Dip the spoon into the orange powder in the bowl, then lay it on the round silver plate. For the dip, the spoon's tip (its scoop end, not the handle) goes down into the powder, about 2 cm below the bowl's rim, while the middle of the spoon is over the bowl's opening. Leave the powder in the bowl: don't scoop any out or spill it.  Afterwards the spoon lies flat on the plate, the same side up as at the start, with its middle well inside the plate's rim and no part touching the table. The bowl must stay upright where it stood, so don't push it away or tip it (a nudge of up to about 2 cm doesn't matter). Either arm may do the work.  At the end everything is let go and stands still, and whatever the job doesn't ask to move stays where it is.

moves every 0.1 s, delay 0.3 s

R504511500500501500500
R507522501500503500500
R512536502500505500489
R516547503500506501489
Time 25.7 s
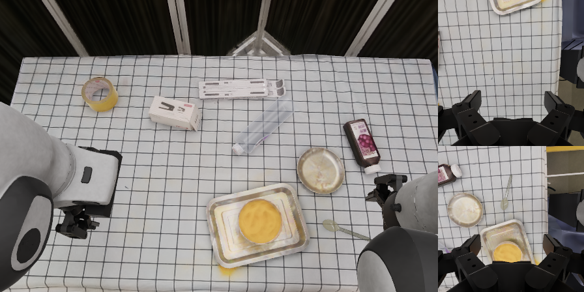C570 R569642263502600500490500401085e555558146 L444642276501600500490500400085e432558159

R519553503500507501492
R519555503500507500493
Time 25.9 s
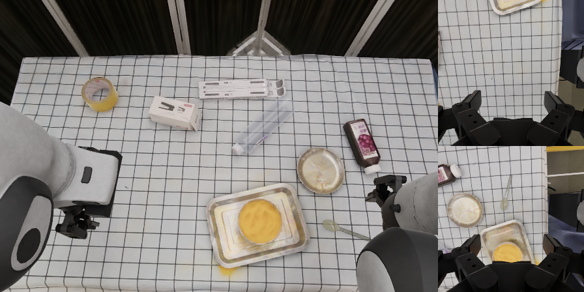C570 R570644263502600500489500401083e555558146 L444642276501600500490500400085e432558159

R519555503500507500493
R519554503499507500495
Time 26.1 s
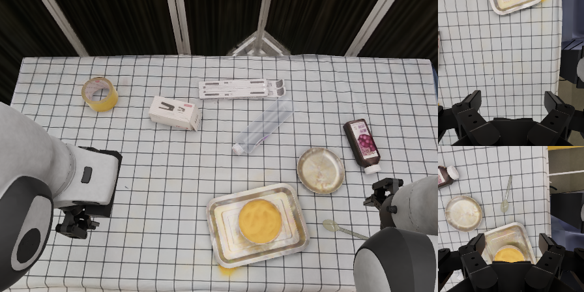C570 R572650264502600500486500401074e555557148 L444642276501600500490500400085e432558159

R515541502499505499500
R516541502499505499493
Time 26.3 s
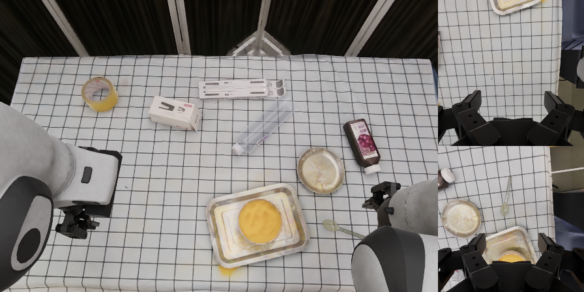C570 R574657264501600500483500401069e555555152 L444642276501600500490500400085e432558159

R517543503500506499493
R519549503500507499495
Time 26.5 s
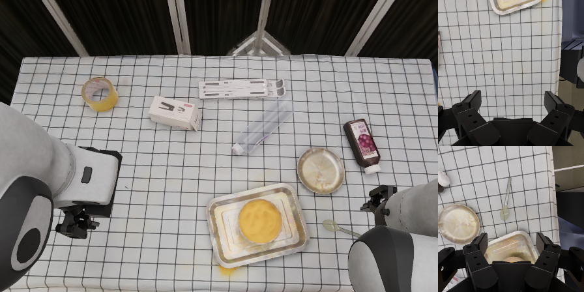C570 R576664264500600500480500402066e556554156 L444642276501600500490500400085e432558159

R516541501500505499500
R516543501499505500492
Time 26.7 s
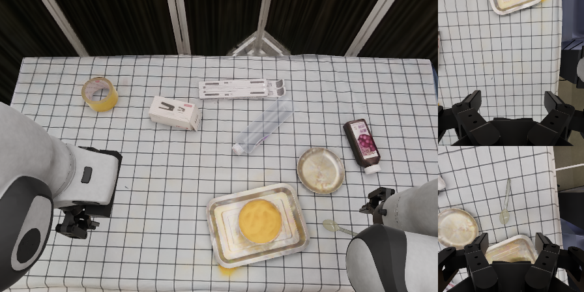C570 R578669264500600500478500402062e556552160 L444642276501600500490500400085e432558159

R516543502499505500492
R516543503500506499495
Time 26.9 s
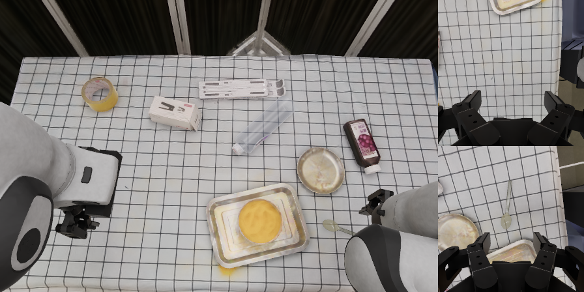C570 R580675265500600500476501403059e557551165 L444642276501600500490500400085e432558159

R515541502499505499500
R511531501499504499500
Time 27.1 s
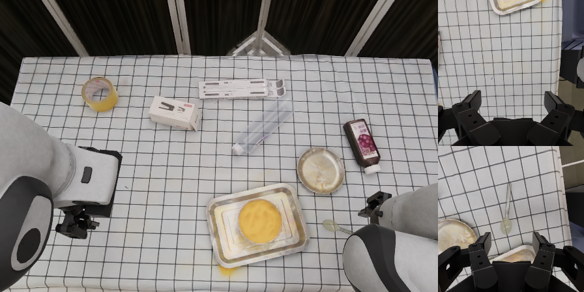C570 R582680265500600500474500404054e558550170 L444642276501600500490500400085e432558159

R509526501499503499495
R509523502500503499494
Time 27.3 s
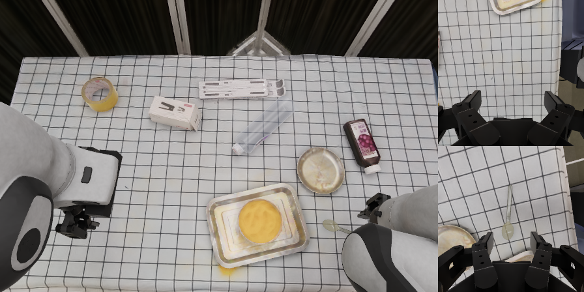C570 R584685265500600501471500404052e560549176 L444642276501600500490500400085e432558159

R509521502
R509520502
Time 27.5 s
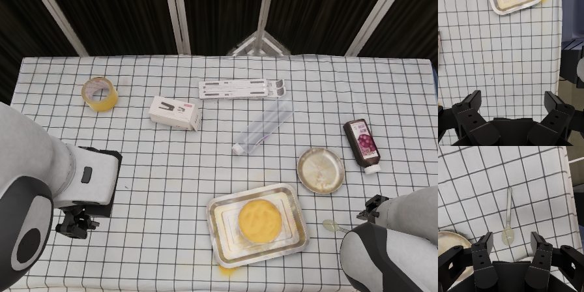C570 R585689265500600500470500405051e561549181 L444642276501600500490500400085e432558159

R509518501500503500500
R508517501
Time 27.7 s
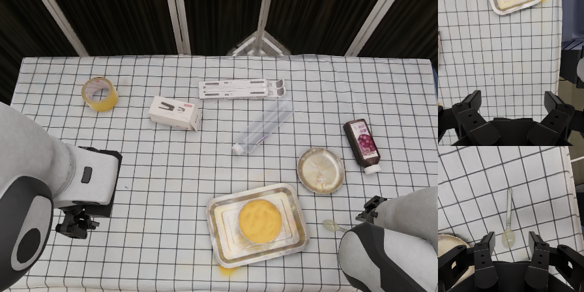C570 R585692265500600500469500405046e562549184 L444642276501600500490500400085e432558159

R508516502
R507516502
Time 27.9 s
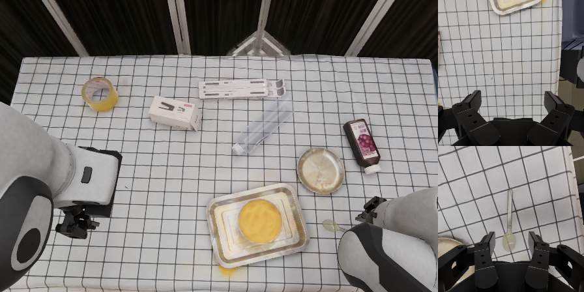C570 R586694265500600500468500405046e563549186 L444642276501600500490500400085e432558159

R507514503
R506512503
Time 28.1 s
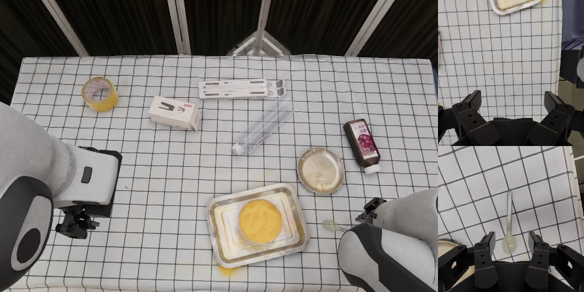C570 R587695265500600500467500406046e563550188 L444642276501600500490500400085e432558159

R505509503
R504507502
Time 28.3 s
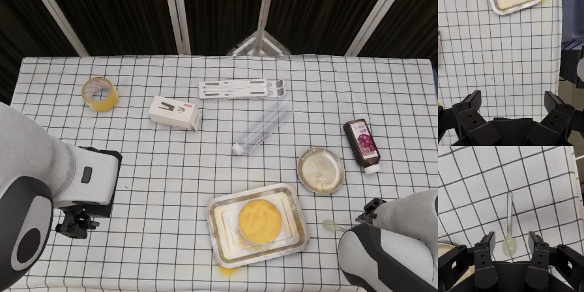C570 R587697265500600500467500406046e564550190 L444642276501600500490500400085e432558159

R504506502
R504506502
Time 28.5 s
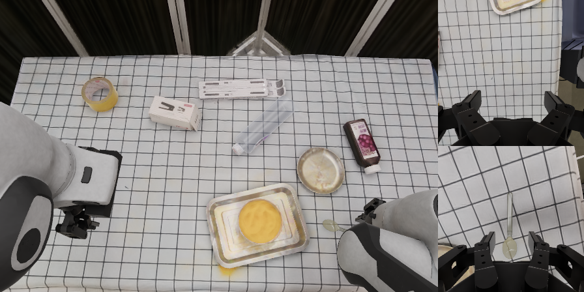C570 R588697265500600500467500406046e564550191 L444642276501600500490500400085e432558159

R504506502
R503505501
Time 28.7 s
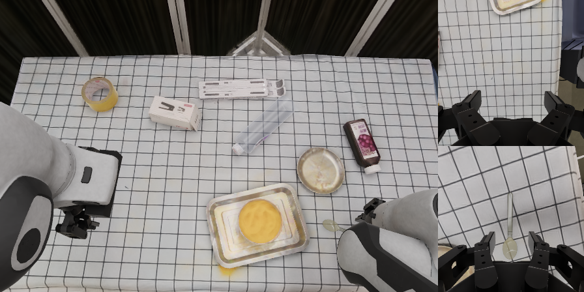C570 R588698265500600500467500406046e564550192 L444642276501600500490500400085e432558159

R502504501
R501502501
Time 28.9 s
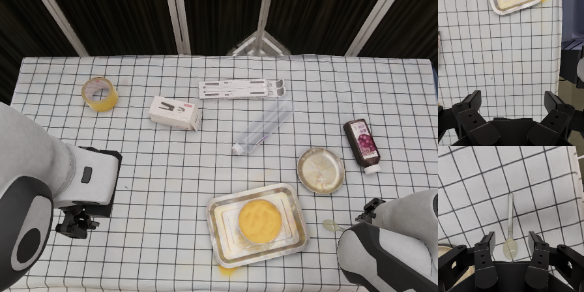C570 R588698265500600500466500406046e564550192 L444642276501600500490500400085e432558159

hold
hold
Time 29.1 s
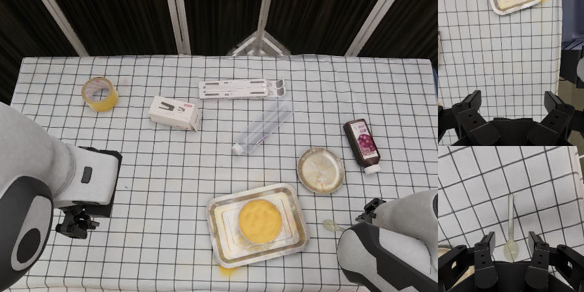C570 R588699265500600500466500406046e565550193 L444642276501600500490500400085e432558159

hold
hold
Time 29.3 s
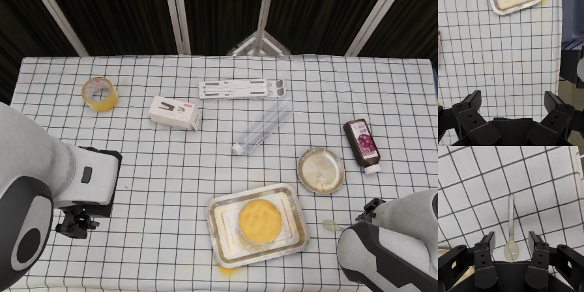C570 R589699266500600500466500406046e565550194 L444642276501600500490500400085e432558159

hold
R502509499500501500485
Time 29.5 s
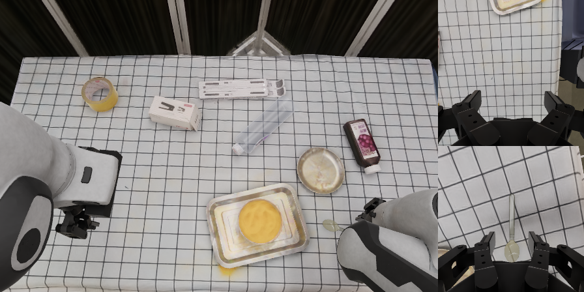C570 R589699266500600500466500406046e565550194 L444642276501600500490500400085e432558159

R503517499500501500485
R503518498500501500488
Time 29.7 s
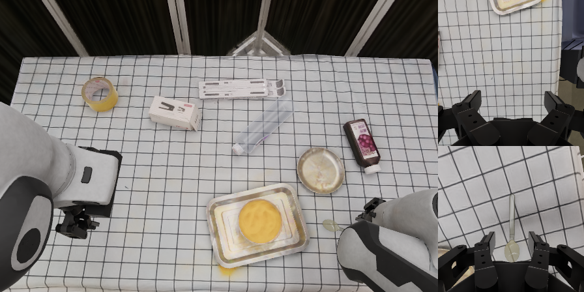C570 R589699266500600500466500406046e565550194 L444642276501600500490500400085e432558159

R502521497499500500495
R501520498
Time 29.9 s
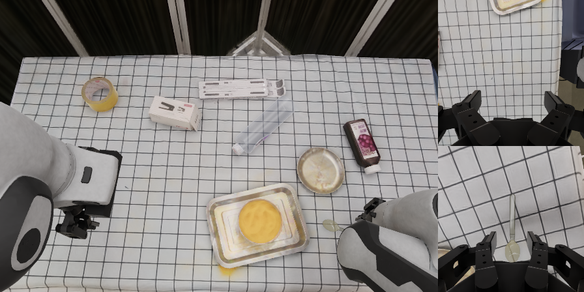C570 R589700266500600500466500406038e565551195 L444642276501600500490500400085e432558159

R500519499
R500515500
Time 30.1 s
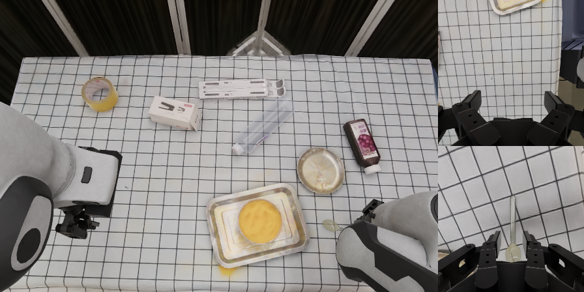C570 R589702266500600501465500406031e566551198 L444642276501600500490500400085e432558159

R499513501
R499511502
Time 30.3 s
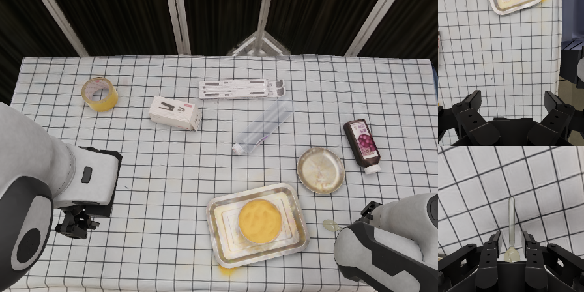C570 R590705265500600500465500406028e567552201 L444642276501600500490500400085e432558159

R498511503
R498511503
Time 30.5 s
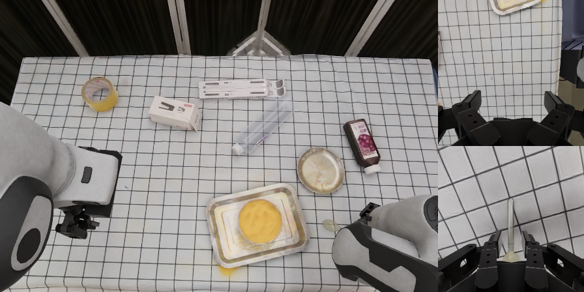C570 R590707265500600500465500406028e567553203 L444642276501600500490500400085e432558159

R497512503
R497509502
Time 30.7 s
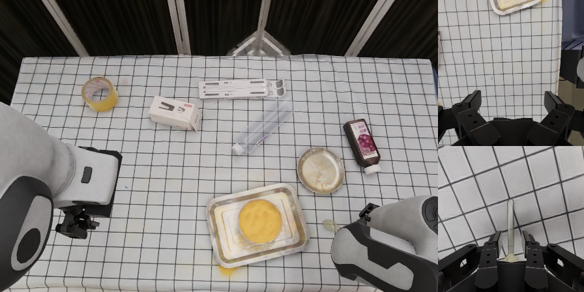C570 R590709265500600500465500406028e568553205 L444642276501600500490500400085e432558159

R496506502
R496504503
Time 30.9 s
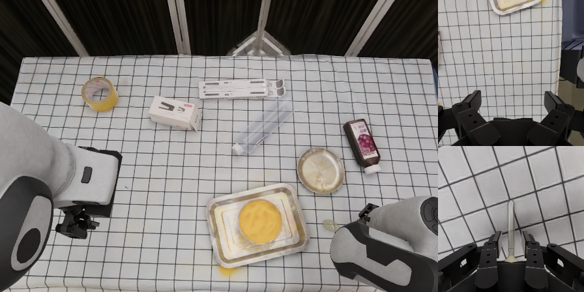C570 R590710265500600500465500406028e568554207 L444642276501600500490500400085e432558159

R496502503
R496501503
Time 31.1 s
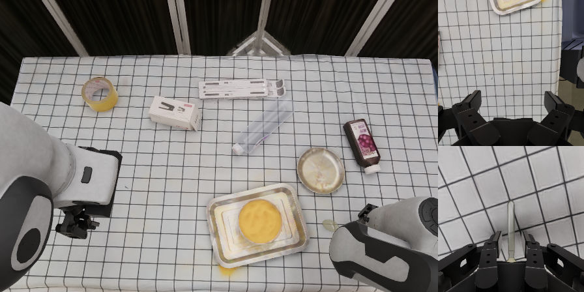C570 R590711265500600500465500406028e569554208 L444642276501600500490500400085e432558159

R495501502
R496501502
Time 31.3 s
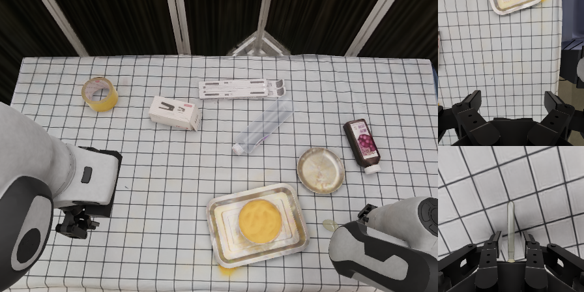C570 R591712265500600500465500406028e569555209 L444642276501600500490500400085e432558159

R497501501
hold
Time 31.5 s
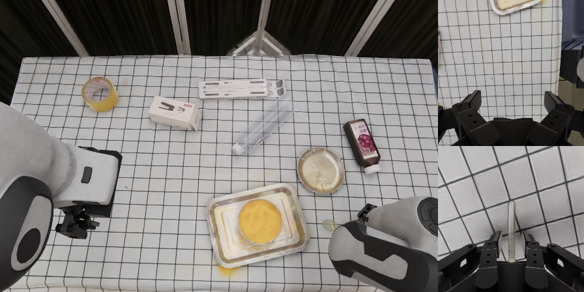C570 R590712265500600500465500406028e569555209 L444642276501600500490500400085e432558159

hold
hold
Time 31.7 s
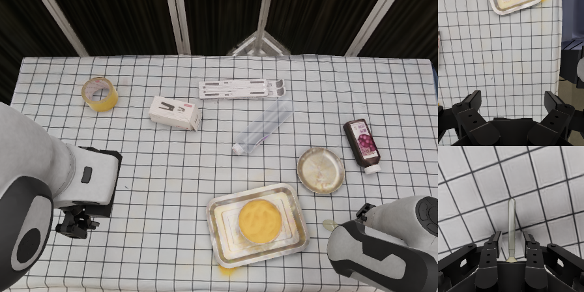C570 R590712265500600500466500406028e569555209 L444642276501600500490500400085e432558159

hold
R501500500500501500471
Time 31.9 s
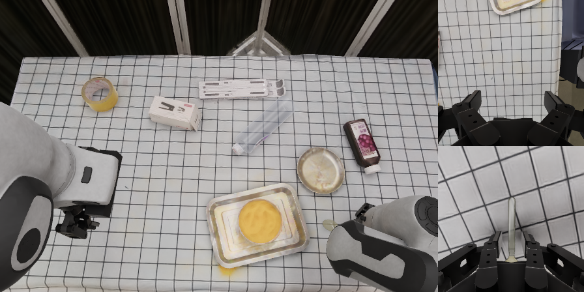C570 R589712265500600500466500406028e568555210 L444642276501600500490500400085e432558159

R501500500500501500471
R500500500500501500475
R500500500500501500484
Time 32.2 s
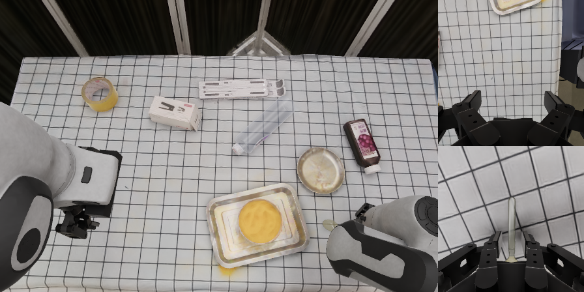C570 R589712265500600500466500406027e569555210 L444642276501600500490500400085e432558159

R500500500500501500491
R500500500500500500491
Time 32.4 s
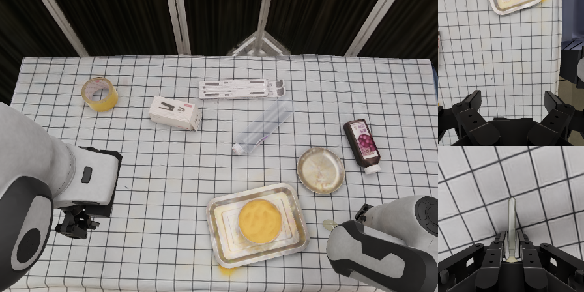C570 R589712265500600500466500406012e569555210 L444642276501600500490500400085e432558159

R500500500500500500491
hold
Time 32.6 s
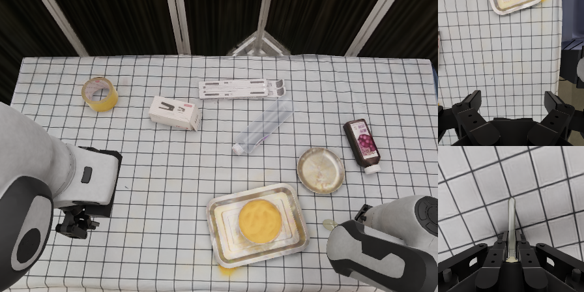C570 R589712265500600500465500406008e569555210 L444642276501600500490500400085e432558159

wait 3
R499488500
R498475500500500499491
R489457499497500493491
R480441497495499487491
R470433496493500481491
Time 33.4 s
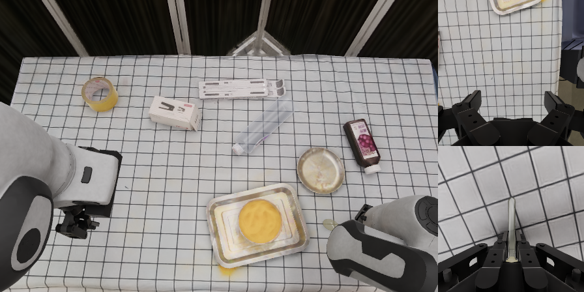C570 R590712266500600500465500406008e568555209 L444642276501600500490500400085e432558159

R464430495493500477491
R461440493493500476491
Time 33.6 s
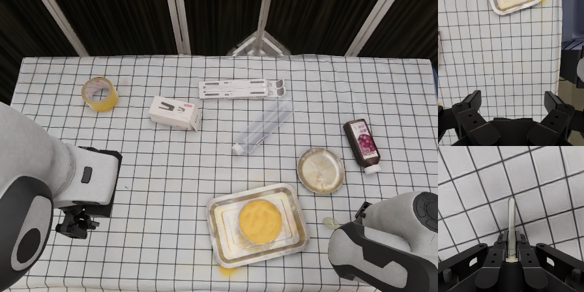C570 R588708267503600498465499406008e567553205 L444642276501600500490500400085e432558159

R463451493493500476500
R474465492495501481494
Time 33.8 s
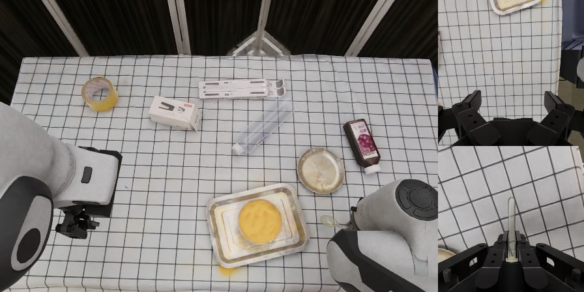C570 R583700267511599494466499406006e564551197 L444642276501600500490500400085e432558159

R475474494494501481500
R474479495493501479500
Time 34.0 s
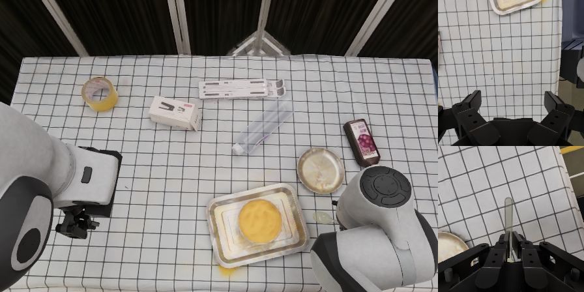C570 R576692268522597491466499406003e559550189 L444642276501600500490500400085e432558159

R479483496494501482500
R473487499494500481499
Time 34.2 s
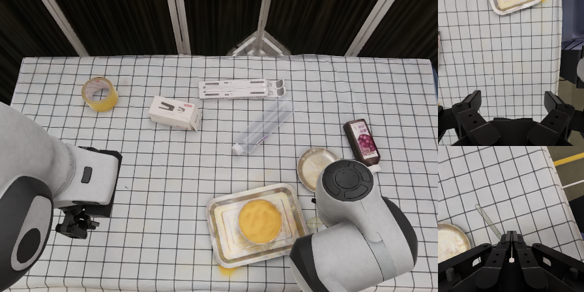C570 R570687267530595489466500406001e557549186 L444642276501600500490500400085e432558159

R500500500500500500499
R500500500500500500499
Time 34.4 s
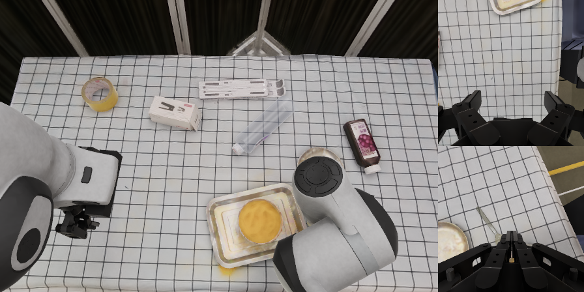C570 R565685266538591486466500406001e555550186 L444642276501600500490500400085e432558159

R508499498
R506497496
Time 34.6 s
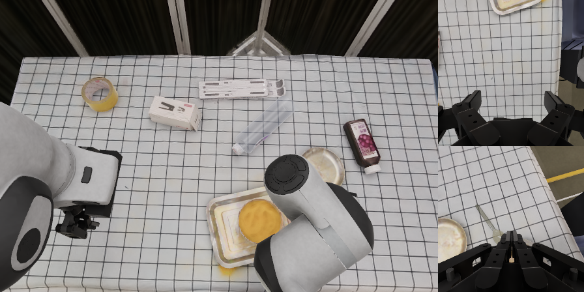C570 R560683266544589485466500406001e554550188 L444642276501600500490500400085e432558159

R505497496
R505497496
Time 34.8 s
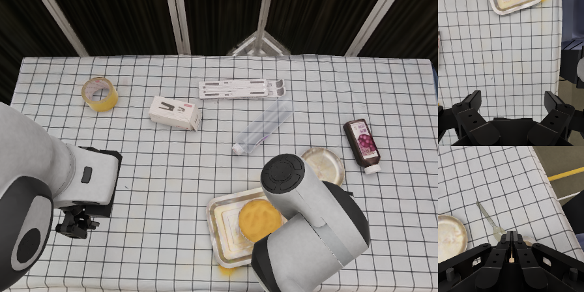C570 R560684267543589485466501406001e554550189 L444642276501600500490500400085e432558159

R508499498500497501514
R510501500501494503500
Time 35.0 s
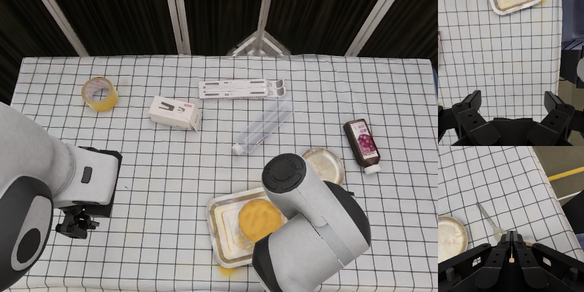C570 R560684267543589485465501406001e554550189 L444642276501600500490500400085e432558159

R515505503502489507507
R520507505503484510500
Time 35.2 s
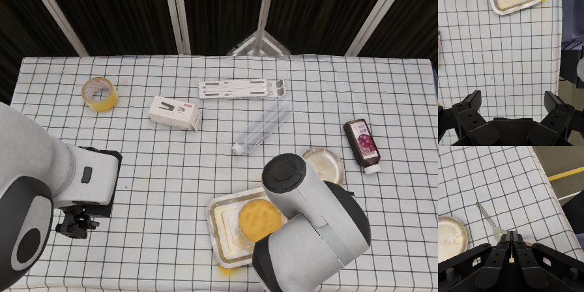C570 R560684267543589485465501406002e554550189 L444642276501600500490500400085e432558159

R525508506503481512504
R528508506503479513508
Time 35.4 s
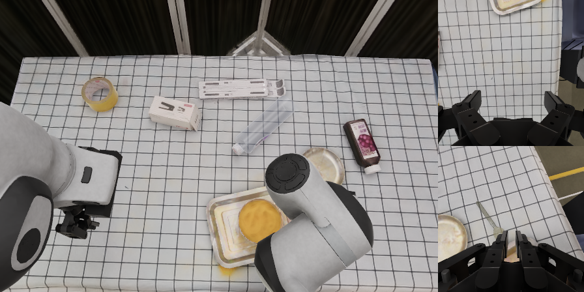C570 R561685268541590486468500405014e555550189 L444642276501600500490500400085e432558159

R528508507503478513514
R526508507503478513507
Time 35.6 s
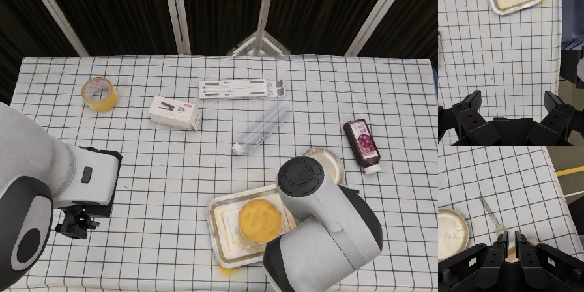C570 R563687269536593489475499403011e556550188 L444642276501600500490500400085e432558159

R524509507502478513513
R521510506501479514507
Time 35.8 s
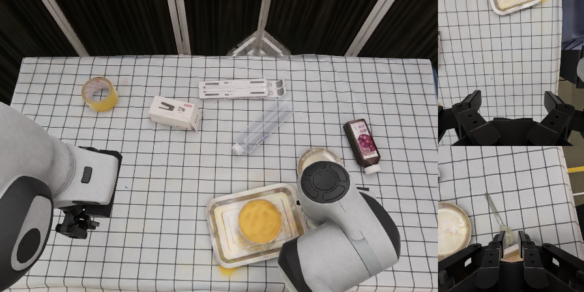C570 R566689271530595494485498401020e557550188 L444642276501600500490500400085e432558159

R514508504500485510505
R512509504499487509508
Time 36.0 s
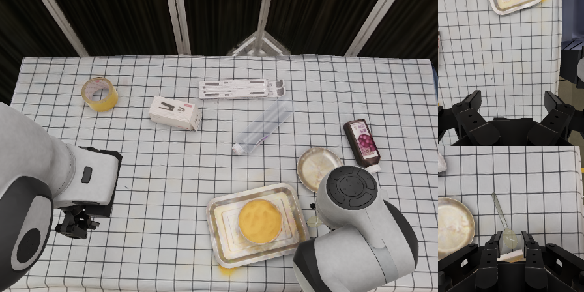C570 R570690272524597498496499400027e559550188 L444642276501600500490500400085e432558159

R508509505499487508508
R507509505499488508506
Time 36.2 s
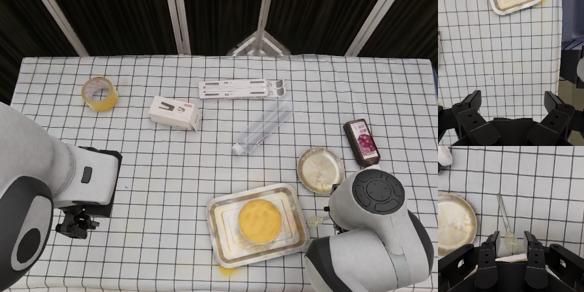C570 R574691273517599501505500400033e560550189 L444642276501600500490500400085e432558159

R507509506499489507500
R504506506499492504500
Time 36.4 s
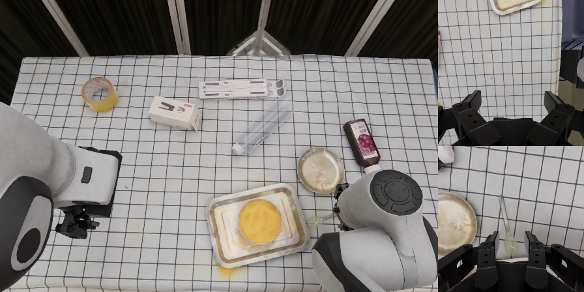C570 R576692273513599501511500401039e561550190 L444642276501600500490500400085e432558159

R503506507499492504505
R503506508499492504505
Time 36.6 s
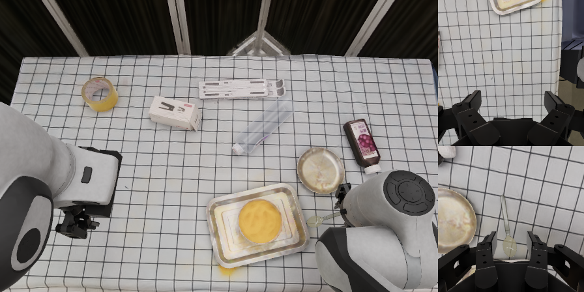C570 R577693273509600502516500401042e562550191 L444642276501600500490500400085e432558159

R504506508499491505500
R506506508499492505500
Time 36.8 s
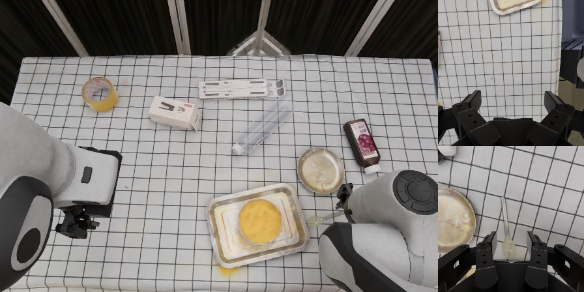C570 R578694273506600501520500402042e563550192 L444642276501600500490500400085e432558159

R504505506499494503500
R502504505499496502500
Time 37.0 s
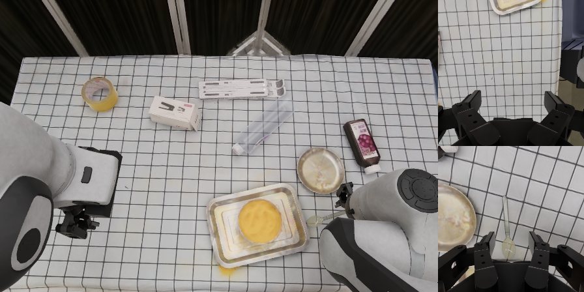C570 R579695274504600501523500403047e563550193 L444642276501600500490500400085e432558159

R499503504
R498502503
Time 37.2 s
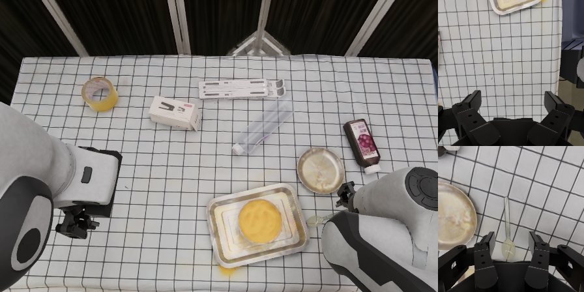C570 R580695275502600501526500403047e564550195 L444642276501600500490500400085e432558159

R498501503
R499501503
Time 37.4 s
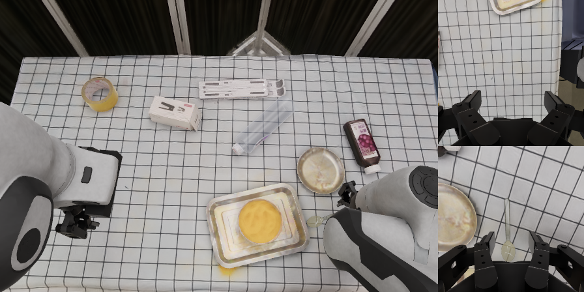C570 R581696275501600501527500404047e564551195 L444642276501600500490500400085e432558159

R499501503
hold
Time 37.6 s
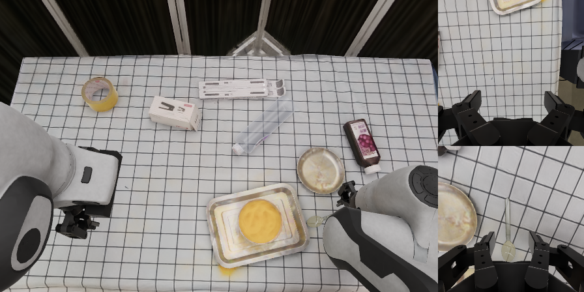C570 R580696275501600500528500404047e564551196 L444642276501600500490500400085e432558159

hold
hold
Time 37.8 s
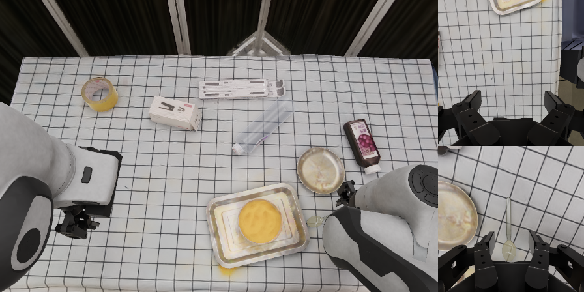C570 R580696275500600501529500404047e564551196 L444642276501600500490500400085e432558159

hold
hold
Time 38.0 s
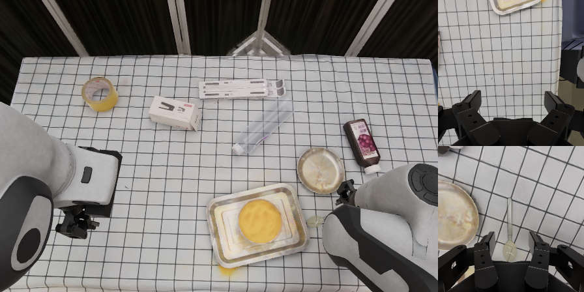C570 R580696276500600500529500404047e564551197 L444642276501600500490500400085e432558159

hold
R500511499500500500486
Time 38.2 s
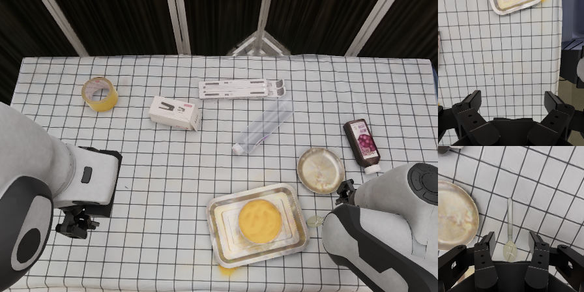C570 R580696276500600500529500404047e564551197 L444642276501600500490500400085e432558159

R500521499500500500486
R500522500500500499489
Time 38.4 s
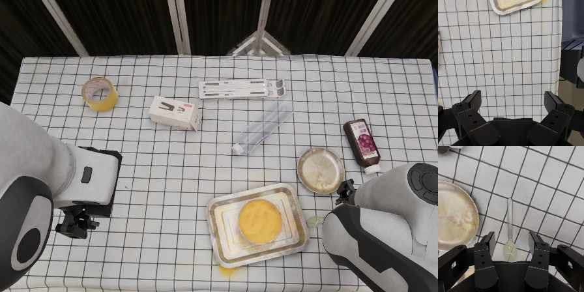C570 R580696276500600500529500404047e564551197 L444642276501600500490500400085e432558159

R500525501500500499495
R500524502
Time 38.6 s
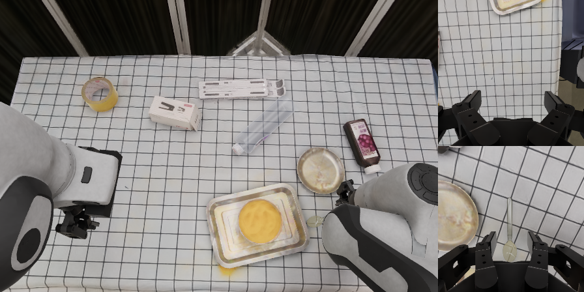C570 R580697276500600500529500404039e564551198 L444642276501600500490500400085e432558159

R500522503
R501519504
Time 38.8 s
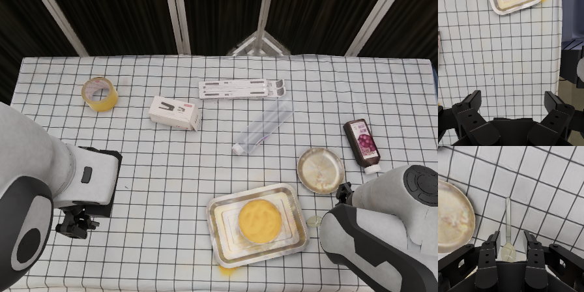C570 R580700275500600499529499404032e564552201 L444642276501600500490500400085e432558159

R500516504
R500513504
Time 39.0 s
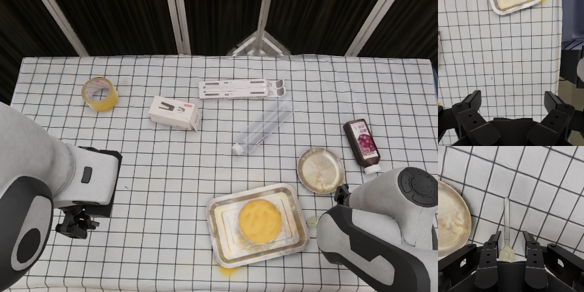C570 R580703275500600498529498404029e564553205 L444642276501600500490500400085e432558159

R499512504
R498511504
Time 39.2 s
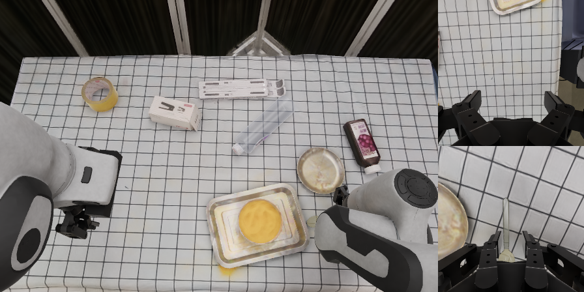C570 R580706275500600498529498404029e564554208 L444642276501600500490500400085e432558159

R497512504
R497510504
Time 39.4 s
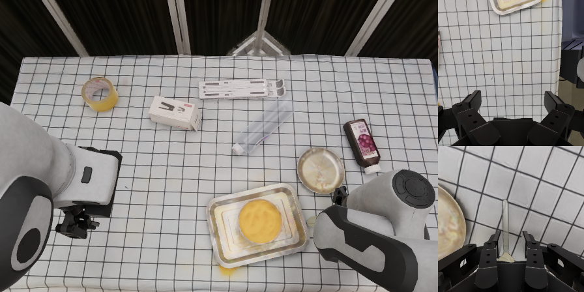C570 R581708275500600498529498404029e564554210 L444642276501600500490500400085e432558159

R498508504
R498505504
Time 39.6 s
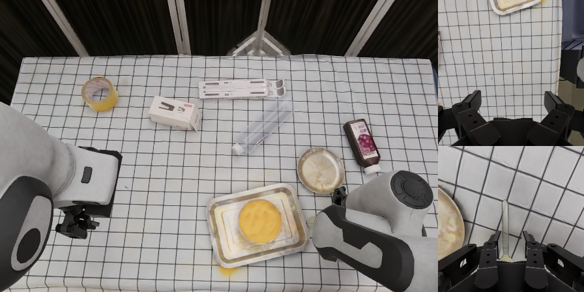C570 R581709275500600498529498404029e564555211 L444642276501600500490500400085e432558159

R499503504
R499501504
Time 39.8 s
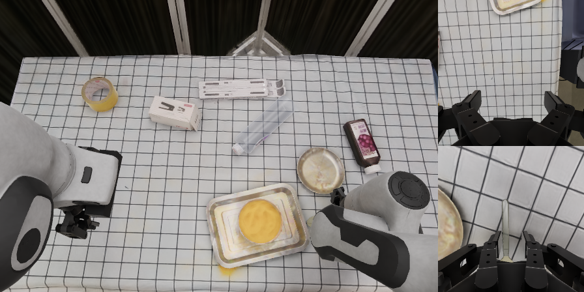C570 R580711275500600498529498404029e564556213 L444642276501600500490500400085e432558159

R499501503
R499501502
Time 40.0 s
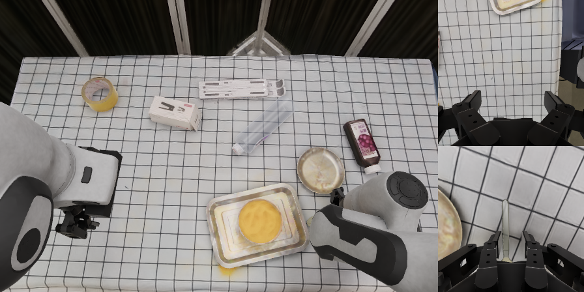C570 R580711275500600498529498404029e564556214 L444642276501600500490500400085e432558159

hold
hold
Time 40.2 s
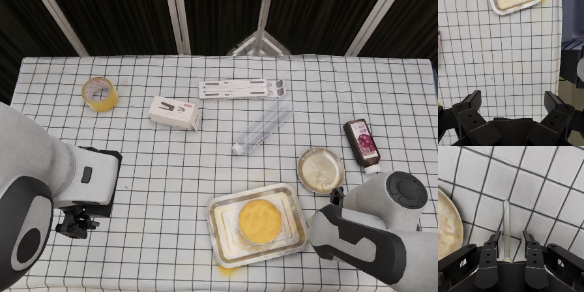C570 R580712275501600499529498404029e564556214 L444642276501600500490500400085e432558159

hold
hold
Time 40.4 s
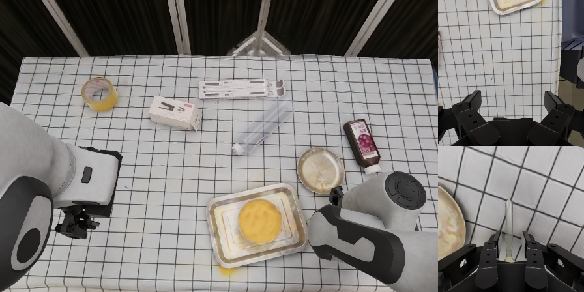C570 R580712276501600499529499404029e564556214 L444642276501600500490500400085e432558159

hold
hold
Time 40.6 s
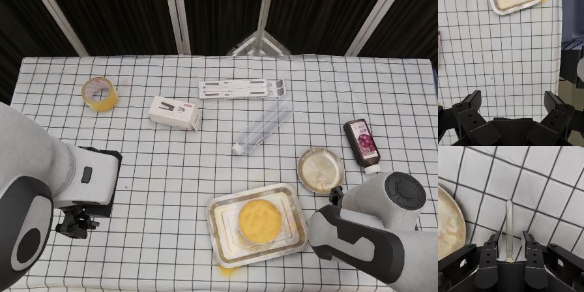C570 R580712276501600500529499404029e564556215 L444642276501600500490500400085e432558159

hold
hold
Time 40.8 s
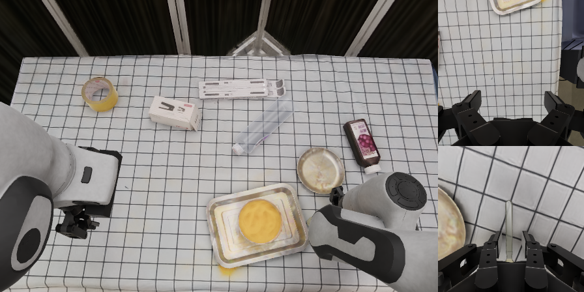C570 R580712276501600500529499404029e564556215 L444642276501600500490500400085e432558159

hold
R497500500
R495500502
R495500502
R496500502
R497500502
R498500502
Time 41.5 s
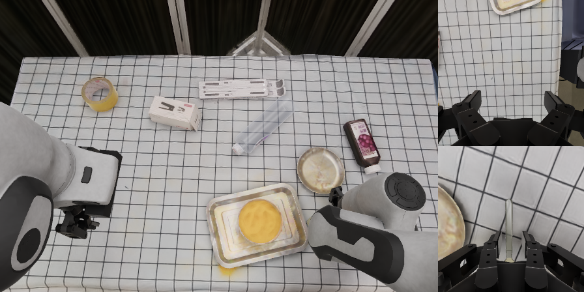C570 R580712276501600500529500404029e564556215 L444642276501600500490500400085e432558159

R498500501
R498500501
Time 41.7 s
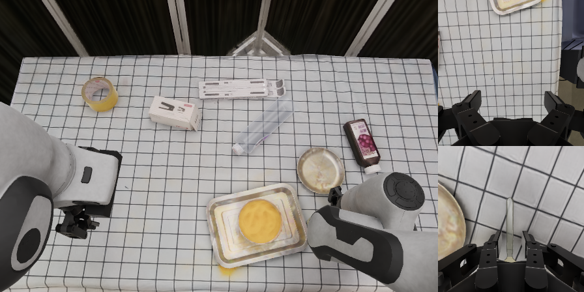C570 R579712276501600500530500405029e564556215 L444642276501600500490500400085e432558159

R499500501
hold
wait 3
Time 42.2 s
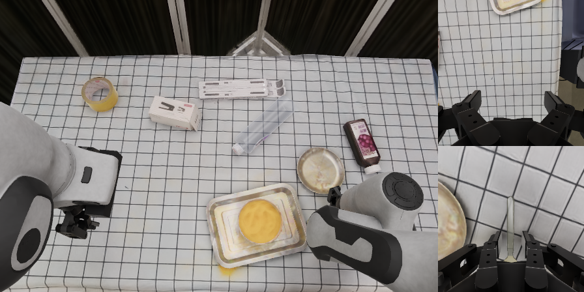C570 R579712276501600500530500404029e564556215 L444642276501600500490500400085e432558159

hold
R501501501
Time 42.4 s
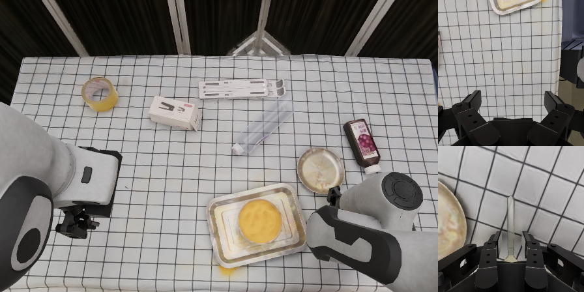C570 R579712276501600500529500404029e564556215 L444642276501600500490500400085e432558159

R501501502
R501501502500500500495
R501501501500500500495
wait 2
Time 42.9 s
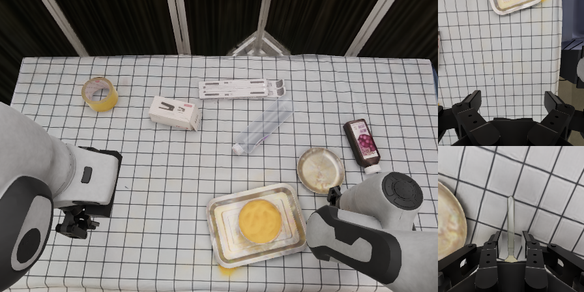C570 R579712276501600500529500404028e564556215 L444642276501600500490500400085e432558159

hold
hold
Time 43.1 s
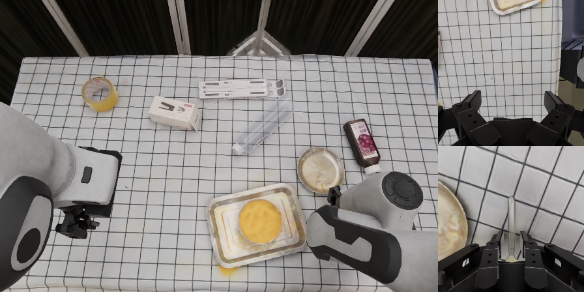C570 R579712277501600500529500404024e564557215 L444642276501600500490500400085e432558159

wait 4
R500500500500500500476
R500500500500500500476
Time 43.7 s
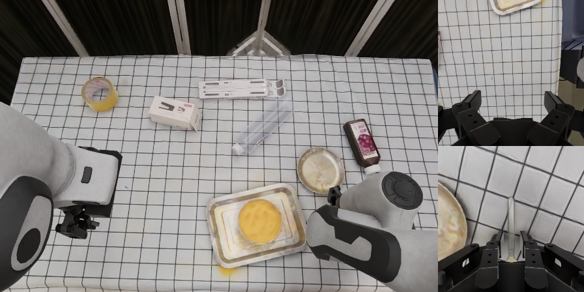C570 R579712277501600500529500404024e564557215 L444642276501600500490500400085e432558159

R500500500500500500479
R500500500500500500489
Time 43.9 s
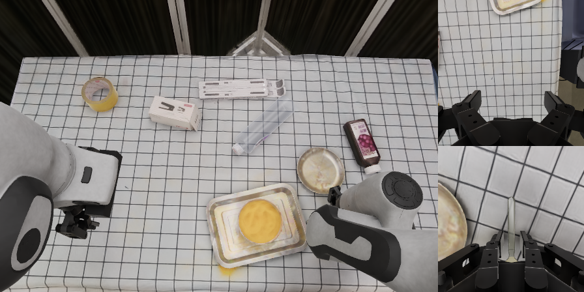C570 R579712277501600500529500404022e564557215 L444642276501600500490500400085e432558159

R500500500500500500491
R500500500500500500491
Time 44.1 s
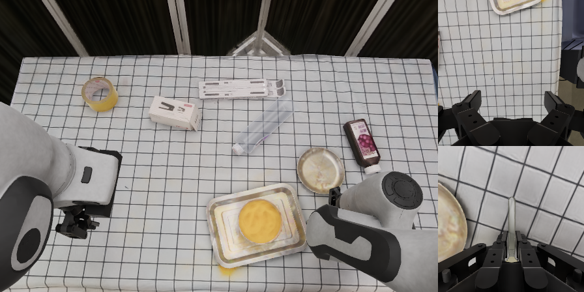C570 R579712277501600500529500404010e564557215 L444642276501600500490500400085e432558159

R500500500500500500491
hold
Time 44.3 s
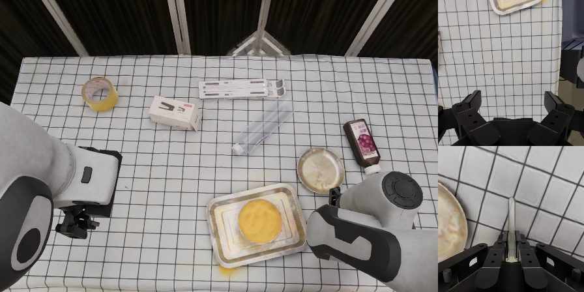C570 R579712277501600500529500404008e564557215 L444642276501600500490500400085e432558159

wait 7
R499488500
R498476500501500499491
R492459498502504493491
R485444494503508488491
R477437488503511484491
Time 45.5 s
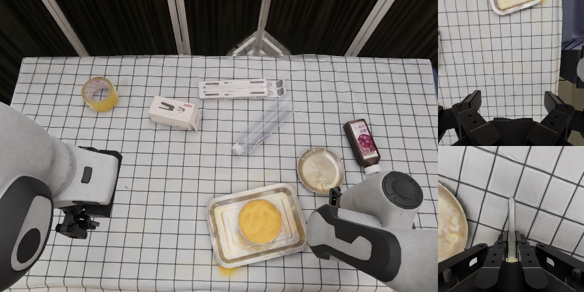C570 R579712277501600500529500404008e564556215 L444642276501600500490500400085e432558159

R473434483504513481491
R473441480504514479491
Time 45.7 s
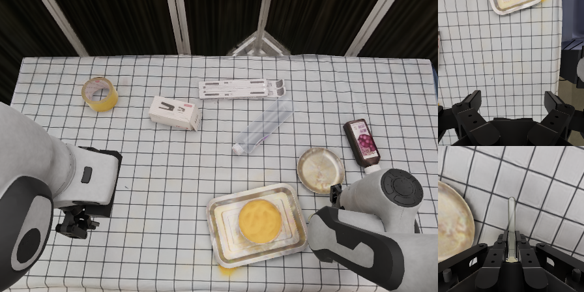C570 R579708279504600501528500404008e563555212 L444642276501600500490500400085e432558159

R474449480504515478491
R475460480504515477491
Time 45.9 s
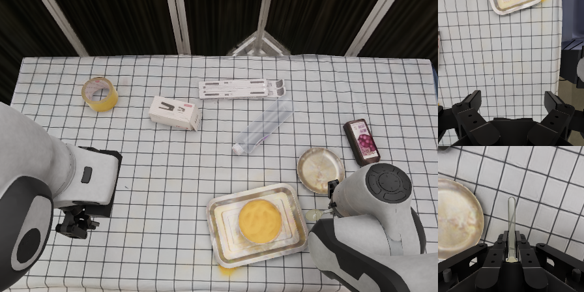C570 R575701279512599502523499403008e563552204 L444642276501600500490500400085e432558159

R477468482503515476491
R478475485502515475491
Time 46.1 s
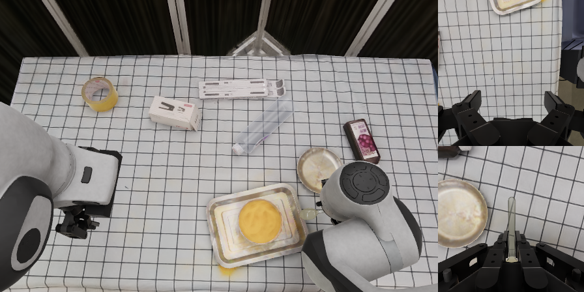C570 R569693278522598503517499401008e561550195 L444642276501600500490500400085e432558159

R478478489502514474491
R477482492501514473491
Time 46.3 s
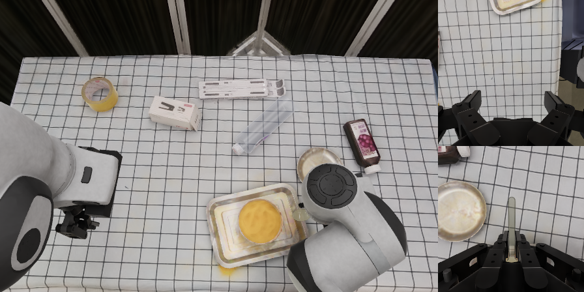C570 R564688276531595502510499400008e559550189 L444642276501600500490500400085e432558159

R477486494501514474491
R486491499500510480491
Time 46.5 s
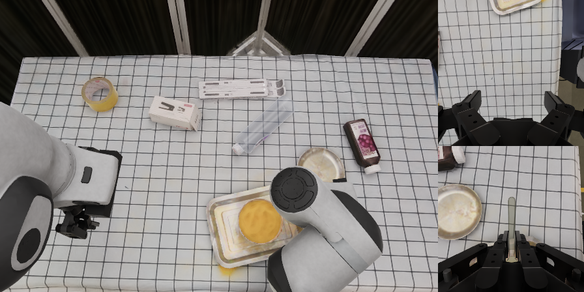C570 R558685273541591499503498400008e557550188 L444642276501600500490500400085e432558159

R488493501500509482491
R492493501499509483491
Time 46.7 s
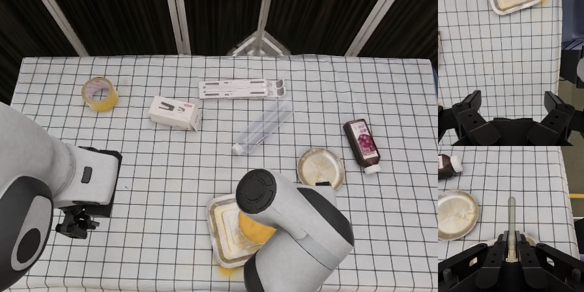C570 R553683270551586496496498400008e555550190 L444642276501600500490500400085e432558159

R493492501499509484491
R492491501500508485491
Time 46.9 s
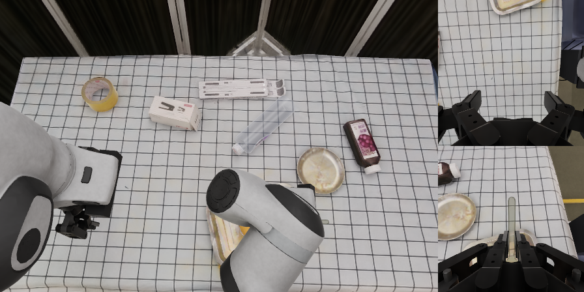C570 R549682269558581494492498400008e552551194 L444642276501600500490500400085e432558159

R494491501500507487491
R495491500500506488491
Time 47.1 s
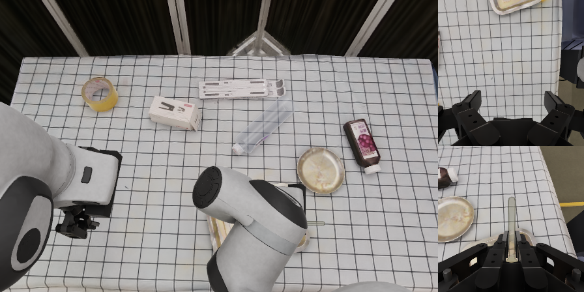C570 R547682269563577491488498401008e551551198 L444642276501600500490500400085e432558159

R496491500500506489491
R497490500500506490491
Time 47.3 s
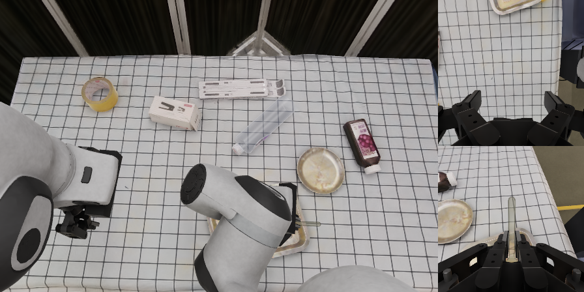C570 R545682269566574488485498401008e549553202 L444642276501600500490500400085e432558159

R497490499500506490491
R498490499500506491491
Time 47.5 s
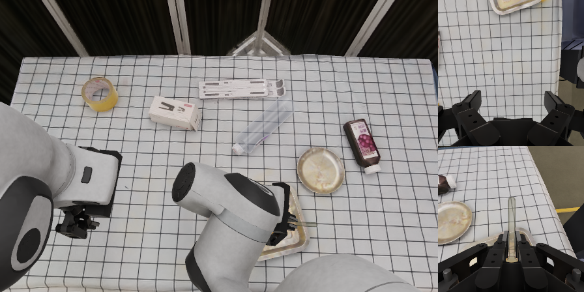C570 R543682269569571487483498401008e548554205 L444642276501600500490500400085e432558159

R500490500500504493491
R502490500500503494491
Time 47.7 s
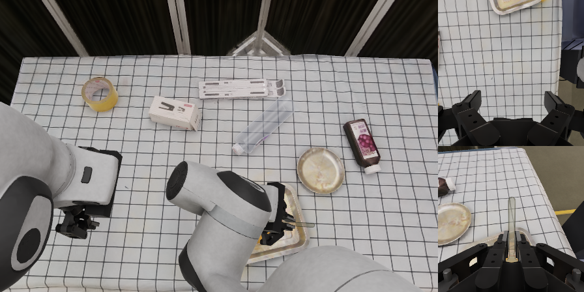C570 R542682269571569485481498402008e546555207 L444642276501600500490500400085e432558159

R504490500501503495491
R505489500501503495491
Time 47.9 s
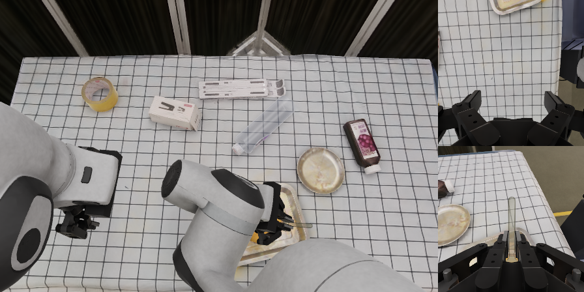C570 R541682268572567484480498402008e546555209 L444642276501600500490500400085e432558159

R505489499501503495491
R505489499501503495491
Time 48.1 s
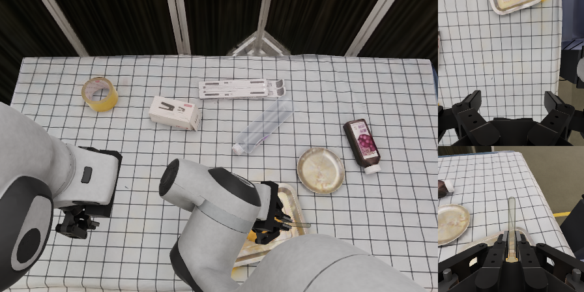C570 R540682269572567483479497402008e545556210 L444642276501600500490500400085e432558159

R504491500501502497491
R503495501
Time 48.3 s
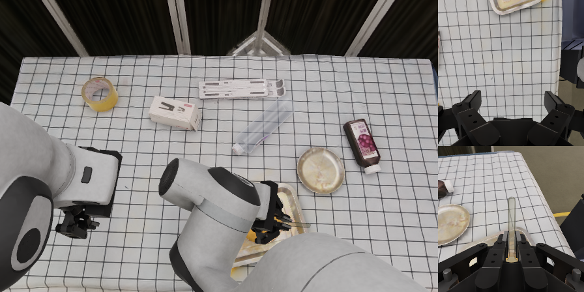C570 R540682269573566483479498402008e545556210 L444642276501600500490500400085e432558159

R503497501
R503499500
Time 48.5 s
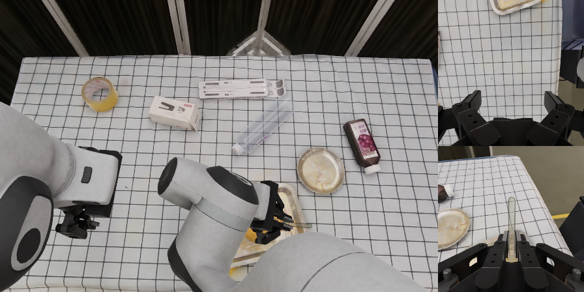C570 R541680268574565482478498403008e545556210 L444642276501600500490500400085e432558159

R503499500
R502500500
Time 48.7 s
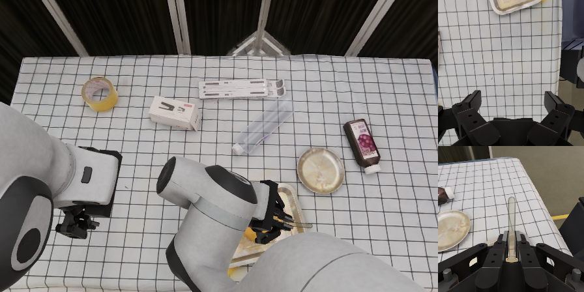C570 R541680268575564482477499403008e545556210 L444642276501600500490500400085e432558159

hold
hold
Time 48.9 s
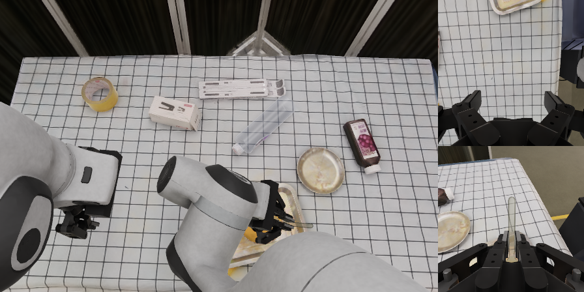C570 R541679268575564481477499403008e545556210 L444642276501600500490500400085e432558159

hold
R496507501
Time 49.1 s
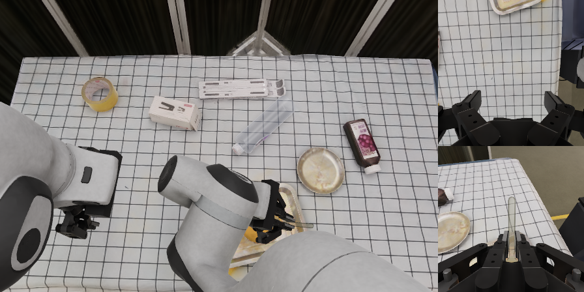C570 R541679268575564481476499403008e545556210 L444642276501600500490500400085e432558159

R492514503
R488520504
R486524506
R486524508
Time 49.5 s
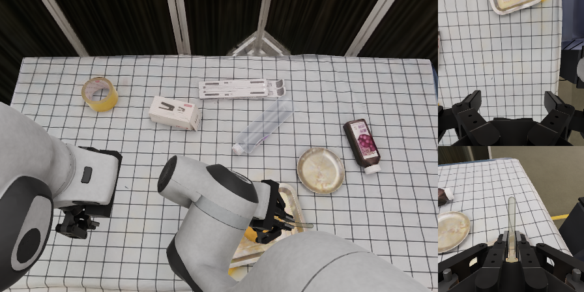C570 R541680268575564481476499403008e545556211 L444642276501600500490500400085e432558159

R488520508
R489517508
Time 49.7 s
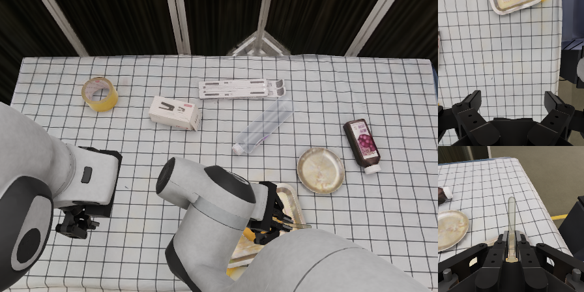C570 R540681268575564481476499403008e544557212 L444642276501600500490500400085e432558159

R489515508
R489515508
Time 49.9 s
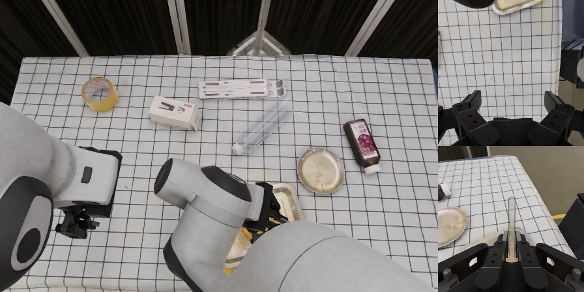C570 R539684268575563480476498403008e544558214 L444642276501600500490500400085e432558159

R489515508
R490515508
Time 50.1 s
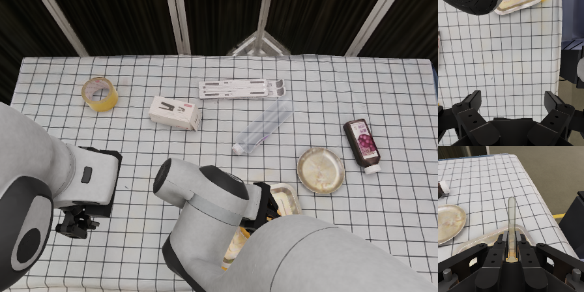C570 R538685268575563480475498403008e543559216 L444642276501600500490500400085e432558159

R490516508
R491513508
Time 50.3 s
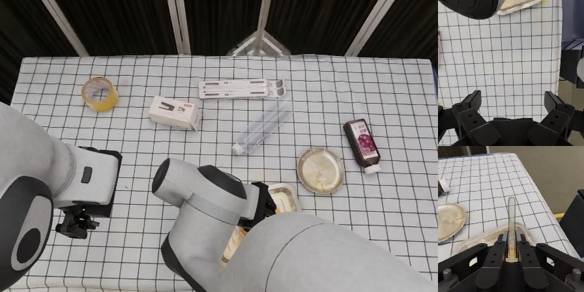C570 R537687268575563480475498403008e542560217 L444642276501600500490500400085e432558159

R493511507
R494509507
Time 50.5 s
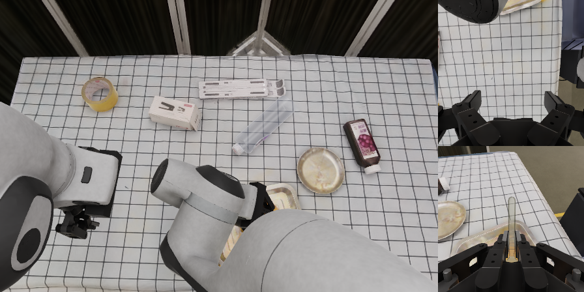C570 R536688269575563480476498403008e542560219 L444642276501600500490500400085e432558159

R495507506
R495507506
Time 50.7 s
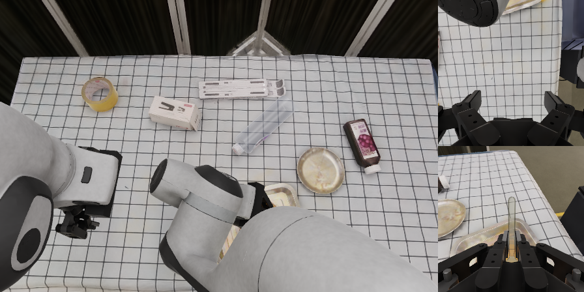C570 R536689269575563480475498403008e542561220 L444642276501600500490500400085e432558159

R495507506
R496506505
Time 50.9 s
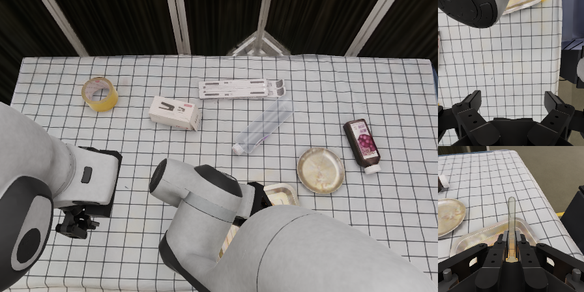C570 R535689269575563480475498403008e541561220 L444642276501600500490500400085e432558159

R498505504
R499504502
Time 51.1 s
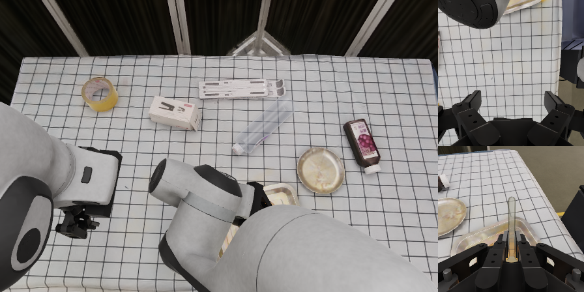C570 R535689270575563480476498403008e541561220 L444642276501600500490500400085e432558159

R500502502
hold
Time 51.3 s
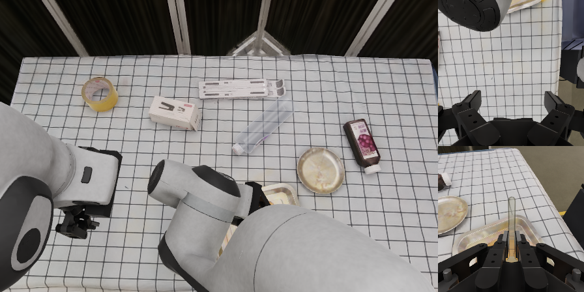C570 R534690270575564481477499403008e541562220 L444642276501600500490500400085e432558159

hold
hold
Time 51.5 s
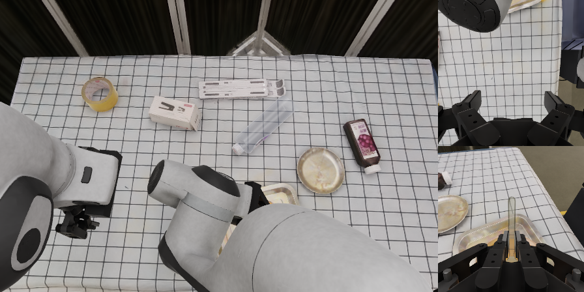C570 R534691270575564482477499403008e541562221 L444642276501600500490500400085e432558159

hold
hold
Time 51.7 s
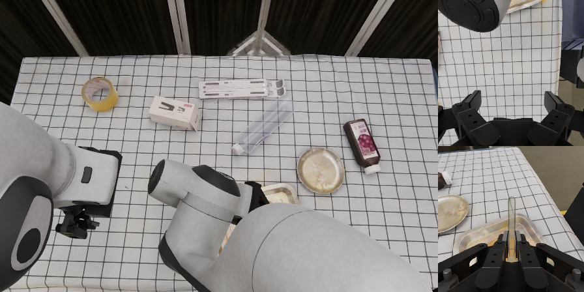C570 R534691271575564482477499403008e541562221 L444642276501600500490500400085e432558159

R507489498
R513479497
R522467495
R529456493
R538458499500499505491
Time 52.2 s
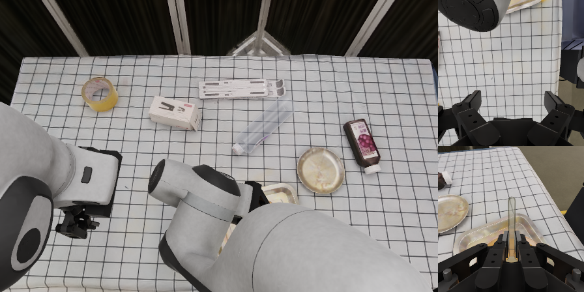C570 R534691271575564482477499403008e541562221 L444642276501600500490500400085e432558159

R545463505501499511491
R540474505501500511491
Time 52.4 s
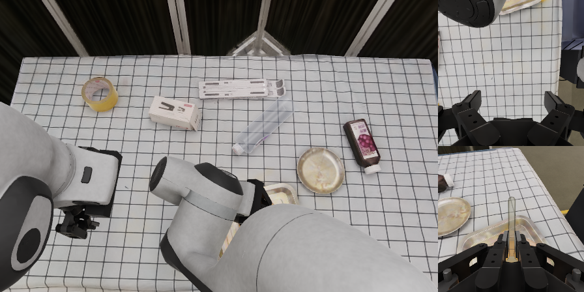C570 R536688272574565482476500403008e542561219 L444642276501600500490500400085e432558159

R538487510502500515491
R534498514502499518491
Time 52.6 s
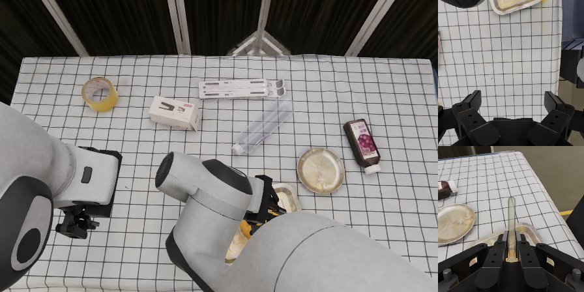C570 R540683274573566483477501403008e544558214 L444642276501600500490500400085e432558159

R528503513502499517491
R529505515502499518491
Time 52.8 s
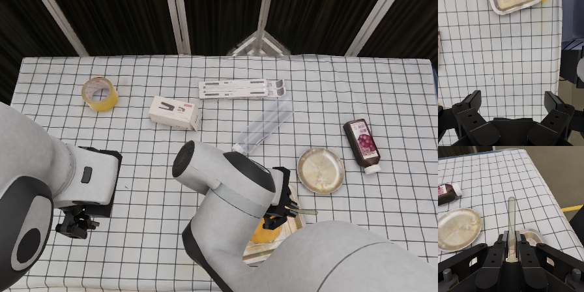C570 R546680277569571484476501403008e548555210 L444642276501600500490500400085e432558159

R529506518502499519491
R525504515502499518491
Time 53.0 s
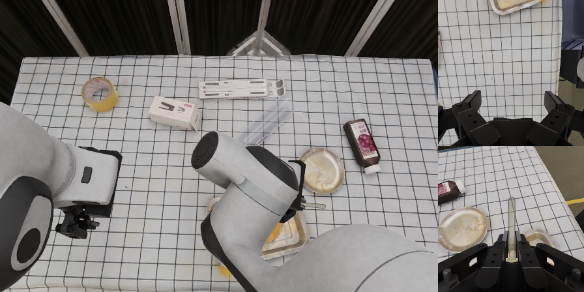C570 R550681281563577486477501403008e550554208 L444642276501600500490500400085e432558159

R526504517502500519491
R526505519502500520491
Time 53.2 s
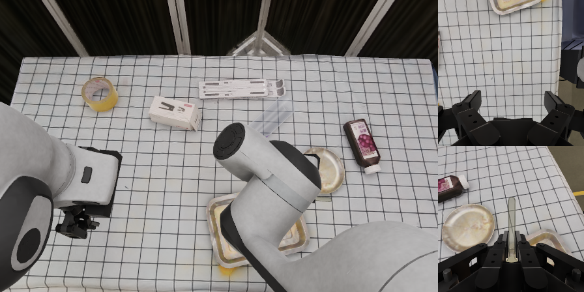C570 R554682285556582488477502403008e552554207 L444642276501600500490500400085e432558159

R523504516502499518491
R525507519502499519491
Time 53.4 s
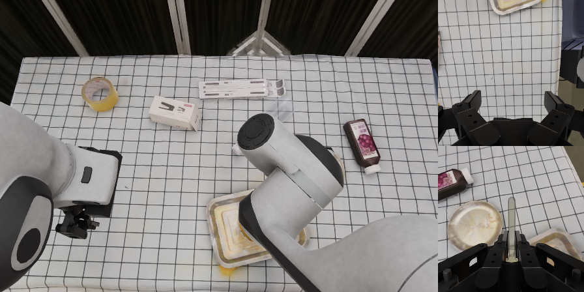C570 R558684290548587490477501403008e555554207 L444642276501600500490500400085e432558159

R524510522503499520491
R521511520502499518491
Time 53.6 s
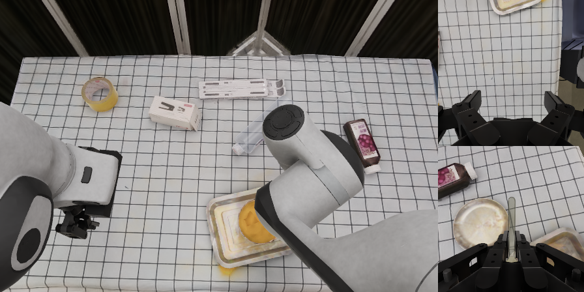C570 R562685294540591491476501403008e556554208 L444642276501600500490500400085e432558159

R522517523502499517491
R521521526502499518491
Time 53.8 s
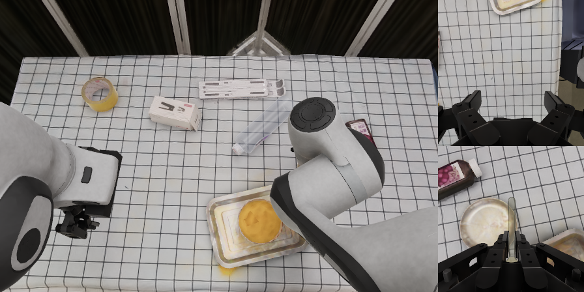C570 R566686297531595494476501403008e558554208 L444642276501600500490500400085e432558159

R518522526502498517491
R514530520501498513491
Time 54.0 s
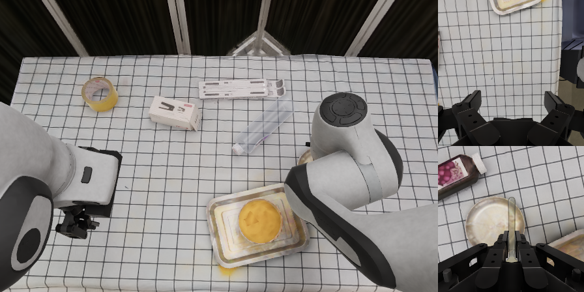C570 R570687301522597496476501403008e560554210 L444642276501600500490500400085e432558159

R508533513501498508491
R502534508500498506491
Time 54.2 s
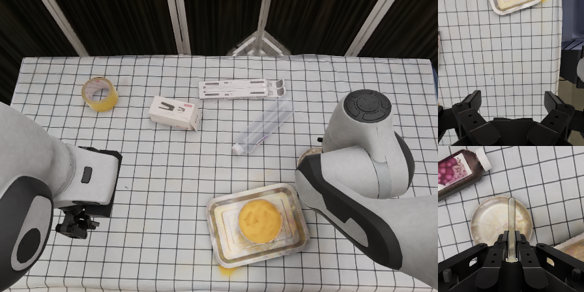C570 R573690304514599497476501403008e562556213 L444642276501600500490500400085e432558159

R498527504500498504491
R498521503500499504491
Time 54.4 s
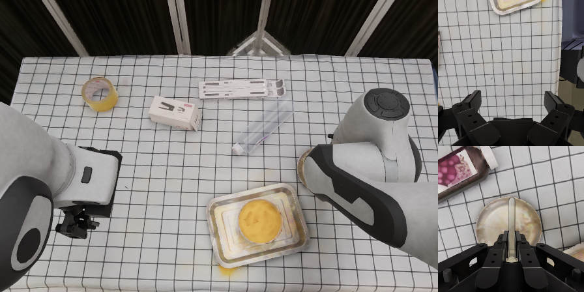C570 R576694307508600499476501403008e564558217 L444642276501600500490500400085e432558159

R498516502500499503491
R499513502
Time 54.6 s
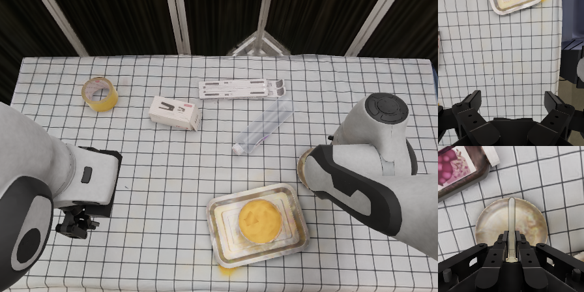C570 R577699308507600499476500403008e565560221 L444642276501600500490500400085e432558159

R499511501
R500507501
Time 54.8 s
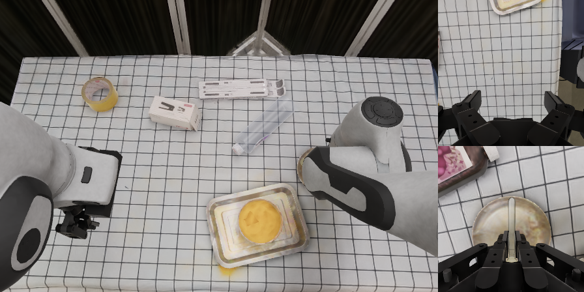C570 R576703308506600499476500403008e565561224 L444642276501600500490500400085e432558159

R500507501
R500507500
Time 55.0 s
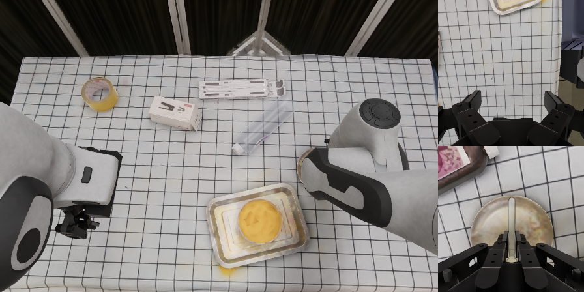C570 R576705309506600499476500403008e565562226 L444642276501600500490500400085e432558159

R500508500
R500509500
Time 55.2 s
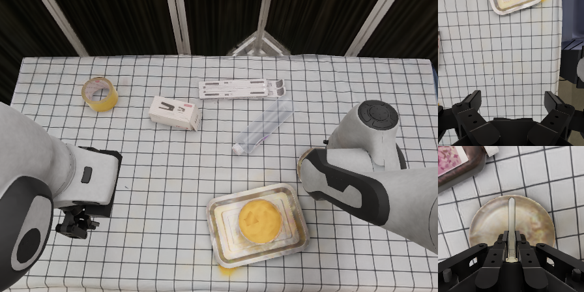C570 R576706309506600499477500403008e566563227 L444642276501600500490500400085e432558159

R501506500
R501503500
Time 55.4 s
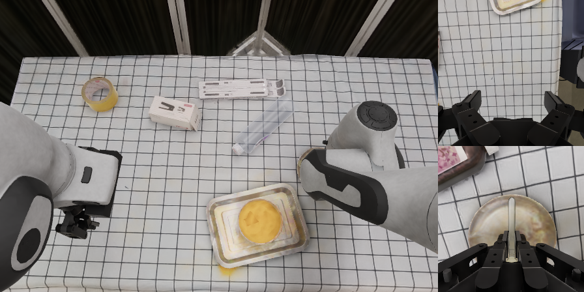C570 R576707309505600499477500403008e566564227 L444642276501600500490500400085e432558159

hold
hold
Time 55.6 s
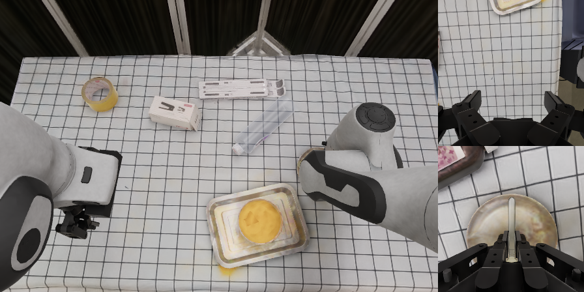C570 R576709309505600499477500403008e566564228 L444642276501600500490500400085e432558159

hold
hold
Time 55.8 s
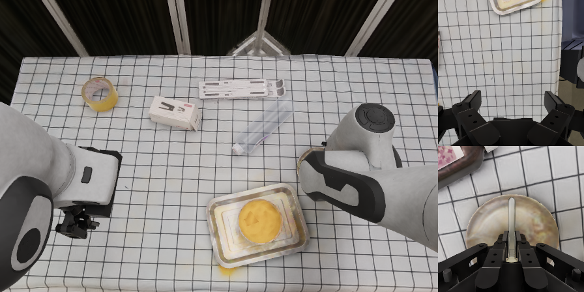C570 R576709309505600499477500403008e566564229 L444642276501600500490500400085e432558159

R499500500500500501519
R498499500500500501519
R497499500500500501518
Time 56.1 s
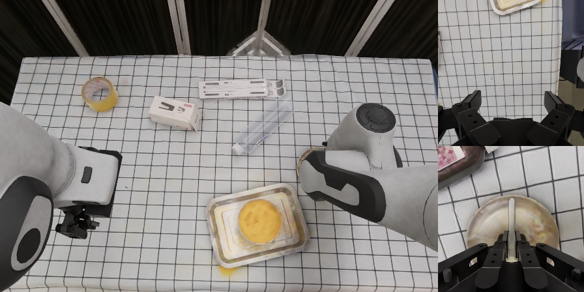C570 R577709309505600499477500403008e566565229 L444642276501600500490500400085e432558159

R498499500500500501509
hold
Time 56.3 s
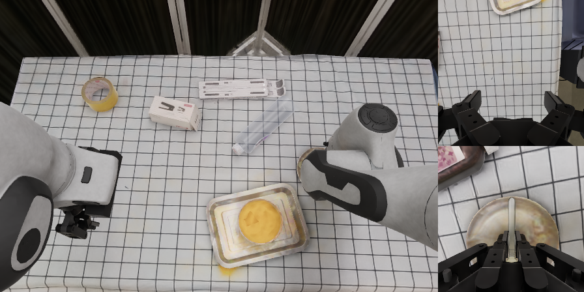C570 R577709309505600499477500403013e566565229 L444642276501600500490500400085e432558159

hold
hold
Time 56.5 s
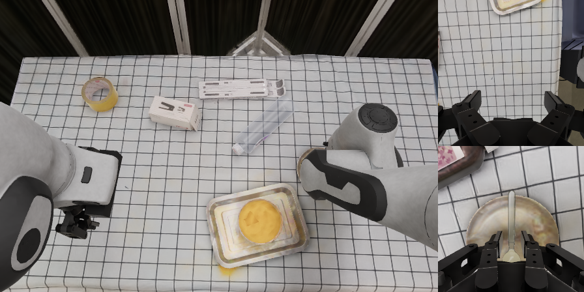C570 R576709309504600499477500403027e566565229 L444642276501600500490500400085e432558159

hold
hold
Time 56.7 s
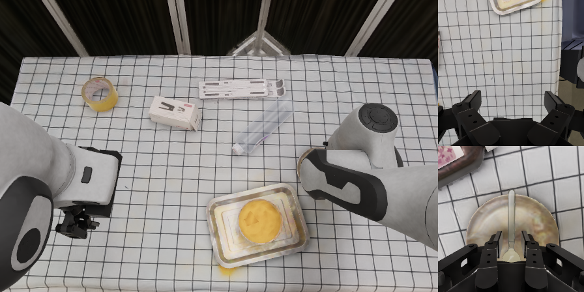C570 R576709309504600499477500403027e567565229 L444642276501600500490500400085e432558159

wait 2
R500489500500500500508
R500479500500500500508
R500462499500500500521
R500448496499500499515
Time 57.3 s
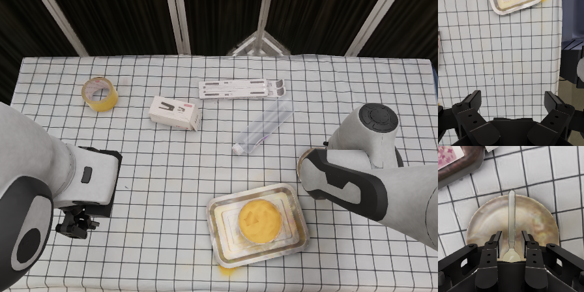C570 R576709309504600499477500403028e567564229 L444642276501600500490500400085e432558159

R500436494498500499532
R500430492498500499523
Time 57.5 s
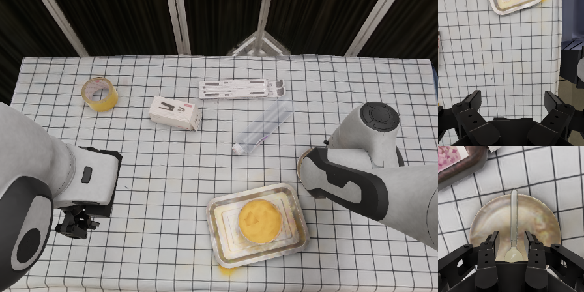C570 R576708310503600500477501403037e566564228 L444642276501600500490500400085e432558159

R499434491498500500534
R500441490498500500528
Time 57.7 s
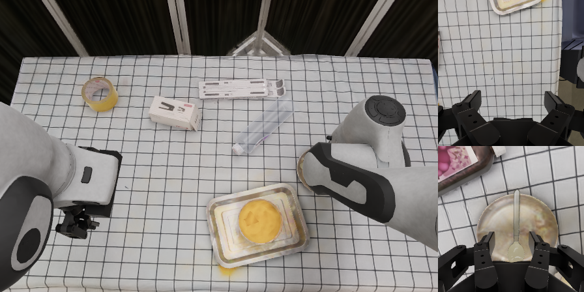C570 R576701311504600500477501403049e566561224 L444642276501600500490500400085e432558159

R500461489498500500519
R500479489498500500510
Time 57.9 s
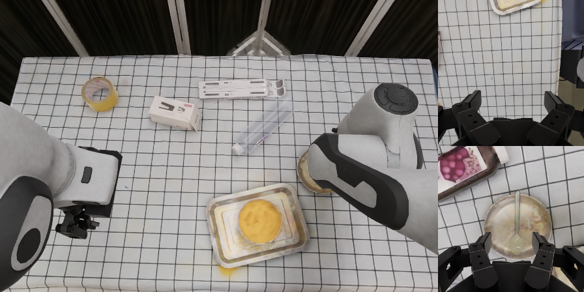C570 R576692312504600500477501403061e565558218 L444642276501600500490500400085e432558159

R500492489
R500499489
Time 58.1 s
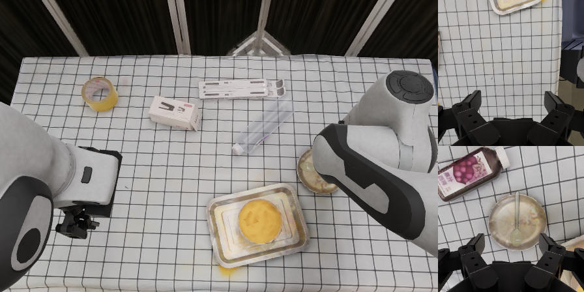C570 R576683312504600501477502403079e564556213 L444642276501600500490500400085e432558159

R500500490
R500499490
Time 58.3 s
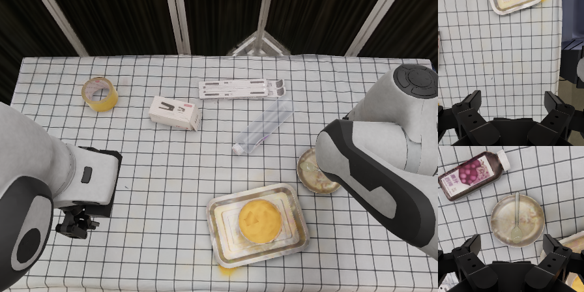C570 R576679311504600501477502403084e564555210 L444642276501600500490500400085e432558159

R500499492
R500498494
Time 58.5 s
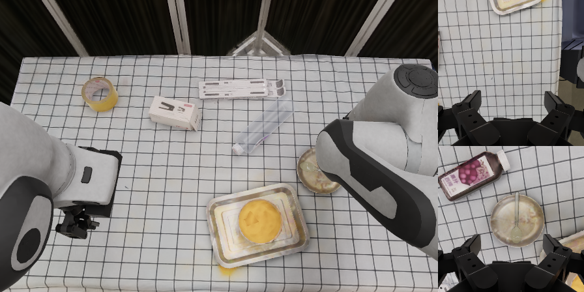C570 R576680311504600501477502403084e564555210 L444642276501600500490500400085e432558159

R500497496
R500497497
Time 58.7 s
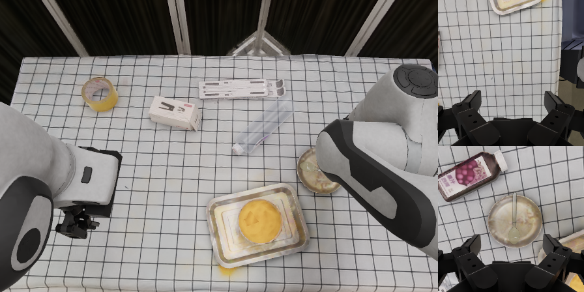C570 R576680310504600500477500403084e564555210 L444642276501600500490500400085e432558159

R500498499
R500499499
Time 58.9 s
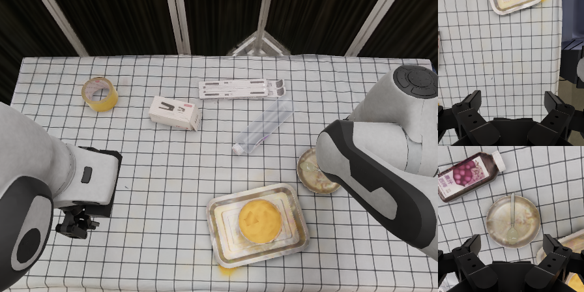C570 R576680309504600499477500403084e563554210 L444642276501600500490500400085e432558159

hold
hold
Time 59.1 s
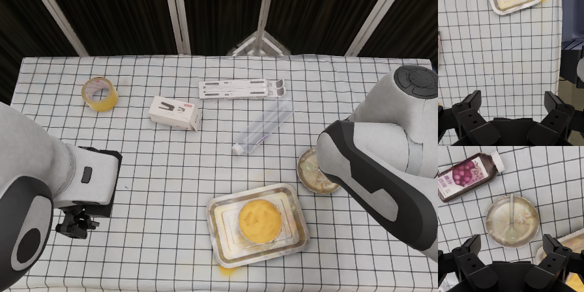C570 R576679309504600499477500403084e563554209 L444642276501600500490500400085e432558159

hold
hold
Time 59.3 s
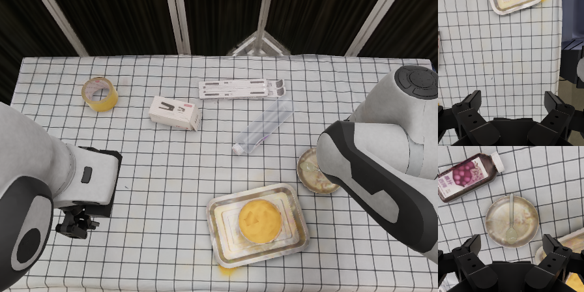C570 R576679309504600499477500403084e563554209 L444642276501600500490500400085e432558159

hold
hold
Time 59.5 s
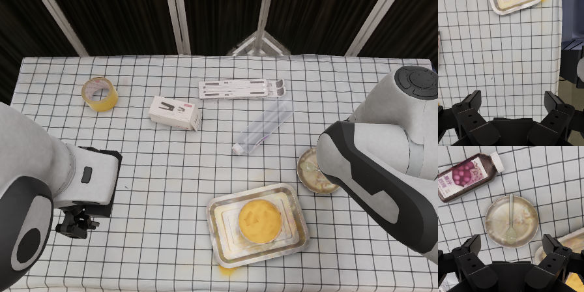C570 R576679309504600499477500403084e563554209 L444642276501600500490500400085e432558159

hold
hold
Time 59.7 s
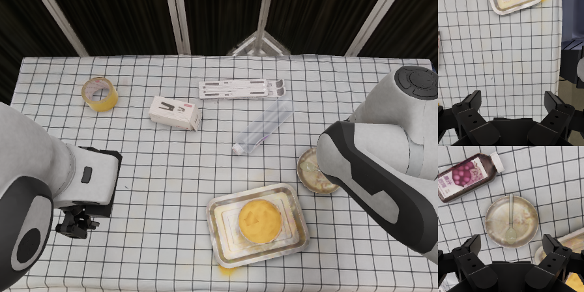C570 R576679308504600499477500403084e563554209 L444642276501600500490500400085e432558159

hold
hold
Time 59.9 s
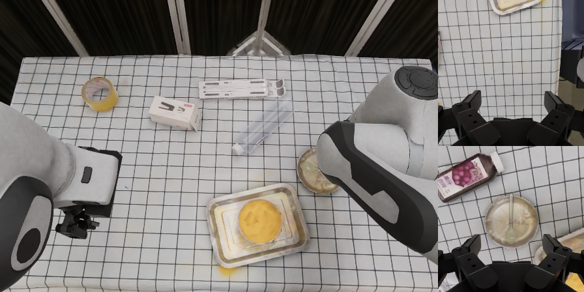C570 R576679308504600499477500403084e563554209 L444642276501600500490500400085e432558159

hold
hold
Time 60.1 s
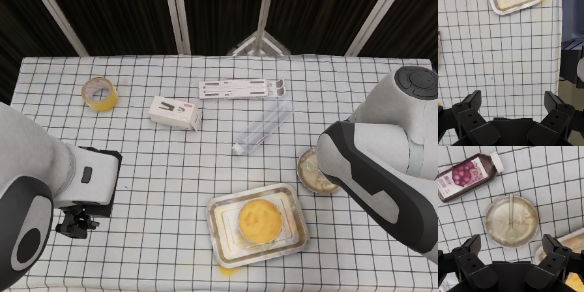C570 R576679308504600499477500403084e563554209 L444642276501600500490500400085e432558159

hold
hold
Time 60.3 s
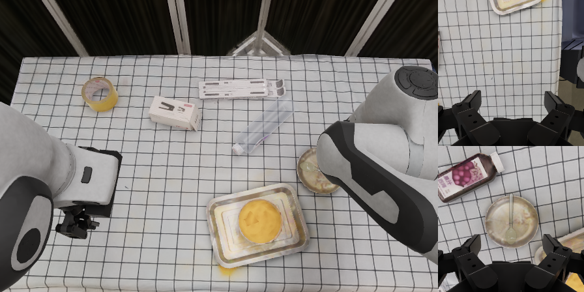C570 R576679308504600499477500403084e563554209 L444642276501600500490500400085e432558159

hold
hold
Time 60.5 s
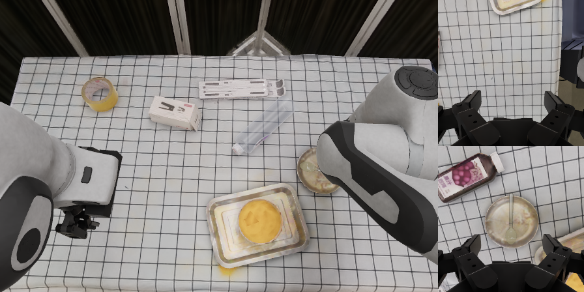C570 R576679308504600499477500403084e563554209 L444642276501600500490500400085e432558159

done
